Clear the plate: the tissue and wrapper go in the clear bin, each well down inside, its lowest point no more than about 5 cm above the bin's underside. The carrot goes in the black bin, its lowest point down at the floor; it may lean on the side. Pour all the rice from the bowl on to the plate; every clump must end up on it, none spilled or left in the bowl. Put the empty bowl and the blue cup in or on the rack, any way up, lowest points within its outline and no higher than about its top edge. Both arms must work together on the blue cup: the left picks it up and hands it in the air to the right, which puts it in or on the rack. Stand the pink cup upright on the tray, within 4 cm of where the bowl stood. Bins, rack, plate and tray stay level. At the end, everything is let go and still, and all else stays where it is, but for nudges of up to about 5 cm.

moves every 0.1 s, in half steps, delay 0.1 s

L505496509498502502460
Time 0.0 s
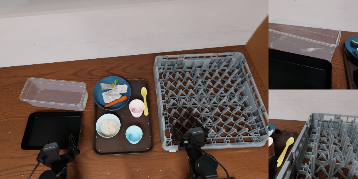C560 R552679314481511598598496519092 L425683300479514597597491523092

L510490515494504501460
L528482537485510504476
L538462553483512506494
L527450545491508507500
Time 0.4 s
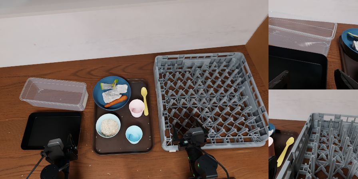C560 R552679314481511598598496519092 L429686304485523596598492518048

L524454551493506509500
L530454560491510509500
L540454571487514511500
L544454575487514511500
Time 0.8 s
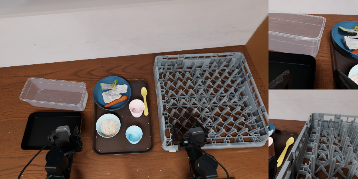C560 R552679314481511598598496519092 L435684312491535593599496511047

L546454578489516511500
L546458578489516511500
L548468576487516511500
L552464578487518511500
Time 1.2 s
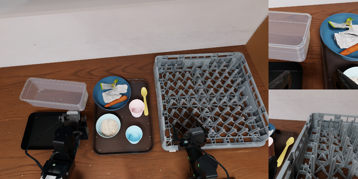C560 R552679314481511598598496519092 L443684324497548588600501502047

L553466580487520511500
L553468580487520509500
L557470581487522507500
L559472581487524507500
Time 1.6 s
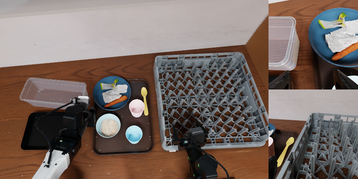C560 R552679314481511598598496519092 L450684335501560580600506494047

L561476581487524507500
L563480582485524506500
L563482582485524504500
L563484584485526504500
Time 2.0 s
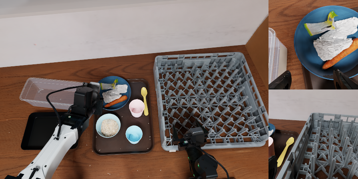C560 R552679314481511598598496519092 L458685347506571570598508483047

L563488582487526505500
L563492582488526503500
L562502577486526502500
L560508575486526502500
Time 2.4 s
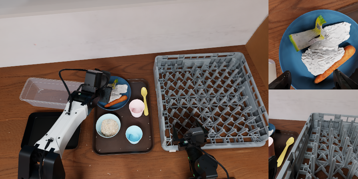C560 R552679314481511598598496519092 L466688359510581558596507473047

L557510571486524502500
L547502551494520501500
L539500545496518500500
L532500536496518500500
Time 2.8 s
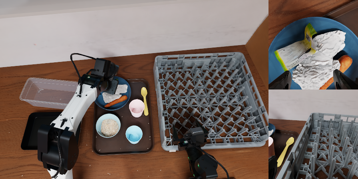C560 R552679314481511598598496519092 L472692368513587547593506464047

L532504538496516500500
L529510531496514500500
L525506527498514500500
L524500523500512500500
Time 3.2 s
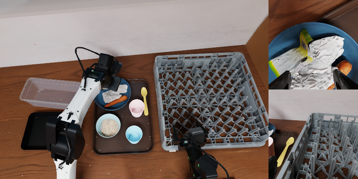C560 R552679314481511598598496519092 L475695372514590542591505459047

L520494518502510498500
L520496516502510498500
L521500514500510498500
L520504516500510498500
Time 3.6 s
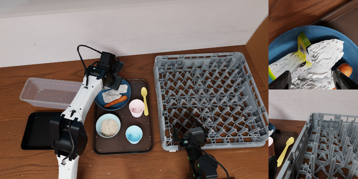C560 R552679314481511598598496519092 L476697373515591540590504457047

L520504516500510498500
L517500512502508498500
L515494510502508498500
L515490510504508498500
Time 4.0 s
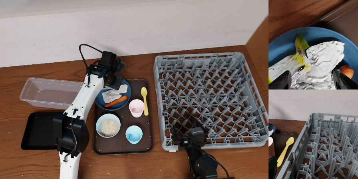C560 R552679314481511598598496519092 L477699374515591538590504456047

L515490510504506498500
L515492510504506498500
L515492510504506498500
L513492510504506498500
L513492510504506498500
L513492510504506498500
L513492510504506498500
L513492510504506498500
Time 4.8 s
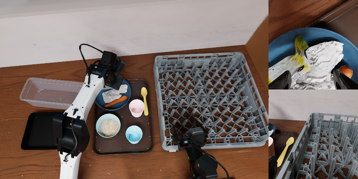C560 R552679314481511598598496519092 L477698375515591538589504455047

L511494507
L508496503
hold
hold
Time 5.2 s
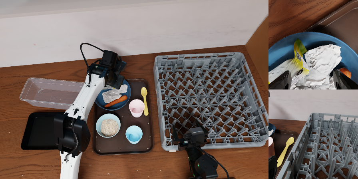C560 R552679314481511598598496519092 L478698375516591539588504453047

hold
L496498502500504498500
L490498503498508498500
L475498503498516500500
L465500506498522500500
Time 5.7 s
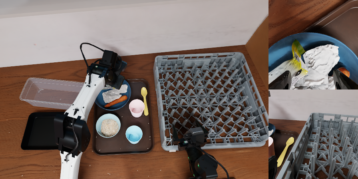C560 R552679314481511598598496519092 L479697375518591538587504450047

L458514511498522500500
L462528516500522500500
L480550518500516500500
L498562520502510498500
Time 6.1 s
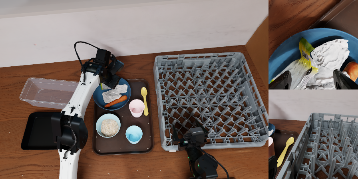C560 R552679314481511598598496519092 L474700377522591535581503441047

L502568516
L500572504494502501500
L496562496492500501500
L497556494492500501500
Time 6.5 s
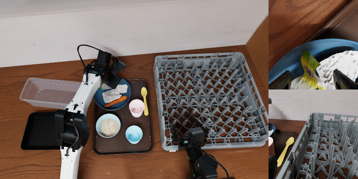C560 R552679314481511598598496519092 L475707382524590538579505439047

L496548496494500501500
L498546496494500501500
L495542493494498501500
L495538493494498501500
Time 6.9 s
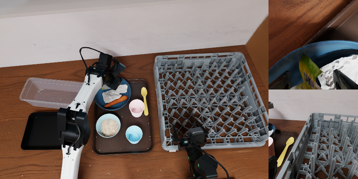C560 R552679314481511598598496519092 L476712383524590537579504439047

L495534493
L495538493494498501500
L496540496
L497536494
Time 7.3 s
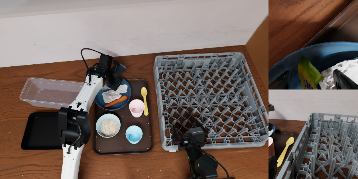C560 R552679314481511598598496519092 L476714383524590537579504439047

L497534494
L497528492
L495526489494498501500
L495524489494498501500
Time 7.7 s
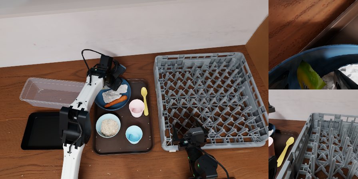C560 R552679314481511598598496519092 L476716384524590537579504439047

L495522489
L495522489
L495522489
L495522489
L495522489
L495522489
L495522489
L495520491
L497514494
L498508496
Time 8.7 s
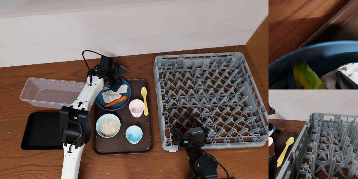C560 R552679314481511598598496519092 L476718383523590536579504439047

L498504498
L498504498
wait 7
L498500500500498500460
L498500500500498500460
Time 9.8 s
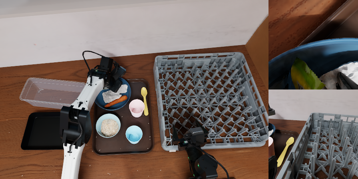C560 R552679314481511598598496519092 L475719382523591535579503439035

L498498500500500500484
L498496500500500500495
hold
hold
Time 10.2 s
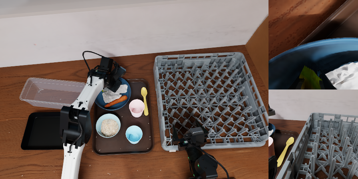C560 R552679314481511598598496519092 L475719382523591535579503439012

hold
hold
L498496502
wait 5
L502496502
L502496502
L500496504
L500496504
L500496504
L502496502
L502496504
L502496504
L500496504
L500496504
L502496504
L502496504
L502496504
L502496504
L502496504
L500496504
L500496504
L502488504504500498490
L502480504
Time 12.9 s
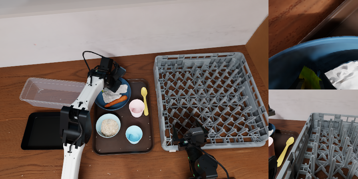C560 R552679314481511598598496519092 L475719382523591534579503439012

L501460506508500499490
L503438510512500497490
L502408514519500496490
L500378518525498495490
L492350521529492493490
L481334522531486491490
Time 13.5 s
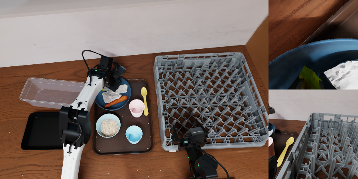C560 R552679314481511598598496519092 L476715383524590537579504439012

L464344520527472491490
L441362520523460491490
L421386519519450488490
L410400516515444488490
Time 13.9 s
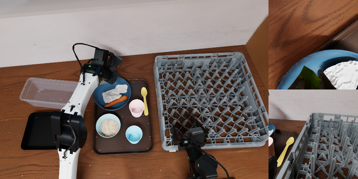C560 R552679314481511598598496519092 L473697386523584549586506449012

L406412510513442487490
L407422506511442487490
L409428504511442487490
L409428502511442487490
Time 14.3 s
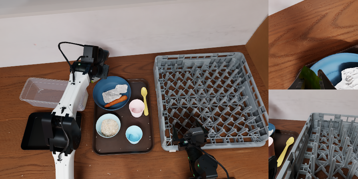C560 R552679314481511598598496519092 L460690388513582556596502474012

L407430500513440487490
L408430498513440487490
L406432494515440488490
L406432492516440486490
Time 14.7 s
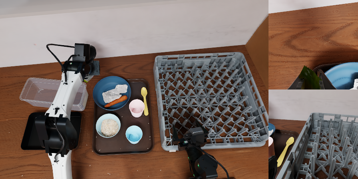C560 R552679314481511598598496519092 L448687389502581559600497501012

L407434490516440486490
L407436488517440488490
L407440486517440488490
L407440482517440488490
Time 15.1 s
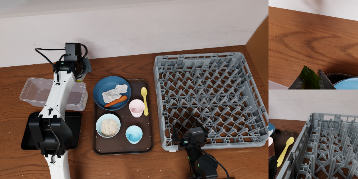C560 R552679314481511598598496519092 L436684389491579560595490529012

L405440481519440488490
L406442477521440488490
L406444475521440490490
L408444474521440490490
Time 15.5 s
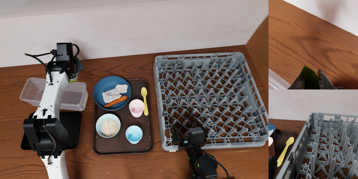C560 R552679314481511598598496519092 L424683388479578559583482553012

L409444472521440490490
L409446470523442491490
L407446465523442491490
L409448464523440493490
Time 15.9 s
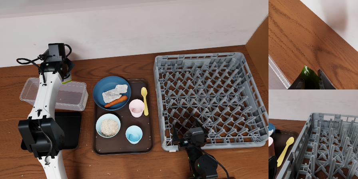C560 R552679314481511598598496519092 L412682386468576556564474572012

L410450462525440493490
L412452460525440495490
L412456458525440495490
L412458456527440497490
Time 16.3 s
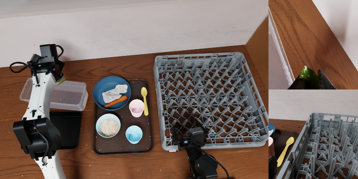C560 R552679314481511598598496519092 L400682382457574551541466585012

L413464454527440497490
L413468452527440497490
L413470452526440499490
L413476450524440499490
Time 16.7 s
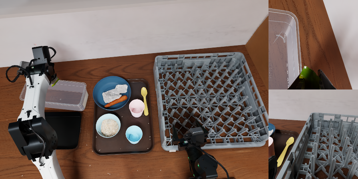C560 R552679314481511598598496519092 L388682378446572544515457589012

L419498451520444500490
L425518453516446500490
L440544459506456501490
L453568467498466500490
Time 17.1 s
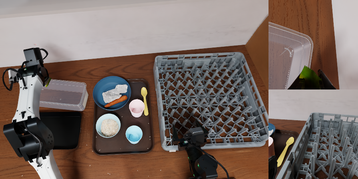C560 R552679314481511598598496519092 L377682373437569536491448585012

L469582474490478499490
L478584477486486498490
L482554482490490501490
L484546482490492503490
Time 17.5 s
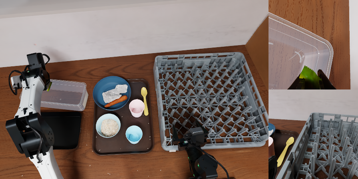C560 R552679314481511598598496519092 L374693371437572527482452586011

L484542484490492503490
L484546482490494503490
L486536484492494503490
L486526484494494503490
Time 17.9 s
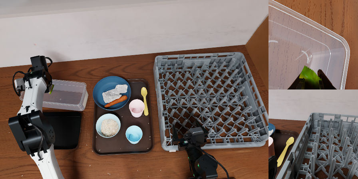C560 R552679314481511598598496519092 L374700371437574524481456588011

L486522484494494503490
L486526484492494503490
L483528486491494505490
L483524486493494505490
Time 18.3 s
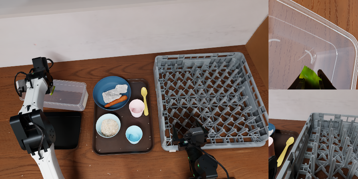C560 R552679314481511598598496519092 L374704370438575522480458588011

L483510488495494506490
L485506488495496506490
L485510490495496506490
L485508490495496506490
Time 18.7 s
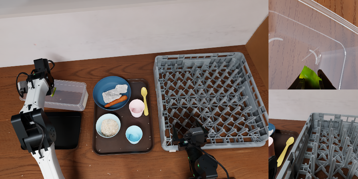C560 R552679314481511598598496519092 L374707370438576520480460589011

L483504490497496506490
L483498490497496506504
L485494490499496506500
L483494490499496506500
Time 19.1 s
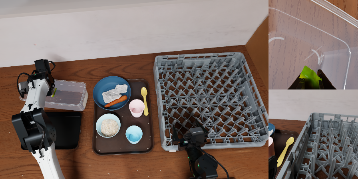C560 R552679314481511598598496519092 L374708370438576520480461590011

L483494490499496506490
L485494490497496506490
L485494490497496506504
L483494490499496506500
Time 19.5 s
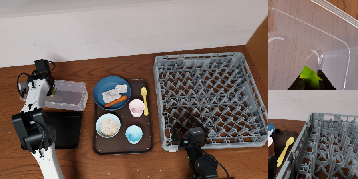C560 R552679314481511598598496519092 L374708370438576520480461590011

L485494490499496506500
L485494490497496506490
L485494490497496506490
L483494490499496506504
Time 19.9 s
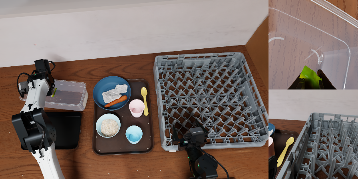C560 R552679314481511598598496519092 L374708370438576520480461590011

L483494490499496506500
L485494490497496506500
L485494490497496506490
L483494490499496506490
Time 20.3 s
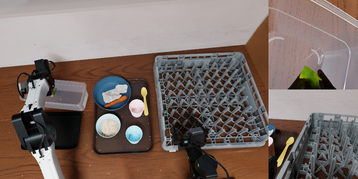C560 R552679314481511598598496519092 L374708370438576520480461590011

L483494490499496506504
L485494490497496506500
L485494490497496506500
L485494490499496506490
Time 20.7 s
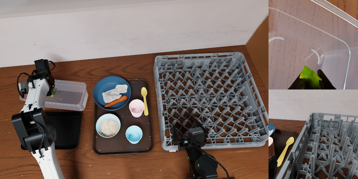C560 R552679314481511598598496519092 L374708370438576520480461590011

L483494490499496506490
L485494490499496506504
L485494490497496506500
L485494490497496506500
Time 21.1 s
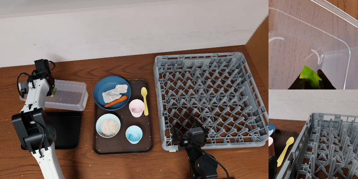C560 R552679314481511598598496519092 L374708370438576520480461590011

L485494490499496506528
L485494490499496506528
L485494490497496506516
L485494490499496506500
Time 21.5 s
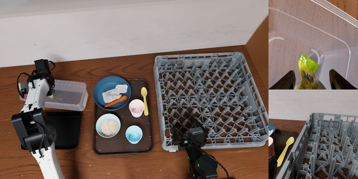C560 R552679314481511598598496519092 L374708370438576520480461590038

L485494490499496506500
L485494490497496506500
L485494490497496506500
L485494490499496506500
L485492490499496506500
L485490490499496506500
L483472492503496506500
L483454492507496509500
L488418497513498510500
L494384499517500512500
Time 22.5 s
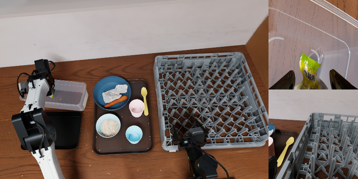C560 R552679314481511598598496519092 L374708370438576520480460590039

L513360506517512512500
L533348512517522512500
L553368514509534511500
L576402519499542508500
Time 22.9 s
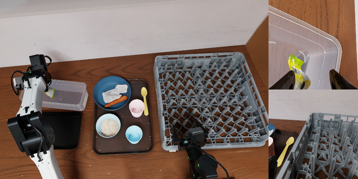C560 R552679314481511598598496519092 L376694371437572528485454587039

L565438513493536505500
L569456510489540507500
L574454508489544507500
L556450504493536507500
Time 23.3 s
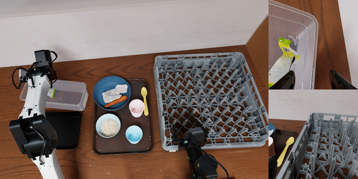C560 R552679314481511598598496519092 L387688375442573536503457590039

L566444507495540508500
L574446506493544507500
L558452502495534508500
L566454503495540508500
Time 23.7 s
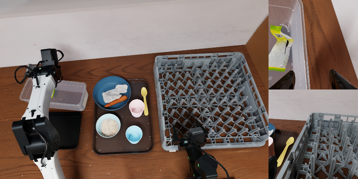C560 R552679314481511598598496519092 L397686377449574543521462590039

L572458500491544507500
L587458500491550509500
L597456499491554509500
L597458495491556511500
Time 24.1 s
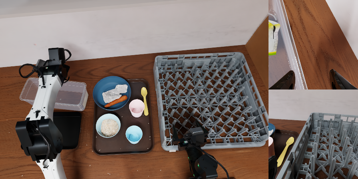C560 R552679314481511598598496519092 L409685379457577548540468586039

L595460493491558511500
L592464490491558511500
L592466488491558511500
L592470484491558511500
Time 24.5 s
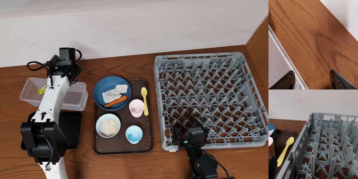C560 R552679314481511598598496519092 L424684379469579553563475574039

L593472482493558511500
L593472478493558511500
L591474476493558511500
L591476474495558511500
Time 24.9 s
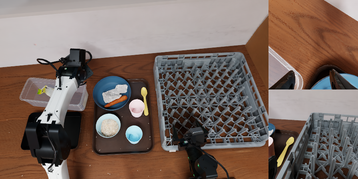C560 R552679314481511598598496519092 L438685378481582555582482555039

L590480472495558511500
L590484470495558511500
L588488470495558511500
L582496467495554509500
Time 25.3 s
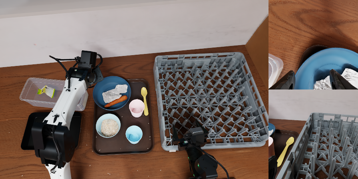C560 R552679314481511598598496519092 L453688376493584553594489531039

L572500468495550508500
L557498472495542508500
L543498477497534506500
L534504480495528506500
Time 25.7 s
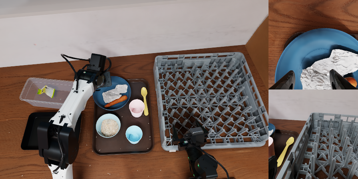C560 R552679314481511598598496519092 L463691372501587549599493510039

L528510483496522504500
L524512485496518504500
L520516486496516504500
L516518486496514504500
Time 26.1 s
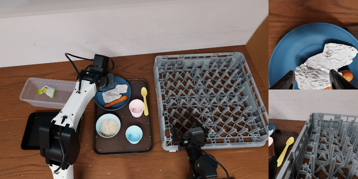C560 R552679314481511598598496519092 L467692371504588548600495501039

L513522487494512503500
L512528485494512503500
L513530487492510503500
L511526487494510501500
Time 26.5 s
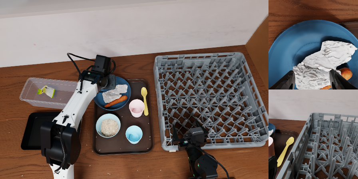C560 R552679314481511598598496519092 L469693370505588547600496497039

L509520489496508502500
L507512491498508502500
L507510493498506502500
L507510493498506502500
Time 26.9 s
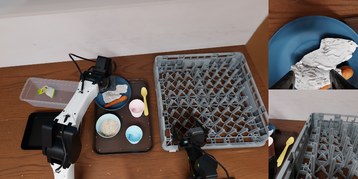C560 R552679314481511598598496519092 L469695369506589545600496495039

L507510493
L505508492
L505508492
L505508492
L505508492
L505508492
L505508492
L505508492
L505508492
L505508492
L502504496
hold
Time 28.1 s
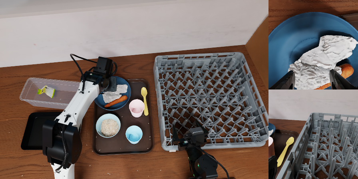C560 R552679314481511598598496519092 L470696368506590544600497493039

hold
hold
L500504502
L498512502498500500500
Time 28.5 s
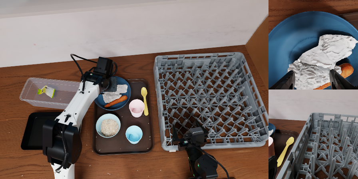C560 R552679314481511598598496519092 L470696368506590544600497493039

L496532502492500501500
L496550502488502503500
L494568503485502504500
L493560505487502505500
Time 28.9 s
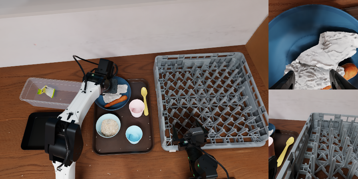C560 R552679314481511598598496519092 L470703368506592539600497492039

L495532508494502501500
L497520510496500502500
L497512510498500500500
L497514510498498500500
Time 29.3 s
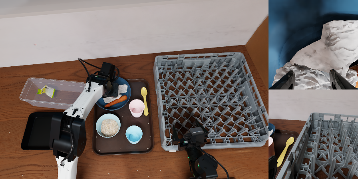C560 R552679314481511598598496519092 L470712367504594533600499490039

L497508512
L497506512500498500500
L497506512500498500500
L497506512500498500500
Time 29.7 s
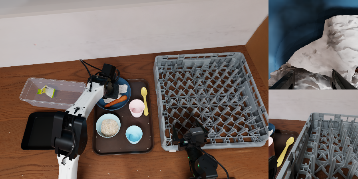C560 R552679314481511598598496519092 L470715366504595530600499490039

L497506512500498500500
L496500514
L496498514
L496498514500498500500
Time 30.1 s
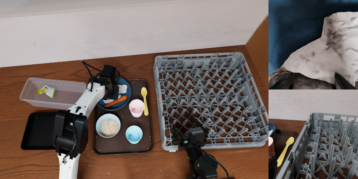C560 R552679314481511598598496519092 L470718365503596528600499490039

L496498514
L496496514
L497496512
L497496512
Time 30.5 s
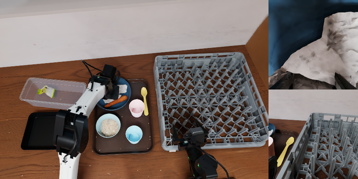C560 R552679314481511598598496519092 L470718366503596528600499490039

L497496512
L497496512
L497496510
L497496510
L495496509
L495496509
L495496508
L495496508
L495496508
L495496508
L495496508
L495496508
L495496508
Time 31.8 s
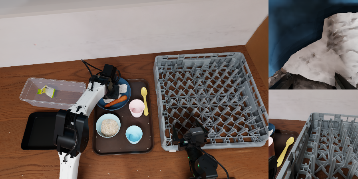C560 R552679314481511598598496519092 L470718366503596528600499490039

L495496506
L496496504
L496496504
L496496504
L496496504
L496496504
L496496504
L496496504
L496496504502500500467
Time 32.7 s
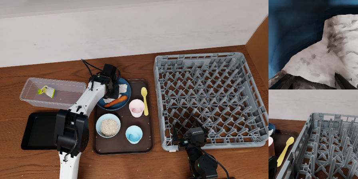C560 R552679314481511598598496519092 L470718367503596528600499490039

L496496502502500500467
L498498502502500500487
hold
hold
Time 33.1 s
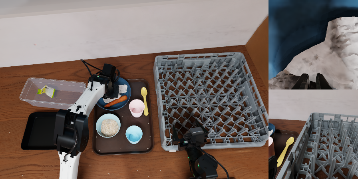C560 R552679314481511598598496519092 L469718367503596528600499491007

hold
hold
hold
hold
hold
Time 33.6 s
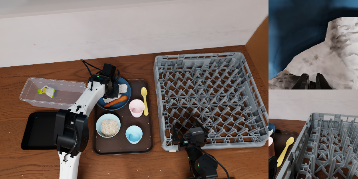C560 R552679314481511598598496519092 L469718367503596529600499491007

hold
L498500496
L500500496
L500500496
L500498496
L500500496498500500505
L500500496
L500498496
L500498496
L500498496
L498498496
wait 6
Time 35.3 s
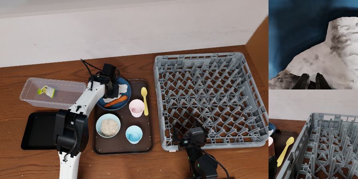C560 R552679314481511598598496519092 L469718367503596529600499491006

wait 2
L502490502502500500500
L502484502504500498500
L501462506508500497500
L503442508512500497500
L503412512519500494500
L504390515525500495500
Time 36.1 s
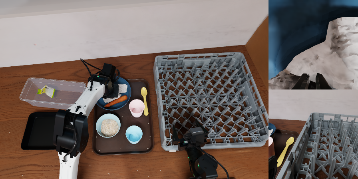C560 R552679314481511598598496519092 L469716367504595530600499491006

L494374515527502495500
L486372517528506499500
L460376514527512507500
L442376514526520515500
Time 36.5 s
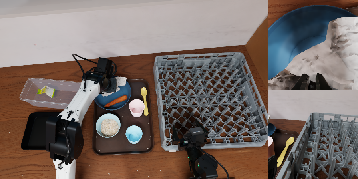C560 R552679314481511598598496519092 L468700369506591541599498489006

L418388511521526525500
L408396512521532532500
L408410516518534534500
L412416514516536536500
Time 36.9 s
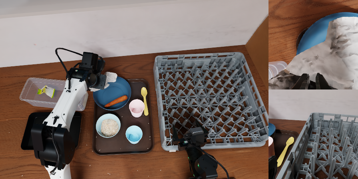C560 R552679314481511598598496519092 L455688370502589545597509478006

L430424514515530532500
L430430510512530534500
L425434508512530536500
L435438507511526531500
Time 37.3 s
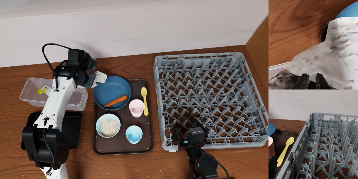C560 R552679314481511598598496519092 L443684370497589546590522463006

L427438504508526533500
L423442503506530535500
L435446505507524529500
L427452502503526530500
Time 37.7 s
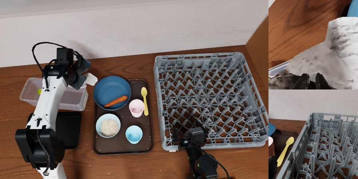C560 R552679314481511598598496519092 L431682369491589544581532451006

L424456500500528532500
L437460503501524528500
L432478498497526530500
L430490498491528529500
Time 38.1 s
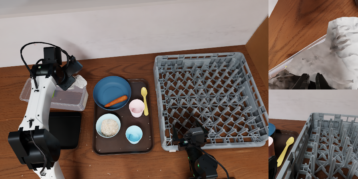C560 R552679314481511598598496519092 L420680367486589543570539441006

L442494500491524525500
L441516504487522523500
L445544504481524522500
L459544505484518516500
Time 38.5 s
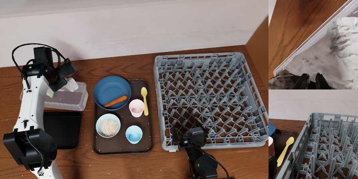C560 R552679314481511598598496519092 L411680366482590539558542431006

L467554504483514512500
L475558503483510508500
L483570506481506506500
L487574507484504502500
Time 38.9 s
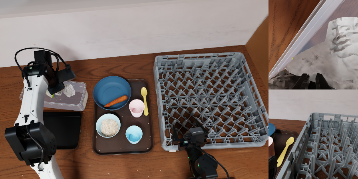C560 R552679314481511598598496519092 L407689364481593531551537422006

L491548509490502503500
L493538509494500503500
L493536509494498501500
L493544507492498501500
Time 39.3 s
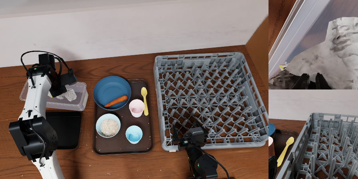C560 R552679314481511598598496519092 L406697364482595525550531419006

L493536509494498501500
L493528509
L493520511498498504500
L493522511
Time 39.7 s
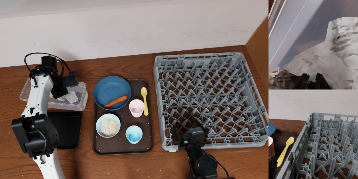C560 R552679314481511598598496519092 L406703363482596521550527418006

L493526511496498502500
L493526509
L493524511498500502500
L493522511
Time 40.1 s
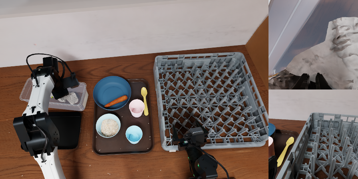C560 R552679314481511598598496519092 L406706363483597518550524417006

L495518511
L495514511
L495514509
L495514509
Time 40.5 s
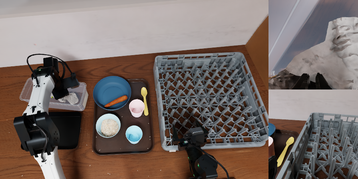C560 R552679314481511598598496519092 L406707363483597518550524417006

L495514509
L495514509
L495514509
L495510508
L495506508
L495504508
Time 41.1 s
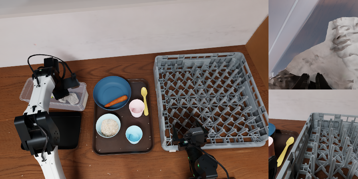C560 R552679314481511598598496519092 L406708363483597517550524417006

L495504508
L495504508
L495504508
L495504508
L495502508
L495502508
L495500508
L495500508
L495500508
L495500508
L495498508
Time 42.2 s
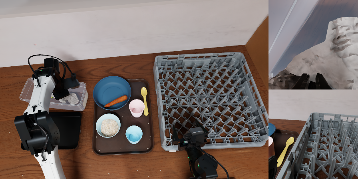C560 R552679314481511598598496519092 L406708364483597517550524417006

L497496506
L498496504
L498498504
L500498504
L500498502500498500522
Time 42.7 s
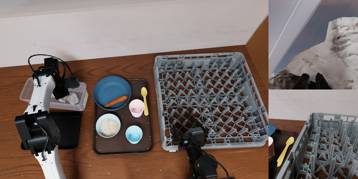C560 R552679314481511598598496519092 L406708364482597517550524417006

L500498502500498500522
L500498502500500500512
hold
hold
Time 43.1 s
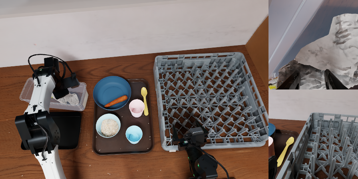C560 R552679314481511598598496519092 L405708365482597518550525417027

hold
hold
hold
hold
hold
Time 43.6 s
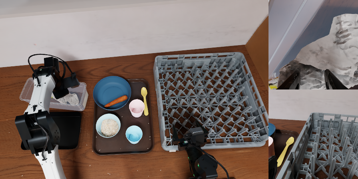C560 R552679314481511598598496519092 L405708365482597518550525417027

L500492500502500500500
L500482502504500500500
L500452504512500501500
L499424506518500504500
L511390509526500503500
L523356513532502502500
L557352516534504498500
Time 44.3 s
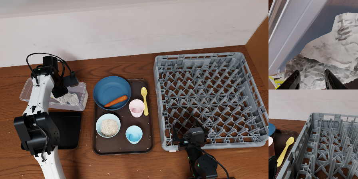C560 R552679314481511598598496519092 L405703365481596522550528418027

L587366518531506491500
L609400518526508487500
L615424517520508482500
L609438512516506482500
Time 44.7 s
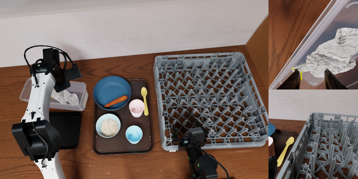C560 R552679314481511598598496519092 L415689368483593532547537420027

L578444507514502483500
L580448505514502483500
L588454502512504481500
L600454501510504479500
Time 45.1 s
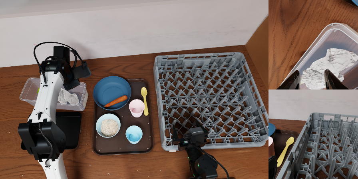C560 R552679314481511598598496519092 L427687369489593535546536419027

L587454500510504481500
L587458500508504481500
L591468496506504481500
L601474495504504480500
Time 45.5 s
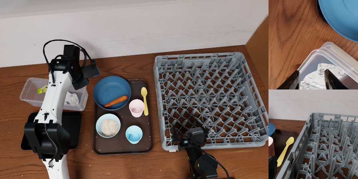C560 R552679314481511598598496519092 L439685370495593535546533418027

L585480495502504482500
L585488491500504482500
L588502490496504481500
L596514487492504481500
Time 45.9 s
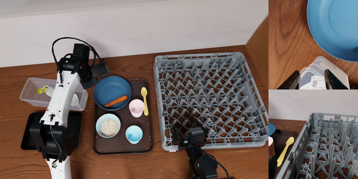C560 R552679314481511598598496519092 L451683369501593536545532416027

L582512489494504483500
L582522487492502483500
L582528483488502485500
L585534481486502484500
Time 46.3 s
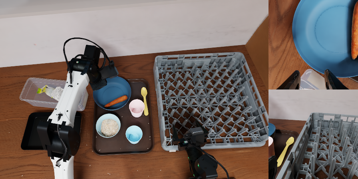C560 R552679314481511598598496519092 L461686367507595532544526414027

L572528484489502487500
L562526487489502487500
L550522487491500489500
L546526489491500491500
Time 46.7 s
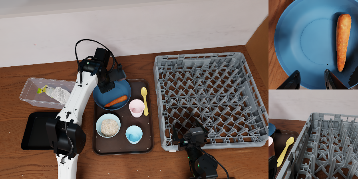C560 R552679314481511598598496519092 L470691365510596526543519412027

L544526487491500491500
L542520489491500491500
L536514488493500491500
L531506491497500492500
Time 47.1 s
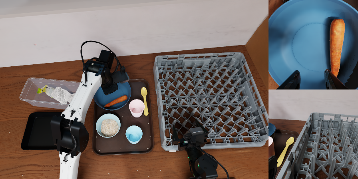C560 R552679314481511598598496519092 L473696364511597522543515411027

L529508491497500492500
L529512491495500493500
L529518491493500493500
L529520491493500493500
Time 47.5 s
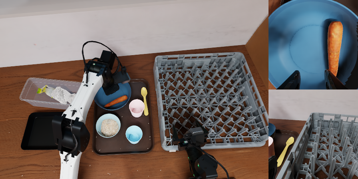C560 R552679314481511598598496519092 L474697364511597521543514411027

L525512491495500493500
L523502491497500494500
L523498493499500494500
L523498493499500494500
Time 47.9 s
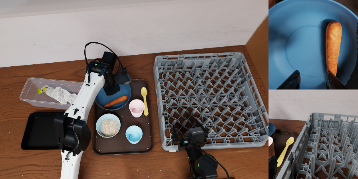C560 R552679314481511598598496519092 L475699364511598519543512411027

L523498493499500494500
L521498492499500494500
L521498492499500494500
L519498492499500494500
L515498494499500494500
L513498493
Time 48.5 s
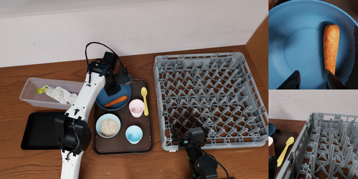C560 R552679314481511598598496519092 L476699364512598519543512411027

L513498493
L513498493
L513498495
L511498495
L513498495
L513498495
L511498495
L511498495
L511498495
L511498495
L511498495
L511498495
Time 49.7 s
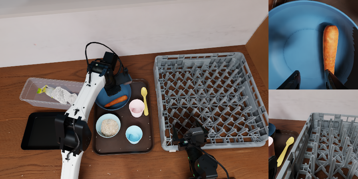C560 R552679314481511598598496519092 L477699363513597518543511410027

L511498495
L509498495
L509498495
L511506495498502496525
L511512495499502494525
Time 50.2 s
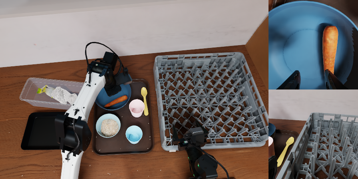C560 R552679314481511598598496519092 L477699364513597518543511411034

L513534491495504489512
L514554485492504485500
L512562481490506485500
L512560479488506485500
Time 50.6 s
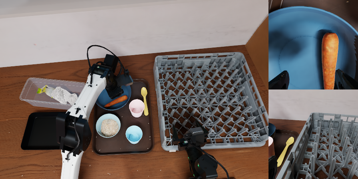C560 R552679314481511598598496519092 L479705364518597518543509410052

L506542483491506489500
L500540484491504491500
L496544483489504495500
L496546483488504497500
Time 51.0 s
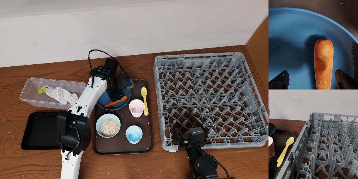C560 R552679314481511598598496519092 L481711363523596515542504409052

L496540485490502499500
L496538485490502499500
L496534485490502499500
L496536485490502499500
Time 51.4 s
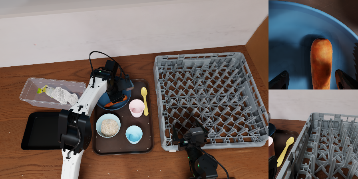C560 R552679314481511598598496519092 L481714362523596512542501409052

L493536487490502501500
L493530487492502499500
L495526489494502499500
L495524489494502499500
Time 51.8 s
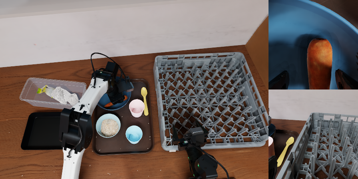C560 R552679314481511598598496519092 L481717361523597510542499409052

L495522489494502499500
L493522489494502499500
L493520489494502499500
L495518489494502499500
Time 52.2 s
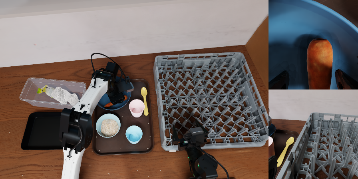C560 R552679314481511598598496519092 L481718361523597509542499409052

L495518489494502499500
L495518489
L495516489
L495516489
L495516489
L495516489
L495516489
L495516489
L495516489
L495516491
L495514491
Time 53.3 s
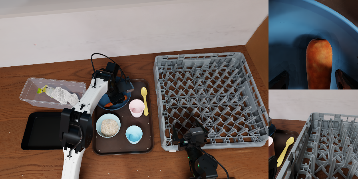C560 R552679314481511598598496519092 L481719361523597509541498409052

L495512493
L497508494
L497508494
L497506494
L497506494
L497506494
L497506494
L496506496
L496506496
L496506496
R500500500500500500460 L496506496498500500460
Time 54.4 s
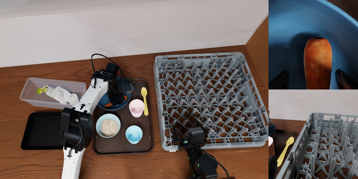C560 R552679314481511598598496519092 L480720360523597508541497409052

R500500500500500500460 L496506496498500500460
R500500500500500500467 L496506496498500500481
R500500500500500500485 L496506496498500500490
R500500500500500500493 L496504496498500500490
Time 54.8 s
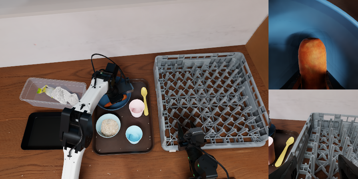C560 R552679314481511598598496519042 L480720360523597507541497409023

L496504496498500500490
L496504496
L496504496
L496504496
L496504496
L496504496
L496504496
L498500496
L498494498500500500490
L498476500506502501490
L500456504510500499490
L501430508514500498490
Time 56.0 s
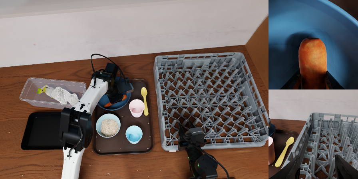C560 R552679314481511598598496519039 L480720360524597507541497409022

L502402514521500496490
L496374520527500495490
L487352523533500494490
L486370521529500493490
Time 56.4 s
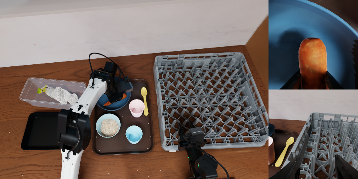C560 R552679314481511598598496519039 L480713360525596511541500409022

L470384515527500497490
L459396507524500499490
L453398505524500499490
L441396504526502499490
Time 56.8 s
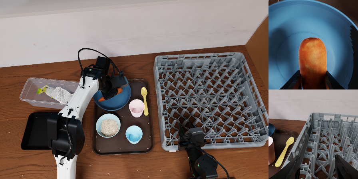C560 R552679314481511598598496519039 L474702362526595519542507409022

L433398503526502501490
L428406498526502503490
L454422501522504500490
L454428495520504502490
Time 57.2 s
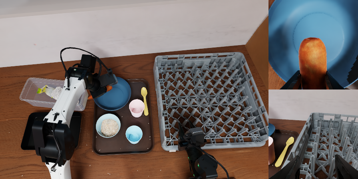C560 R552679314481511598598496519039 L462694361524593526543514411022

L447432490520504502490
L429430486520504504490
L446430494520502502490
R492500499498500500500 L451432490520504504490
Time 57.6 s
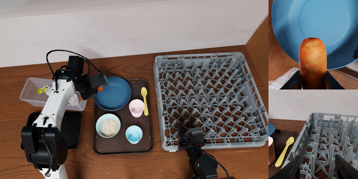C560 R552679314481511598598496519039 L451691359522593529543517411022

R486500498496498498500 L448440482518506504490
R482498498 L434442477517504506490
R492496499 L447442486520504504490
R480488500494502495500 L452444483519504506490
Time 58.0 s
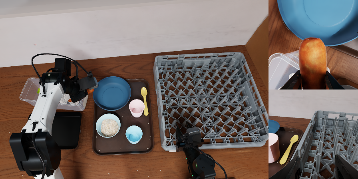C560 R548680314478513597597496523039 L441689355520593530543520412022

R464484498491500493500 L450448476517506506490
R452480497489500493500 L435452469515504508490
R478474502496508496500 L450450480515504506490
R475470503496510496500 L454456479515504506490
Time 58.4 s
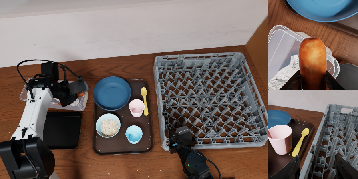C560 R539682312472522593595492531039 L431688350518593532542522412022

R460468502492508495500 L453462471513504508490
R438466499489504493500 L438466461513504508490
R465466504494508497500 L455460475513504508490
R467466506496510500500 L459466473513506508490
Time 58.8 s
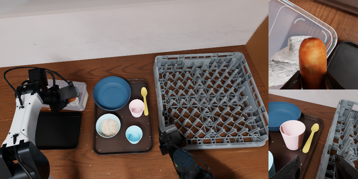C560 R529681311470532590593488536039 L421689344515593532542523412022

R453466505494506499500 L459476467511506507490
R430468500489500495500 L447484456507504507490
R453472503492504499500 L461476473509504507490
R451470503492504501500 L466486476508504505490
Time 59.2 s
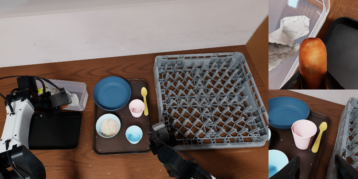C560 R520679311470540587591485539039 L413692337514594531542523412022

R442472500490502499500 L469498470504506504490
R422466499488498499500 L460510461502504502490
R418474499486498496500 L466520464498504500490
R416474499486498498500 L475528471496504500490
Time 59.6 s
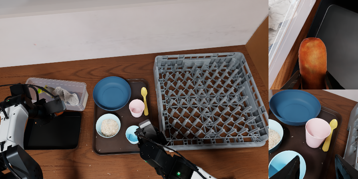C560 R509679310470549582588482543039 L406697330514595526542518411022

R414474496486498498500 L482536478494506497490
R412482496484496498500 L490544485491504495490
R410486496484494498500 L495548489489504493490
R410494494484492498500 L499546494489502493490
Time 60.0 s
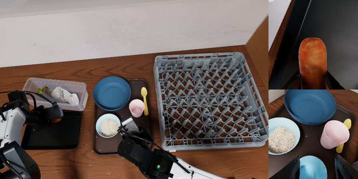C560 R496678310471559575586480548039 L403705324517597520541511410022

R409508490480490498500 L500538496491502493490
R413520488480490496500 L502532498493500493490
R421524489480490496500 L502526500494500495490
R443514490486494500500 L502514504
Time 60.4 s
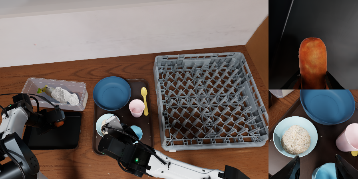C560 R483681309472568568582480554039 L404713322521597512541502409022

R455514491488494503500 L502510504498500498490
R463516492490494501500 L501508506498500498490
R465522492490494499500 L501510506
R469522492490494499500 L501506506500500498490
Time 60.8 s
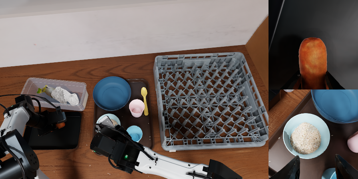C560 R477686308472573562580482557039 L404717321523597509541498409022

R471514493492496501500 L499502508
R474508495494496501500 L499502508500500498490
R476506495494496501500 L499502508
R480508496494496501500 L499502508
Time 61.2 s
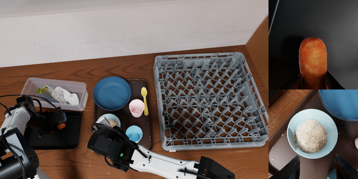C560 R475689308472576559578483560039 L404719321524597507541496409022

R482510498 L499498508502500498490
R484508498496498500500 L499498508
R486504500 L499496510
R486498500 L499494510
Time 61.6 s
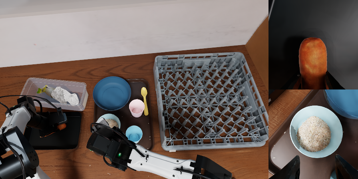C560 R474692307472578556577484561039 L405720320525597506541495409022

R488494501 L499492510
R488492501 L499492510
R488492501 L499492510
R488492501 L499492510
R488494501 L499492510
R488494501 L499492510
R488494501 L497494510
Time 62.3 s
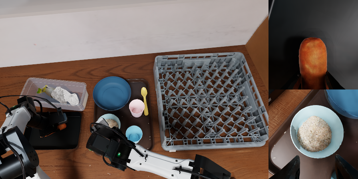C560 R473692307472578556577484561039 L405720320525597506541495409022

R488494501 L497494510
R488494501 L497494508
R488494501 L497494508
R492496501 L495494508
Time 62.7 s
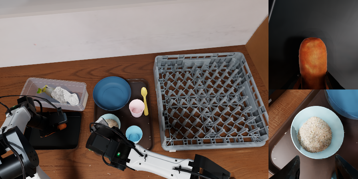C560 R473692307472578556577484561039 L405720320526596506541495409022

R496498500 L495494508
L495494508
L495494508
L495494508
L495494508
L495494508
L497494508
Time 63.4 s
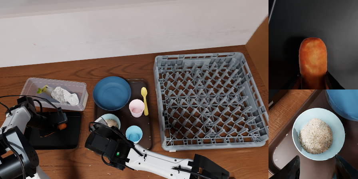C560 R472691307471578556577484561039 L405720321525596507541495409022

L497496506
hold
hold
hold
R494504501 L500498502500500500522
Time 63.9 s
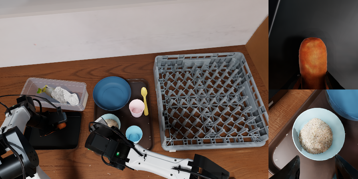C560 R472691307471578556577484561039 L404719321525597507541496409022

R489510505502498500500 L500500500500500500522
R477524511506498503500 L500500500498500500513
R464536518508498503500
R459554524510496499500 L502496500500500500500
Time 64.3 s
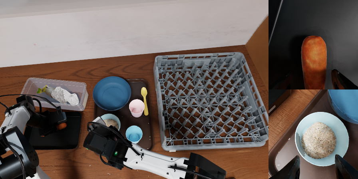C560 R469693309469576557578486561039 L404719322525597508541497409043

R457562527513496495500 L502494498502500502500
R473540521511496495500 L502496498
R477534522513498495500 L502476500506500505500
R471530527514498498500 L500456504511500507500
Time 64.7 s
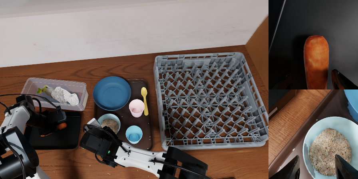C560 R462703312468575558577485562039 L404718322524597508541498409043

R473542525513498495500 L497426508519498510500
R484550520511498493500 L495404508523496511500
R494530515509500495500 L498424504517496508500
R498522516509500495500 L503430488514488502500
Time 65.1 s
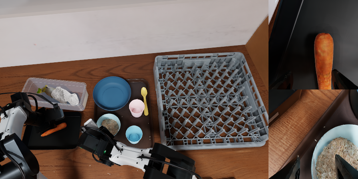C560 R457711314466573560576484562039 L403709325520596517541508409043

R498520516508500497500 L508426479511478495500
R498520516506500497500 L517418460510468487500
R504518515507502495500 L524420444508462481500
R505508513506502497500 L525450453504468482500
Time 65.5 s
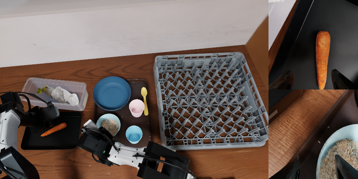C560 R455715315466573560576483563039 L403697322519595525549513414043

R504500515506502497500 L532466445502468480500
R505496513506502497500 L538470434501464476500
R507496513506502497500 L533474439498468480500
R509498513506502497500 L531468443502468480500
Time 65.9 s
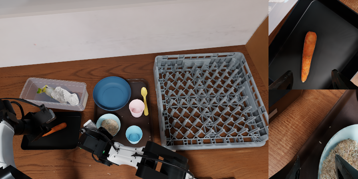C560 R455715315466572560576484563039 L406690313523592531563510423043

R509500511506502497500 L532474445500470480500
R509498511506502497500 L533478441498470478500
R509500511506502497500 L527486461500478484500
R509500511506502497500 L524490464500480486500
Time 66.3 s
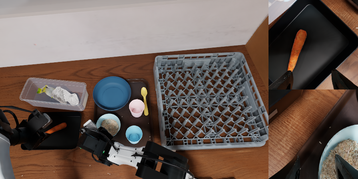C560 R455715315466572560576484563039 L408684306525590536574506433043

R509500511506502497500 L524494464498482486500
R511500511507502495500 L524494464498482486500
R509500511507502495500 L522494468499486488500
R509502509504502496500 L521498470497486488500
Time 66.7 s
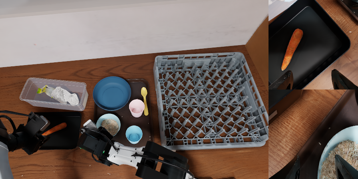C560 R455715315466572561576483562039 L410682302527588539579503438043

R509502509 L519500474497488490500
R507502507 L519500476497488490500
R507502507 L521498474497488490500
R509502509 L521500474497490490500
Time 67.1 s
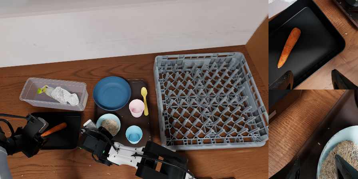C560 R455715315466572561576483562039 L411680300527587540582501442043

R507502507 L518502480497492492500
R507502507 L516506484497494494500
R507502509 L514510485497496494500
R507502509 L514510485497496494500
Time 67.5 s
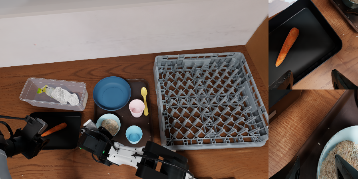C560 R455715315466572561576483562039 L411679299528587542583500444043

R507502507 L514510485496496496500
R507502507 L516510486496496496500
R507502509 L516510486496496496500
R509502509 L513508487496496496500
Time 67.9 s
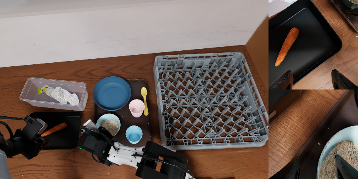C560 R455715315467572561576483562039 L411679299528587542583500444043

R507502507 L513510487496496496500
R507502507 L513510487496496496500
R507502507 L513510487496496496500
R507502507 L513508487496496496500
R507502507 L513510487496496496500
R507502507 L509506491
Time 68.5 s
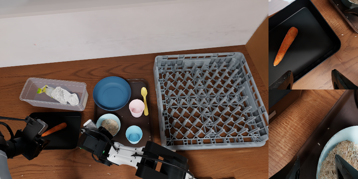C560 R455715316467571561576482562039 L412679298528587542583500445043

R508502505 L509506493
R506504503 L509506493
R504504500 L509506493
R504504498 L509506493
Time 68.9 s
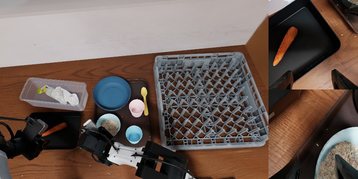C560 R455715316467571562576481562039 L412679298528587542584499445043

R504504498 L509506493
R504504500 L509506493
R504504500 L507504495
R504504498 L504502496
R504504498
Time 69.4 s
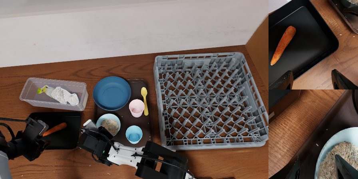C560 R455715316467571562576481562039 L413680297528587541584498446043

R504504498
R504504498
R504504498500500498467
R504504498500500498467
R504504498498500498487
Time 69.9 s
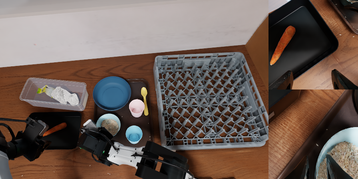C560 R455715316467571563576481562013 L413680297528587541584498446043

R504504498
R502504498
R502504498
R502504496498498500505
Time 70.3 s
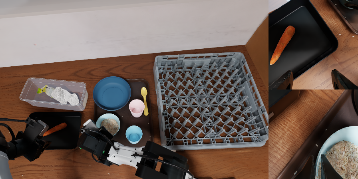C560 R455715316467571563576481562007 L413680297529587541584498446043

R502504496
R502504496
R502504496
R502500496
R502496496
R498482498500498504500
R496466500501498508500
R494440501501496510500
R491416505499496512500
R488386515494492513500
R479360530492488517500
R470350549490484519500
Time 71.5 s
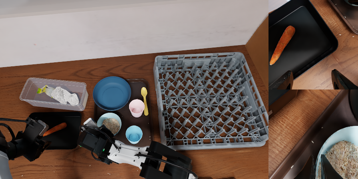C560 R457710317469574560575481563007 L413680297529587541584498446043

R467356559488480519500
R468382567486478517500
R468402567486476515500
R470434549487478511500
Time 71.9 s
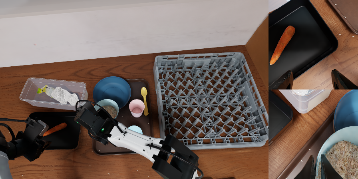C560 R455692329463576553573488567007 L413680297529587541584498446043

R471468547483478508500
R472488551477478507500
R472486549472482517500
R475478540467486524500
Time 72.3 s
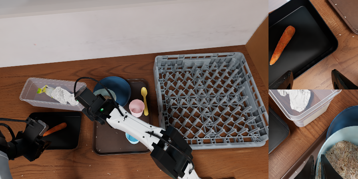C560 R452688339459580544569496572007 L413680297529587541584498446043

R476474515462492532500
R472472501460496538500
R474474497455502539500
R478474500453506541500
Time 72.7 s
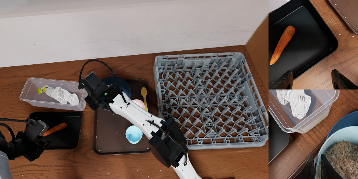C560 R451687346450581530568514572007 L413680297529587541584498446043

R483476508453510541500
R485474510453512541500
R487472513453516543500
R488470515455516543500
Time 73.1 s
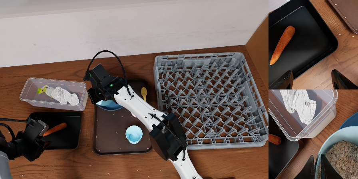C560 R451687350439577519569539561007 L413680297529587541584498446043

R492470517457518545500
R498472518459520544500
R504482515455520543500
R511496507451520539500
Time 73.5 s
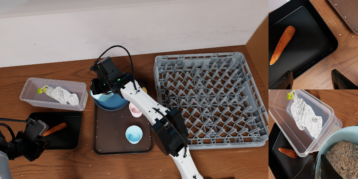C560 R451683358426565518565561546007 L413680297529587541584498446043

R513492506451520541500
R515488506453520541500
R522484504453516541500
R526478503455514543500
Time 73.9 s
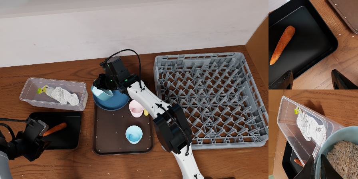C560 R453685364417553519556579526007 L413680297529587541584498446043

R530474501457512545500
R534476498456510547500
R537474494456506547500
R539474492456502547500
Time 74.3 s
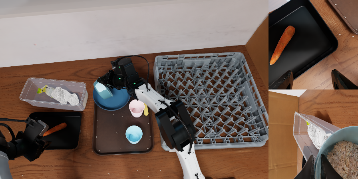C560 R458686370409535523538592509007 L413680297529587541584498446043

R538478488459498546500
R534488486459492540500
R528506483460490532500
R517520478464488518500
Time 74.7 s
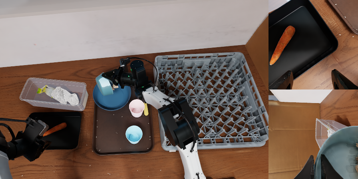C560 R464680374404513525514599500007 L413680297529587541584498446043

R515528477466488514500
R512522481474488515500
R518520486476490515500
R521528488474490513500
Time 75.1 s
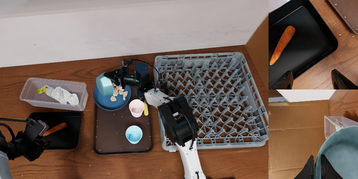C560 R466680374403505522503600493007 L413680297529587541584498446043

R519528488475490511500
R516526486477490509500
R510522483479492506500
R506520483484492502500
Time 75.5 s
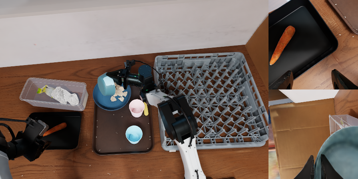C560 R469681375402499522496599487007 L413680297529587541584498446043

R504518484486492500500
R504518484490492499500
R504518484490492499500
R504516484492492499500
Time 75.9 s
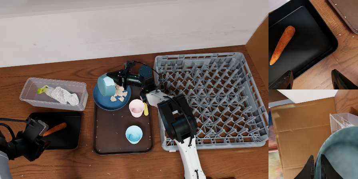C560 R469681375402499521495599484007 L413680297529587541584498446043

R504516484492492499500
R504516484492492499500
R504516486492494499500
R504516486494494499500
R504516486494494499500
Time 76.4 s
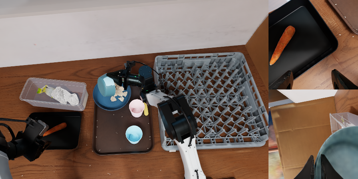C560 R469681374402499521495598483007 L413680297529587541584498446043

R504518486492494499500
R504518486492494499500
R504518486492494499500
R504516486492494497500
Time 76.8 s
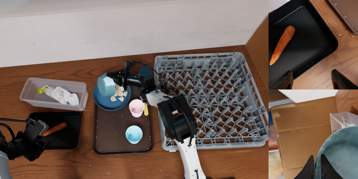C560 R469681374402498521495599484007 L413680297529587541584498446043

R504518486492494497500
R504516486492494497500
R504516486494494499500
R504516486494494499500
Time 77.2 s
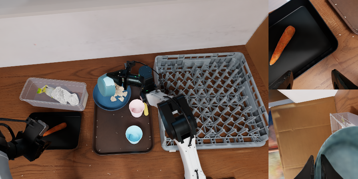C560 R469681374402498521495598483007 L413680297529587541584498446043

R504516486492494497500
R504518486492494497500
R504516486492494497500
R504514486494494499500
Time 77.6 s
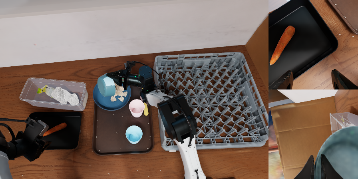C560 R469682374402498521495598483007 L413680297529587541584498446043

R504514486494494499500
R504516486494494497500
R504516486492494497500
R504516486492494497500
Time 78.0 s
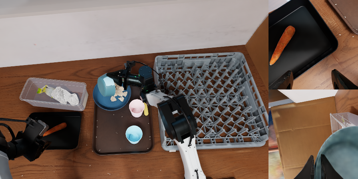C560 R469681374402498521495598483007 L413680297529587541584498446043

R504516486494494497500
R504514486494494499500
R504514486494494499500
R502514484494492495500 L500500500500500500495
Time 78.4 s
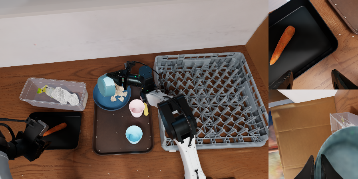C560 R469682374402498521495598483007 L413680297529587541584498446043

R498514480497492492500 L500500500500500500495
R489506475504490480500
R479488468513488473500
R470454464530486469500
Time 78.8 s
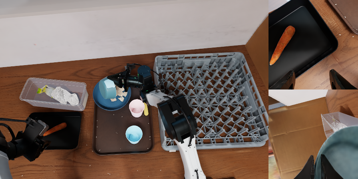C560 R469690374403509520504596474007 L413680297529587541584498446038

R456404463549482471500
R445376466562478471500
R447380470564478471500
R460386479564482471500
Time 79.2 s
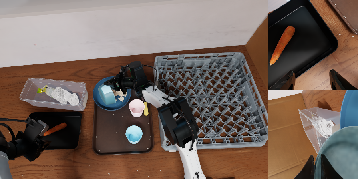C560 R464691368406531513528594479007 L413680297529587541584498446038

R469392487562484471500
R496388504561492475500
R518382518565498479500
R547386533560506483500
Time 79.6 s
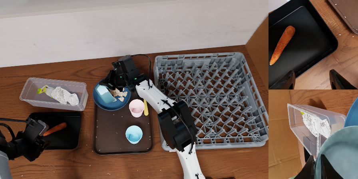C560 R460685366413547514548588499007 L413680297529587541584498446038

R564394541556510484500
R557406534546508487500
R570420538542510485500
R576430537540512482500
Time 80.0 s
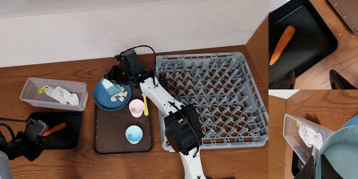C560 R468678371420552528557581515007 L413680297529587541584498446038

R567432530536510484500
R576438525534510480500
R582450519531510477500
R577456517527510479500
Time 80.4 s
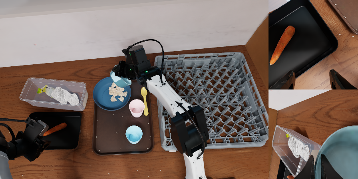C560 R478674378428555542567571522007 L413680297529587541584498446038

R583462515525510475500
R587466514525510473500
R580466509523508474500
R584466507523510472500
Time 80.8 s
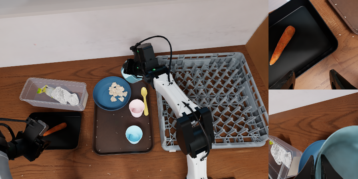C560 R490674383438559552577559524007 L413680297529587541584498446038

R588466506522510468500
R582468501519508470500
R588468504519508470500 L506494501
R593472500518508468500 L512488501
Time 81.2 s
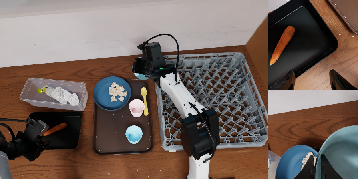C560 R502674386451564560587544523007 L413680297529587541584498446038

R585474497515508470500 L514486500
R587476494514508467500 L532476502502502502500
R589478492512508465500 L548470503
R586478489510506467500 L550468504502502502500
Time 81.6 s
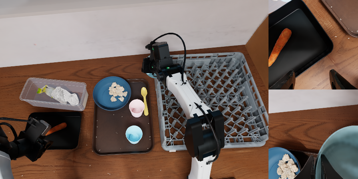C560 R515676388465567565594528521007 L417678297530586541583498444038

R586480489508506467500 L556474502
R584482485506506466500 L564478501498498502500
R584484483506506464500 L572480500498498504500
R584490483502504466500 L573488498498494504500
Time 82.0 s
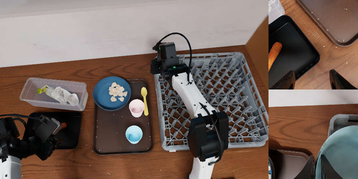C560 R528678388480572567598511517007 L430672297532585541580499440038

R585496481500504466500 L570498500496492504500
R583502481498504466500 L568502500496490504500
R556496482499502476500 L538504502494488503500
R544500483498502480500 L538506502494486503500
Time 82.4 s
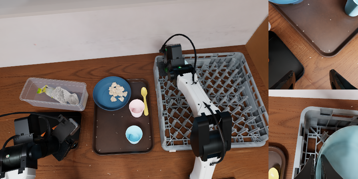C560 R540682388495575566599495514007 L445670297534585540577500436038

R540512482496500481500 L548506505497488506500
R546526481492502481500 L566506505499490506500
R538518484496502485500 L536504504497486506500
R528522487495502489500 L536508506497484506500
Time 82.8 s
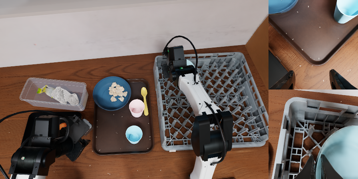C560 R546685387503577564598485513007 L456671296534585539575500434038

R515532488495500493500 L545510509499486508500
R513540489494500495500 L563512509499490506500
R511536487494500497500 L535512512499486506500
R510538487494500497500 L535518514499486508500
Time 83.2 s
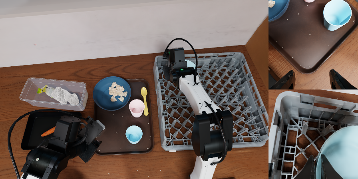C560 R548687386506577564597482513007 L467671295535585539574500433038

R507536489 L549520515501488508500
R507538489 L565522513501490508500
R505534489494500499500 L537518514499488508500
R505530489494500499500 L536522516501486508500
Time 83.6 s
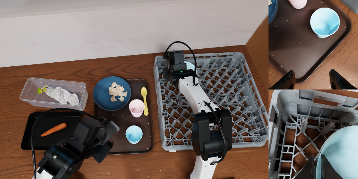C560 R549691386506577564597481513007 L478673295535586537573500432038

R505524491 L548524519505488509500
R505524489 L559528517505492509500
R505524489 L534524516505490509500
R506524487494500501500 L524524519505490507500
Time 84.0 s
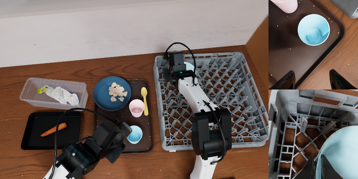C560 R549692387506576564597481513007 L488677295534586537573501432038

R506524487494500501500 L520524518505490507500
R506524487494500501500 L521530514503492508500
R506524487492500501500 L517528514505492509500
R504524486492500501500 L513524513505494507500
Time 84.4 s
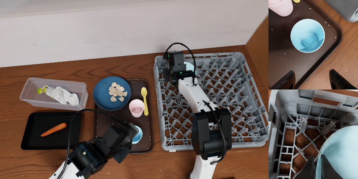C560 R549692387507576565597481513007 L493680296533586538574501432038

R504522486492500501500 L508520515505494507500
R504522486492500501500 L502516514505494507500
R503518488494500501500 L502516514505494507500
R503514490 L503518512505494507500
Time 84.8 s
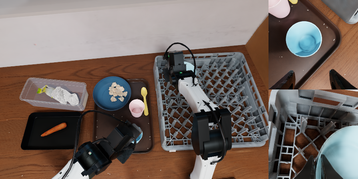C560 R549692387507576565597481513007 L495682296533586538574501432038

R503512492496500502500 L505522513505494507500
R503508494 L503522512505494509500
R503508494 L498516514503494508500
R503508494 L494512513505494507500
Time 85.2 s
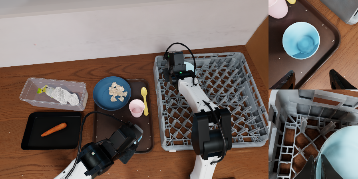C560 R549692387507576565597481513007 L497684296533586538574502432038

R503508494 L494508513505494507500
R503508494 L494506513505494507500
R503508494 L494504513506496505500
R503508494 L494504513506496505500
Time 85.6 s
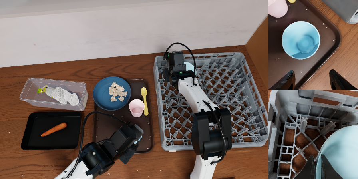C560 R549692387507576565597481513007 L497685296533586538574502433038

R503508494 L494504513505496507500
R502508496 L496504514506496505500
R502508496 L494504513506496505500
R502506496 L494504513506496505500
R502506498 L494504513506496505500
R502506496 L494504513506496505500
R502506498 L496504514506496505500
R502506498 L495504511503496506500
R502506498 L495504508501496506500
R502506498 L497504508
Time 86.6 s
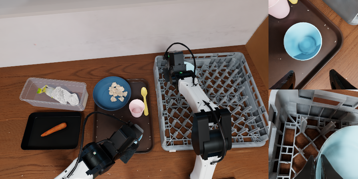C560 R549692387507576565597481513007 L497685297532586540574503433038

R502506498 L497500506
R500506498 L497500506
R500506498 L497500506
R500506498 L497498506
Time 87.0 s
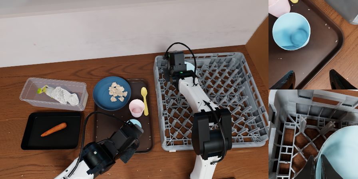C560 R549692387506576564597481513007 L497685297531586540575504433038

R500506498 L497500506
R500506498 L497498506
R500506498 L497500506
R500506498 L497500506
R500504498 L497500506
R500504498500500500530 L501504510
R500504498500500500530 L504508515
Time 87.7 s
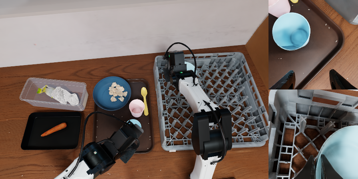C560 R549692386507577564597481513013 L497685297531586540575504433038

R496500502502498500516 L513520530500496504500
R492494501 L523528543497494506500
R490486501506498501500 L530536556497492508500
R490478501506498501500 L537532568498490504500
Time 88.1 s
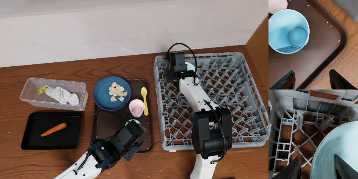C560 R551694386507578562597481512036 L499692299527589536575505434038

R490456499512498501500 L536526570500490502500
R490434497516498502500 L535528564500490502500
R491410495522498502500 L528524551502492500500
R491392495526498503500 L521518543504494498500
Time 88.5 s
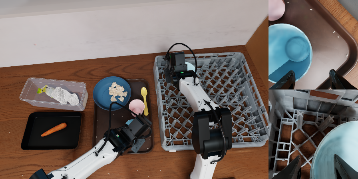C560 R551693386507578563597481512036 L504701307522592534576505436038

R491386493528498505500 L514510536506494497500
R491410495522498504500 L511498529506496497500
R491424493520498502500 L509500525504496496500
R491432495518498502500 L507502523504496498500
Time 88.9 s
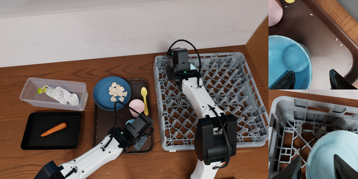C560 R551684386507573568598481511036 L506704310522591534577506436038

R491426493518498502500 L506506521
R491424493520498502500 L506504519
R491424495520498502500 L504504519
R491430495518496502500 L502504518
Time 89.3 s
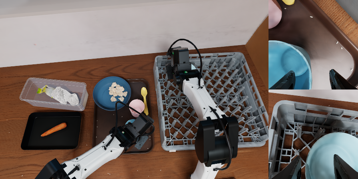C560 R551681385506572570598481510036 L506706311522591535577506437038

R491432495518496504500 L502504516
R491430495518498504500 L502506516
R491430495518498502500 L500506516
R489434495518498502500 L498504514
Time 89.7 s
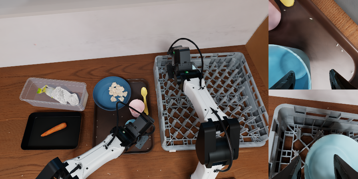C560 R551678385506570571598481510036 L507707311522591535577505437038

R489438495516498502500 L498502514
R489440495516498502500 L499500512
R489442495516496502500 L497502512
R489442495516496502500 L497500512
R489442495516496502500 L497500512
R489444495514498502500 L497500512
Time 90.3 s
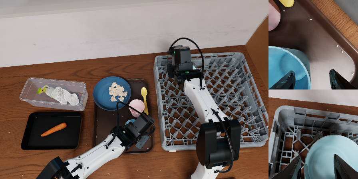C560 R551677385506570571598481510036 L507707311522591535577505437038

R489444495514498502500 L497502512
R490452497512498501500 L497502512
R490462497510498501500 L499500510
R490464497510498501500 L499500510
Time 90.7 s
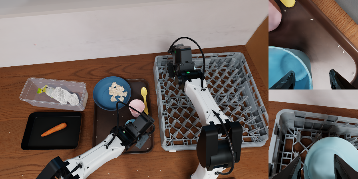C560 R551675385506568573598482509036 L507707312522591535577506437038

R490464497510498501500 L499500510
R490464497510498501500 L499500510
R490464497510498501500 L499500510
R490464497510498501500 L499500508
R494470497508498501500 L501498508
R496486498 L501496506
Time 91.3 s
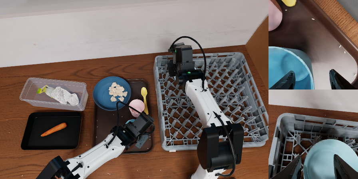C560 R551671385506566575598482509036 L507707312522591535578506437038

R494500499 L501496506
R496506500 L501496506
R496506500 L501496506
R496506500 L501496506
R496506500 L501496506
R496506500 L503498506
R496506500 L504498504
R496506500 L504496504
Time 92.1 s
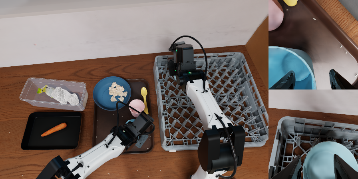C560 R551670385505565576598482509036 L506708312521591536578506438038

R496506500 L504494504
R496504500 L504494504
R496504500 L506494505
R496504500500500500540 L506494505502500498467
R496504500500500500540 L506494505502500498467
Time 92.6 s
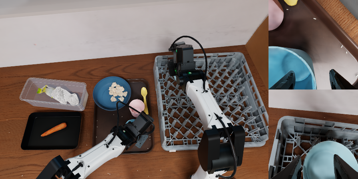C560 R551670385505565576598482509046 L506708312521591536578506438028

R496502500500500500535 L504494502502500498488
R496500500500500500517 L504496500
R496500500500500500508 L504496500
L504496500
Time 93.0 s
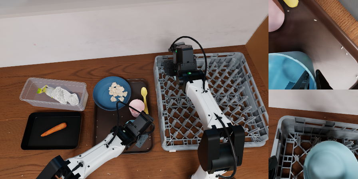C560 R551670385505565576598482509091 L506708313521591536578507438007

L502496500
L504496500
L504496500
L504496500
L504496500
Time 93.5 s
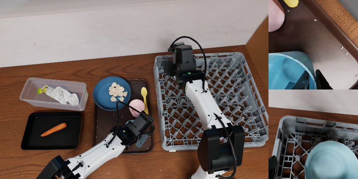C560 R550670385505565576598482509091 L506708313521591536578507438007

L504496500
R500500496498500504500 L504490500
R501498490497498508500 L504486500502500496500
R499494476494496519500 L506466503507500493500
R498488462491494529500 L506450503509500489500
R490482449489492541500 L508424505512500481500
R490480445488492549500 L508404505515500474500
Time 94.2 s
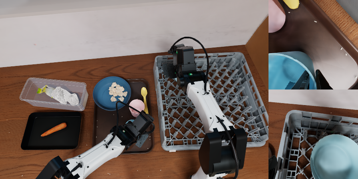C560 R549670380498568573599489513091 L507706313522590538579506439007

R480486441486492553500 L504402504510496465500
R470490440484490557500 L502410502505494458500
R464492440483490559500 L496424496495494453500
R462492439483490559500 L491436487489494451500
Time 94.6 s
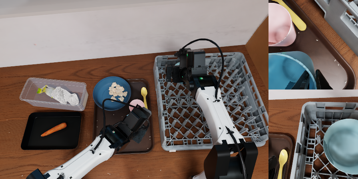C560 R547668371480571568598512516091 L507691317535582546582497442007

R459492439481488558500 L486446480483496450500
R457492439481488558500 L484448478482498448500
R452492440481488558500 L484448480482498446500
R452492440479488558500 L482450480484498446500
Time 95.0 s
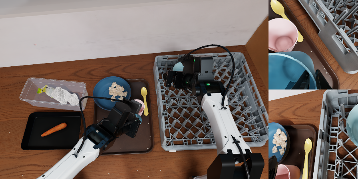C560 R542667362459568561591538518091 L504681319551572547582475449007

R450488442481488558500 L480452478482500446500
R450488442481488558500 L478454477482500446500
R448486444481488558500 L476456481482502444500
R448486446479488560500 L474458481482502444500
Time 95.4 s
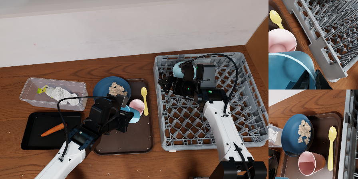C560 R535667353440560553577561518091 L499672322566557549575451456007

R447486448477488560500 L472462481482504446500
R448488446475488560500 L474464479480504445500
R445488448475488558500 L474466483480504443500
R443488447473488557500 L472468485480504443500
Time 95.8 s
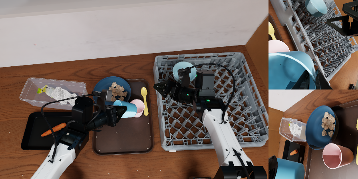C560 R528666347423544546557580517091 L492664326576539552561431461007

R440490447469486557500 L469476487478504445500
R436494445466484557500 L471480489476504445500
R439498451462484554500 L475490493476506449500
R449502456460486548500 L480508498471508456500
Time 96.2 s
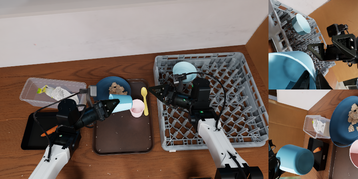C560 R519664342412523541533593518091 L485656330582515556540416463007

R458506465459488540500 L486524498468508462500
R474516477461490526500 L495528491473508475500
R479524486464492520500 L497526490476508479500
R481524492472492517500 L497522494482506482500
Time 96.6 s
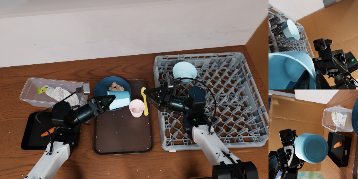C560 R513661337407509535514598512091 L483654332583503555524408469007

R479524492474492517500 L494522497484504484500
R479526492474492515500 L494528497482504484500
R483526492474494513500 L494526497485504486500
R483526494477494511500 L496526498485504488500
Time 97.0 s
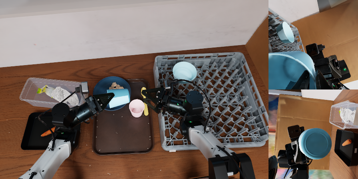C560 R510661336405502532505600508091 L481654335583497556516406471007

R484526498477494511500 L496526498485504488500
R490526501479496508500 L499524494487504492500
R496526504479498504500 L499526490488504497500
R498522504486500502500 L501524488490504499500
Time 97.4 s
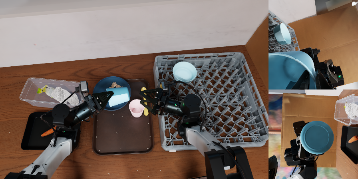C560 R508661335405498530499600503091 L481654336582494556510404474007

R498520504490498501500 L502524486492504499500
R498522504490498499500 L502524486494504501500
R500524504490498499500 L501524488494504501500
R500522504492500499500 L501524488494504501500
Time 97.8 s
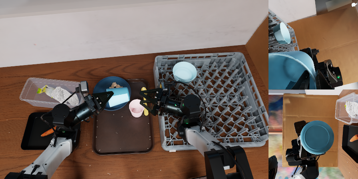C560 R508661335405498530499600502091 L481654336582494556509404475007

R500522504492500499500 L501524488494504501500
R500522504492500499500 L501522488496504502500
R500520504492498499500 L502522486496504502500
R500520504492498499500 L502522486496504502500
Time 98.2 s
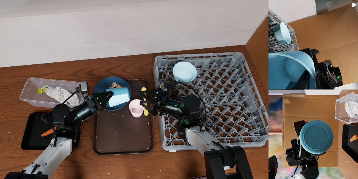C560 R508662335405498530499600501091 L481654336582494556509403475007

R500516504494498499500 L502522486496504502500
R500512504 L501522488496504502500
R500512504 L501522488494504501500
R500512504 L501522488494504501500
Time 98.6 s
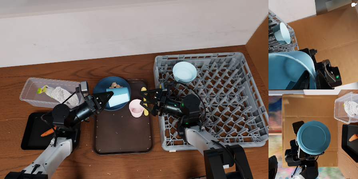C560 R508663335405499530499600500091 L481654336582493556509404475007

R500512504 L502522486494504501500
R500512504 L502522486496504502500
R500510504 L502522486496504502500
R500510504 L502522486496504502500
R500508502 L501522488494504501500
R500506502 L501522488494504501500
R500506502 L501522488494504503500
R500506502 L501522488496504504500
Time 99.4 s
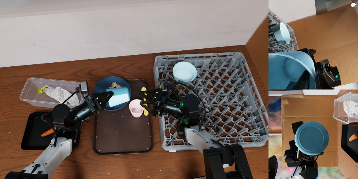C560 R508663335405499530499600499091 L481654336582493556509403475007

R500506502 L501520488496504502500
R500506502 L502518486
R500504502 L502518486
L501520488496504502500
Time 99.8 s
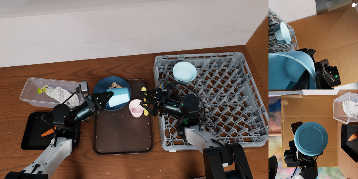C560 R508664335405500530499600498091 L481654336582494556509403476007

R496498504 L501520488496504502500
R491496505500500498500 L502520486496504502500
R476492513500500496500 L502520486496504504500
R465486522505502494500 L501520488496504502500
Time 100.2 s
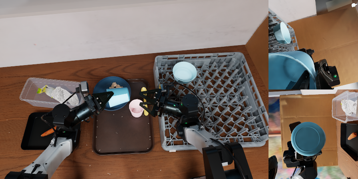C560 R507666335404501529500600494091 L481654336582494556509403476007

R454474531513504493500 L502520486
R454474535515508492500 L502520486
R468476533515508494500 L501520488496504504500
R471478529515508496500 L501520488496504504500
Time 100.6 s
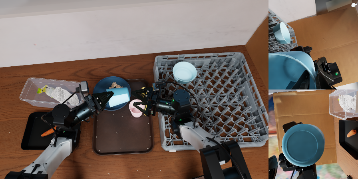C560 R499666336404505526503600492091 L481654336582493556509403476007

R471482525512508497500 L502520486496504502500
R468484519510508497500 L502518486
R480482520510508499500 L502518486
R484482520510508499500 L502520486
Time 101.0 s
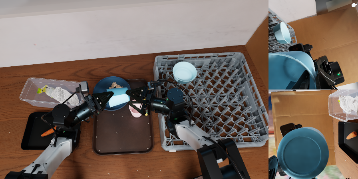C560 R495666337404506527505600494091 L481654336582494556509403476007

R486482521510508499500 L502520486496504504500
R482480516510506499500 L502520486496504504500
R480480516510506499500 L502520486
R486482517510506501500 L502516486
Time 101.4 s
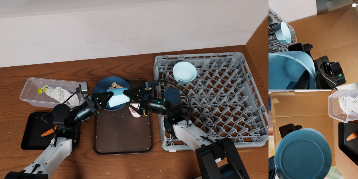C560 R492666337404507527505600494091 L481655336582494556509403477007

R486482517510506501500 L502516486
R488482517510506501500 L502516486
R490480515508506501500 L502516486
R492480515508506501500 L502516486
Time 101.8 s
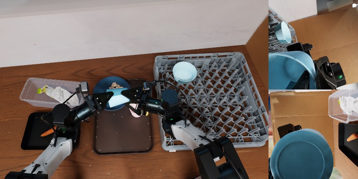C560 R490666337404507528505600495091 L481655336582494556509403477007

R496480518508506501500 L501514488
R496480518508506501500 L501508490
R498480516508504501500 L501506492
R498478516508504501500 L501506492
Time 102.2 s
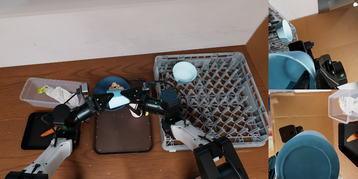C560 R490666337404507528505600495091 L481656335583495556509403478007

R496478516510504501500 L501504492
R496478516508504501500 L501504492
R498478516508504501500 L501502494
R496478516508504501500 L501500494
R496480516508504501500 L501500494
R498480514508504501500 L501500494
R498480514508504501500 L501500494
R498480514508504501500 L501500494
R496480514508504501500 L501500494
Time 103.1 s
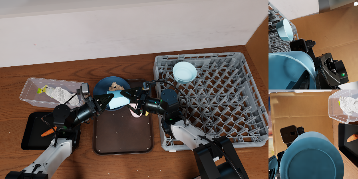C560 R490666337404507528505600495091 L481657335583496555510403478007

R496480514508504501500 L500498496
R499484512508504501500 L500496498
R499486512506504501500 L498494498
R499486510506504501500 L500494498
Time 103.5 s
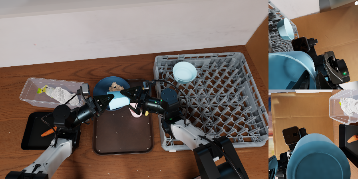C560 R490665338404506529505600496091 L481658335583496555510403479007

R499486510506504501500 L500494498
R499486510506504501500 L500494498
R497486510506502501500 L500494498
R497486510506502501500 L500494498
R497488508506502501500 L500494498
R499490506 L500496498
R499492506
R499492506
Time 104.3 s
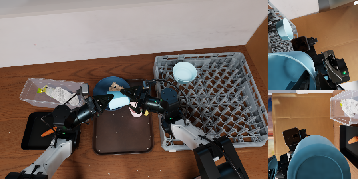C560 R490665338405506529505600496091 L481657335583496555510403478007

R497492506504502498460
R499492506504502498460
R499490506506502501460
R499490506506502501460
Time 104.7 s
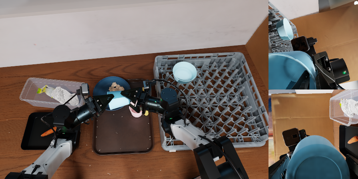C560 R490665338405506529505600496063 L481657335583496555510403478007

R499490506506502501460
R499490506506502501460
R499490506
R499490506
R499490506
R499490506
R499490506
R499492506
R499492506
R499492506
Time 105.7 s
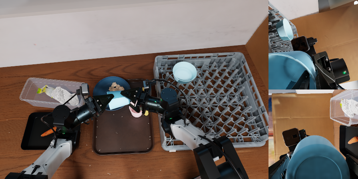C560 R490665338405506529505600496063 L481657334583496555510403477007

R499492506
R499492506
R499492506
R500494504
R500494504
R500494504
R500494504 L500502500498500498532
R500494504 L500502500498500498532
L500502500500500500517
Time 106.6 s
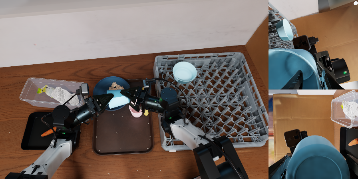C560 R489663339405505531505600499063 L481657334583495555510403478029

R501508494
R501508492494496499490
R501508492494496499490
R501508492
R501508492
R501508494
R501508494
R505508494
R509508495
R525506497
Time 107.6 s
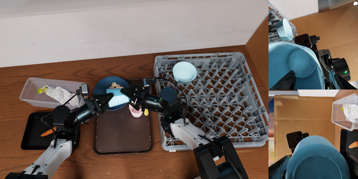C560 R490663340405504532505600501063 L481657334583495555509403478038

R538506498
R554504500494498495490
R565500497493500491490
R565486491496502481490
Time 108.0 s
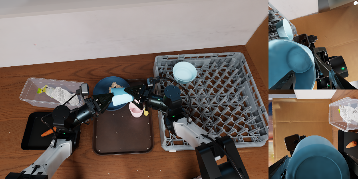C560 R495666342406508533507600495063 L481657334583495555510403477038

R564466489503504476490
R561450493509506471490 L502502502500500502500
R561446499514508465490 L506502501499502506500
R562452503514512461490 L516506502502504518500
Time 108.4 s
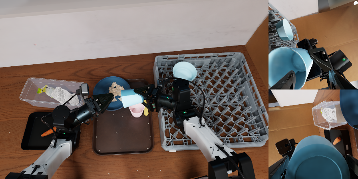C560 R505667341410528535522596481063 L481657334583496555510403478038

R566458507515516459490 L524498501507506527500
R569464510513518457490 L534478500520510538500
R571468510511518457490 L538460500531512546500
R573472510509518455490 L538460504539512551500
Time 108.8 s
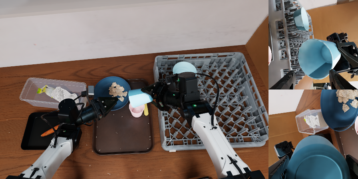C560 R514664340422549539542587475063 L484666333585515550524403489038

R573474510507520455490 L535466510541512551500
R575478510505520454490 L531474513540510553500
R578484509501522454490 L530478517538510555500
R580492509499522454490 L528488519536510554500
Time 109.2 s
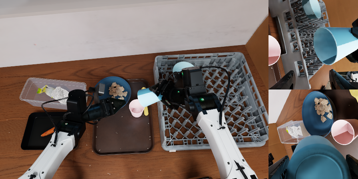C560 R523661340439567543560574469063 L491667331584534543546413480038

R580500509495524453490 L526496523532510554500
R580510509493524453490 L523510525528508555500
R580514507491524453490 L523514527526508555500
R580516505491524453490 L521514527524508555500
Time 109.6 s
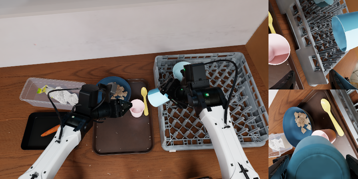C560 R533661340461580545572557460063 L496670330576553539565431468038

R578516505491526453490 L517514526524506555500
R578520503489526453490 L515516526522506557500
R574524500489526453490 L513518528522506557500
R571530498489526453490 L511520529522506557500
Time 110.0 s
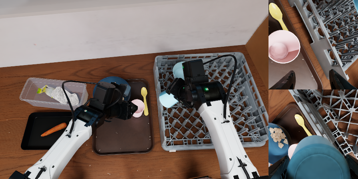C560 R544664341487589543578536449063 L501675330561570536578453459038

R567532497489526453490 L507522527520506555500
R565538495489528454490 L505522527520506555500
R559540495489528456490 L501518526518506552500
R547534491492524467490 L497508526518502540500
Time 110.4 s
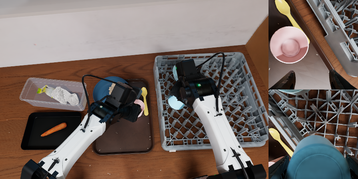C560 R552669341512592538580514441063 L504682330543583535584477451038

R538538488493518475490 L495502526517500532500
R532540485494516483490 L493498523513500526500
R526546485492514485490 L496496522512500521500
R522546484491512489490 L498496520510500519500
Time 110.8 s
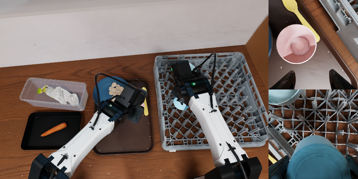C560 R557672342525590536577504437063 L504685331530588538585493447038

R520544484491512489490 L500494516510498517500
R516536482491510493490 L500490516509498511500
R514536483493510493490 L500490516507498509500
R512538483494508495490 L498490516507498509500
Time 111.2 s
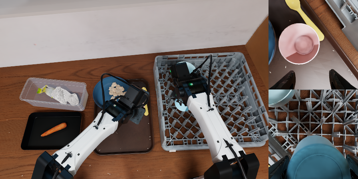C560 R558675342529589535576501435063 L504687331525589539584500446038

R514542483492508495490 L500492514507498509500
R512538481492508497490 L501492512507498509500
R512530481492508497490 L503490512505498507500
R512528481492508497490 L500488514506496505500
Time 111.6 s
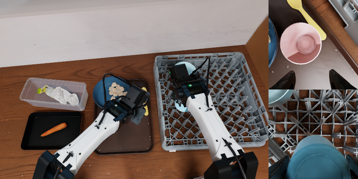C560 R558677342530589535576500435063 L504687331522589539584503445038

R512526483492508497490 L502486514506496503500
R512526483492508497490 L502484514506496503500
R512524481492508497490 L503484512506496503500
R512524481494508497490 L503486512506496503500
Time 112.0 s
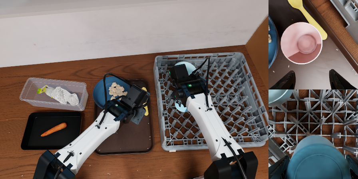C560 R558677342530589535576500435063 L503687331521589539584504446038

R512524481494508497490 L503486512506498503500
R510524481494506497490 L503486512
R510522483494506497490 L503486512
R510520483494508497490 L503486512
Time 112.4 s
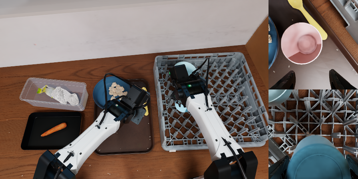C560 R559678342530589534576500435063 L504687331521589539584504445038

R510520483494508497490 L503486512504496500500
R510520483494506497490 L501490510
R510520483494506497490 L499496506
R510520483494506497490 L500498504
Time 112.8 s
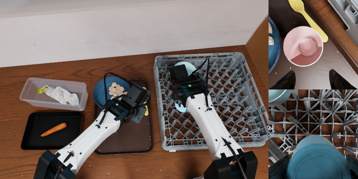C560 R559678342530589535576500434063 L504686333521589541584505446038

R510520483494506497490 L500498504
R510520483494506497490 L500498504
R508516487496506500490 L500498504
R507508491498506500490 L500498504
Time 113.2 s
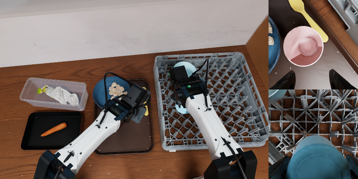C560 R559680341531589533575498434063 L504686333521589541584505446038

R505504494 L500496504
R504502496
R504502496
R504502496
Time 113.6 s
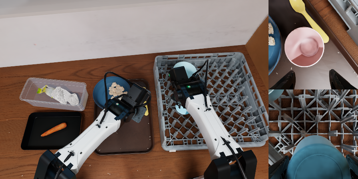C560 R559680340532589532574498433063 L504686333520589541584506446038

R504502496
R504502496
R502502496
R507500495
R509500495
R513496493500500498490
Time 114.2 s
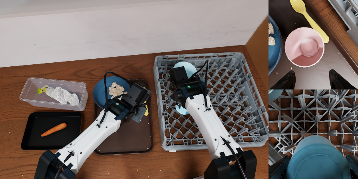C560 R559680340532589532574498432063 L504686333520589541584506447038

R515494492
R515492494
R515486496504498496490
R512482497506498497490
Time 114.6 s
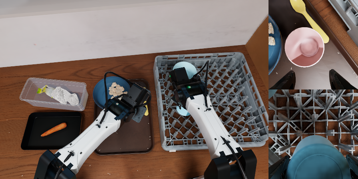C560 R561682339533590530573496432063 L504686333520589541584505447038

R510482497506498499490
R508482499506498499490
R508484499
R506484501
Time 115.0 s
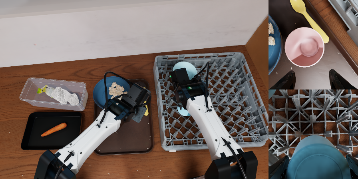C560 R561681339534589531573496432063 L504686333520589541584505447038

R506484501
R506484501
R506484501
R504484500
R504484500
R504484500
R504484500
R504484500
R504486500
R504492500
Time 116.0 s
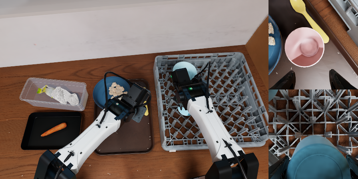C560 R562680339534589532573497432063 L504686333520589541584505447038

hold
hold
hold
hold
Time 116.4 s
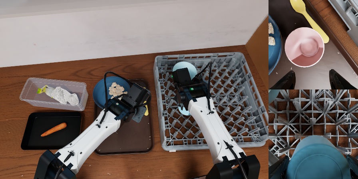C560 R562679339534588533574497432063 L504686333520589541584505447038

R500502500 L504508502
R500504500 L506514505
R502512500 L515534512498500502500
R502520500498500500490 L524548517498500504500
R504530498 L530562521
R502538498 L532564524496500502500
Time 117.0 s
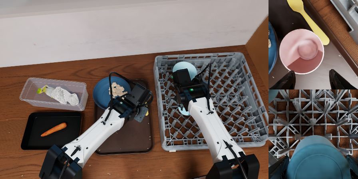C560 R563681340534588533574498432063 L506692335519590540584506446038

R500548496 L526558523
R500554496 L522552521
R500558496 L517540514
R498556496 L511530509
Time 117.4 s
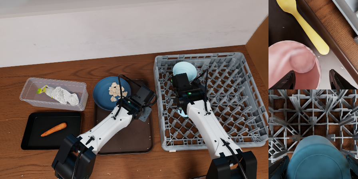C560 R563688340533588534574498432063 L510702339518591538584506446038

R501552494494500497490 L508526505
R499540494494500497490 L504520500
R498538496492500497490 L502516498
R498536498492500499490 L500514496
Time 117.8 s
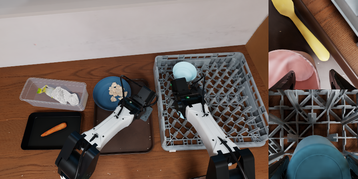C560 R563693339534587535574499432063 L511705340518590539584506446038

R498538498492500499490 L500516496
R496540496492500499490 L500516496
R496540496492500499490 L500518496
R496540496492500499490 L501518494
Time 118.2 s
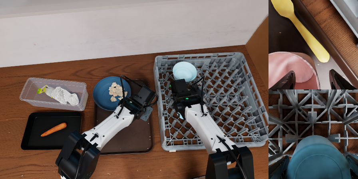C560 R563696339534587535574499432063 L511705341519590539584506446038

R496538496492500499490 L499514494
R496532496492500499490 L501512494
R496526496492500499490 L499512494
R498524498492500499490 L499510494
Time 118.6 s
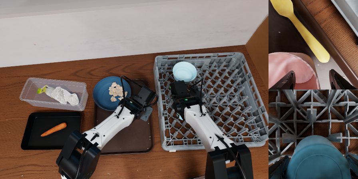C560 R563698339534587535574499432063 L511706341518590539584506446038

R496522498492500499490 L499512494
R496522498494500499490 L499512494
R496520498494500499490 L499512494
R496520498494500499490 L499512494
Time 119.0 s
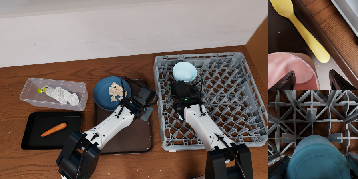C560 R563699339534587535574499432063 L511706341518590539584506446038

R496520498492500499490 L499512494
R496520498492500499490 L497512492
R496520498494500499490 L497514492
R496520498494500499490 L497510492
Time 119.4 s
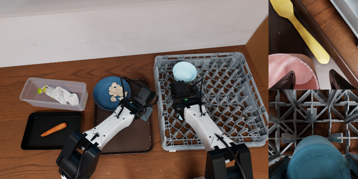C560 R563699339534587535574499432063 L512706341519590539584506447038

R496520498494500499490 L499510492
R496520496494500499490 L499510494
R496520496494500499490 L499508494
R498516496494500499490 L497508494
R498514498 L497508494
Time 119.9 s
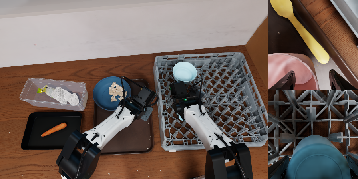C560 R563699339534588534574498432063 L512706341519590539584506447038

R498514500 L497508494
R498514500 L497508494
R498512500 L497508494
R498512500 L499508494
R496512500 L500504496
R496512500
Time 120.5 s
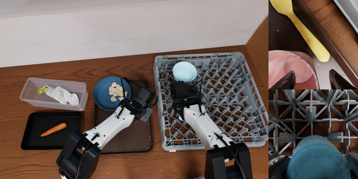C560 R563700339534588534574498432063 L511707340518590539584506446038

R496512500
R498512500
R498512500
R498508500
R498506500
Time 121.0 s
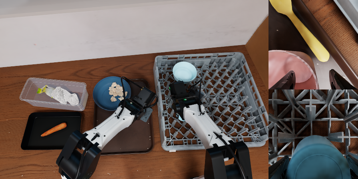C560 R563700339534588533574497432063 L511707340518590538584506446038

R498506500
R498506500498500500520 L500500500500500500468
R498506500498500500520 L500500500500500500468
R498506500498500500517 L500500500500500500486
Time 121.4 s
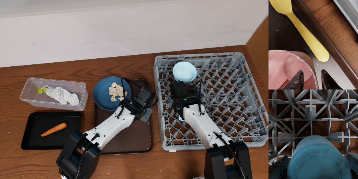C560 R563700339534588533573497432073 L511707340518590539584506446013

R498506500
R498506500
R500506500
hold
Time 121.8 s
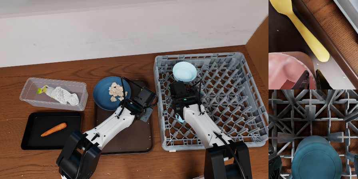C560 R563701339534588533573497432082 L511707340518590539584506447007

hold
R498498500
R498498500
R500482500506500503500 L498496498
R500466500512500503500 L498490498
R498436500522500504500 L489474489500498502500
R498410498531500508500 L482456482500496500500
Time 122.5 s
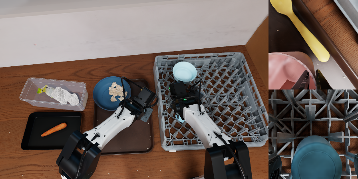C560 R563700339534588534573498432082 L511707340518590539584506447007

R500394496535500508500 L465440472500492500500
R501394494535500508500 L455424469504490496500
R501406492531500508500 L441416469509486495500
R501414492529500507500 L433418470511484493500
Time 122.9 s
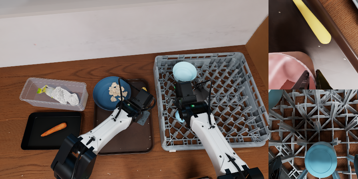C560 R563684339531581550573513433082 L506704333515593535585506448007

R499442494520500504500 L445438484511486495500
R498456496514500504500 L437456485508486497500
R498464496512500503500 L426466478508486499500
R500466498512500503500 L439466485508488499500
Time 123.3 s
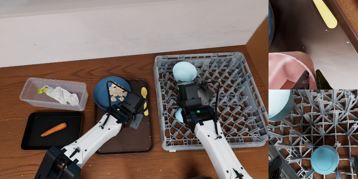C560 R563677339530577557573520435082 L498700328514592536588505453007

R500468498510500503500 L439464489510486497500
R498476498508500503500 L433472486510486497500
R498478500508500503500 L441476487510488499500
R498478500506500503500 L447482492510488499500
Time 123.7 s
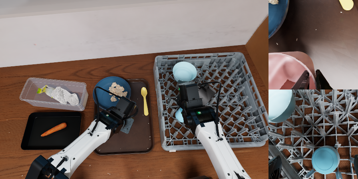C560 R563676338530576558573521435082 L488700323512593536591505458007

R498478498506500503500 L454490495512490497500
R498478500508500503500 L451496492510490499500
R498478500508500503500 L460498498508492499500
R498478498506500503500 L472496503510494499500
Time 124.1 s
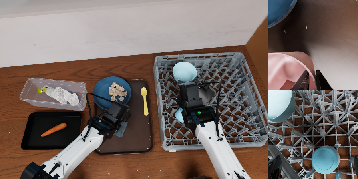C560 R563676338530576558573521435082 L482702320510592537592505462007

R500478498506500503500 L477496504510496499500
R500478500508500503500 L479494504508496499500
R498478500508500503500 L483490508508496499500
R498478500506500503500 L487490511510498499500
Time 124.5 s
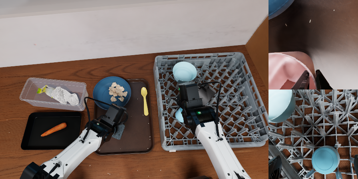C560 R563676338530576558573521435082 L479706319510592537593505463007

R498478498506500503500 L489492509508498499500
R498478500508500503500 L489490507508498501500
R498478500508500503500 L489492507506498501500
R498478498506500503500 L487496505
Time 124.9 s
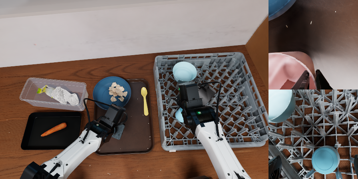C560 R563676338530576558573521435082 L479707320511591539593505464007

R498478498506500503500 L487496505
R498478500508500503500 L488496503
R498478500508500503500 L488496503
R500478498506500503500 L488496503
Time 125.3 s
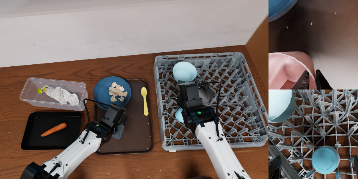C560 R563676338530576558573521435082 L479707320511591540593505464007

R500478498506500503500 L488496503
R498478500508500503500 L488496503
R496478500508498503500 L490496503
R498478500506500503500 L490496503
R498478498506500503500 L494496501
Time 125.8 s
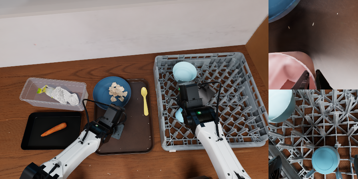C560 R563676338530576558573521435082 L479707320511591541593505465007

R498478500508500503500 L494496501
R498478500508500503500 L496496500
R498478498506500503500 L496496500
R498478498506500503500 L496496500
R498478500508500503500 L496496500
R498478500508500503500 L496496500
R500478498506500503500 L496496502
R500478498506500503500 L496496502
R498478500508500503500 L498496502
R498478500508500503500 L498496502
R498478498506500503500 L498496502
R498478498506500503500 L498496502
R498478500508500503500 L498496502
R498478500506500503500 L498496502
R498478498506500503500 L500496500
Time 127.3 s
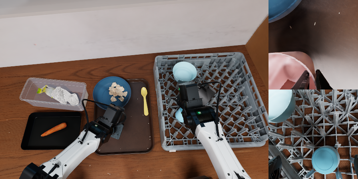C560 R563676338530576558573521435082 L478707320510591541593506465007

R498478500508500503500 L500496500
R498478500508500503500 L502496500
R498478498506500503500 L502496500502500500531
R500478498506500503500 L502496500502500500531
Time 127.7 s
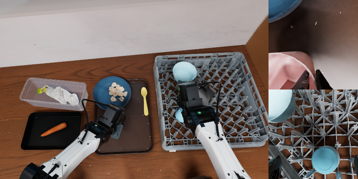C560 R563676338530576558573521435082 L477707320509591541593506465014

R500478500508500503500 L504496500502500498518
R498478500508500503500 L506494503
R498478500506500503500 L506492503
R498478498506500503500 L508492503
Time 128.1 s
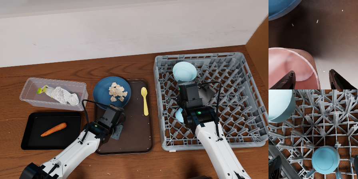C560 R563676338530576558573521435082 L477707320509591541593507465038

R498478500508500503500 L508492503
R498478500508500503500 L508492503
R498478498506500503500 L508488503
R498478498506500503500 L508484503
R498478500508500503500 L508468505509502493500
R498478500508500503500 L508454505513502491500
R498478498506500503500 L508434505519502488500
R498478498506500503500 L508424505522502486500
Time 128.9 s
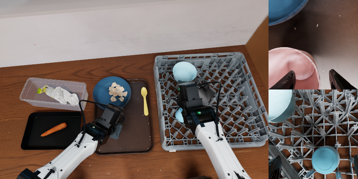C560 R563676338530576558573521435082 L477702320511589545594506465038

R498478500508500503500 L508422505522502486500
R500478500506500503500 L508420505522502486500
R500478498506500503500 L508428503520502486500
R498478500508500503500 L508432503517502488500
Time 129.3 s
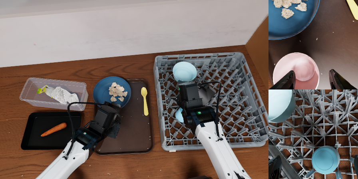C560 R563676338530576558573521435082 L477690321517581556594504466038

R498478500508498503500 L508450505513502489500
R498478498506500503500 L508462505509502491500
R498478498506500503500 L508476505505502494500
R496478500508498503500 L509482505505502494500
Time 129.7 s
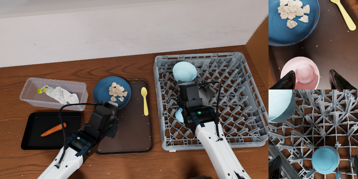C560 R563676338530576558573521435082 L477683321520576561594503466038

R498478500506500503500 L511486505
R498480498506500503500 L509488505
R498478500506500503500 L509488505
R498478500506500503500 L509488505
R498478500508500503500 L509488505
R498478500506500503500 L511488505
R498478500506500503500 L509488505
R498478500506500503500 L509488505
R498478500506500503500 L509490505
R498478500506500503500 L509490505
R498478500506500503500 L510490503
R498478500508500503500 L510490503
R498478500508500503500 L510490503
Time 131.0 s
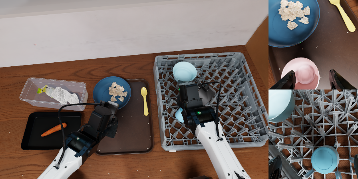C560 R564676338530576558573521435082 L477682321520576562594503466038

R498482502506500503500 L510490503
R498486502 L510490503
R498488502 L510490503
R498488502 L510490503
R498488502 L508490503
R498488502 L508492503
R498488502 L508492503
R500488502 L506492503
R500488504 L506492503
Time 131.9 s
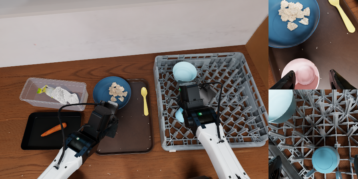C560 R564675338529575559573522435082 L477682321520576562594502466038

R498490504 L506492503
R496492504 L506492503
R498492504 L506492503
R498492504 L506492503
R498492504 L506492503
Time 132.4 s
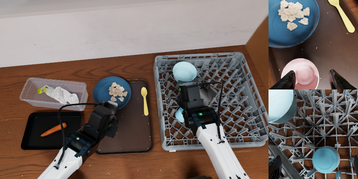C560 R564674338529575559573523435082 L477682321521576562594502466038

R498494504 L506492503
R498494504 L504494502
R498494504 L502496502
R496494504
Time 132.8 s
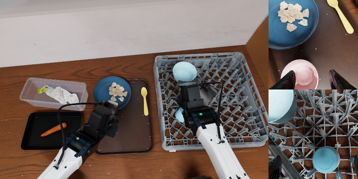C560 R564674338529575559573523435082 L478681321521575562594502466038

R496494504
R498494504
R498494502
R498494502
R498496502
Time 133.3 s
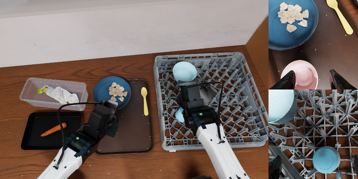C560 R564674338529575559573523435082 L478681322522575563594502466038

done
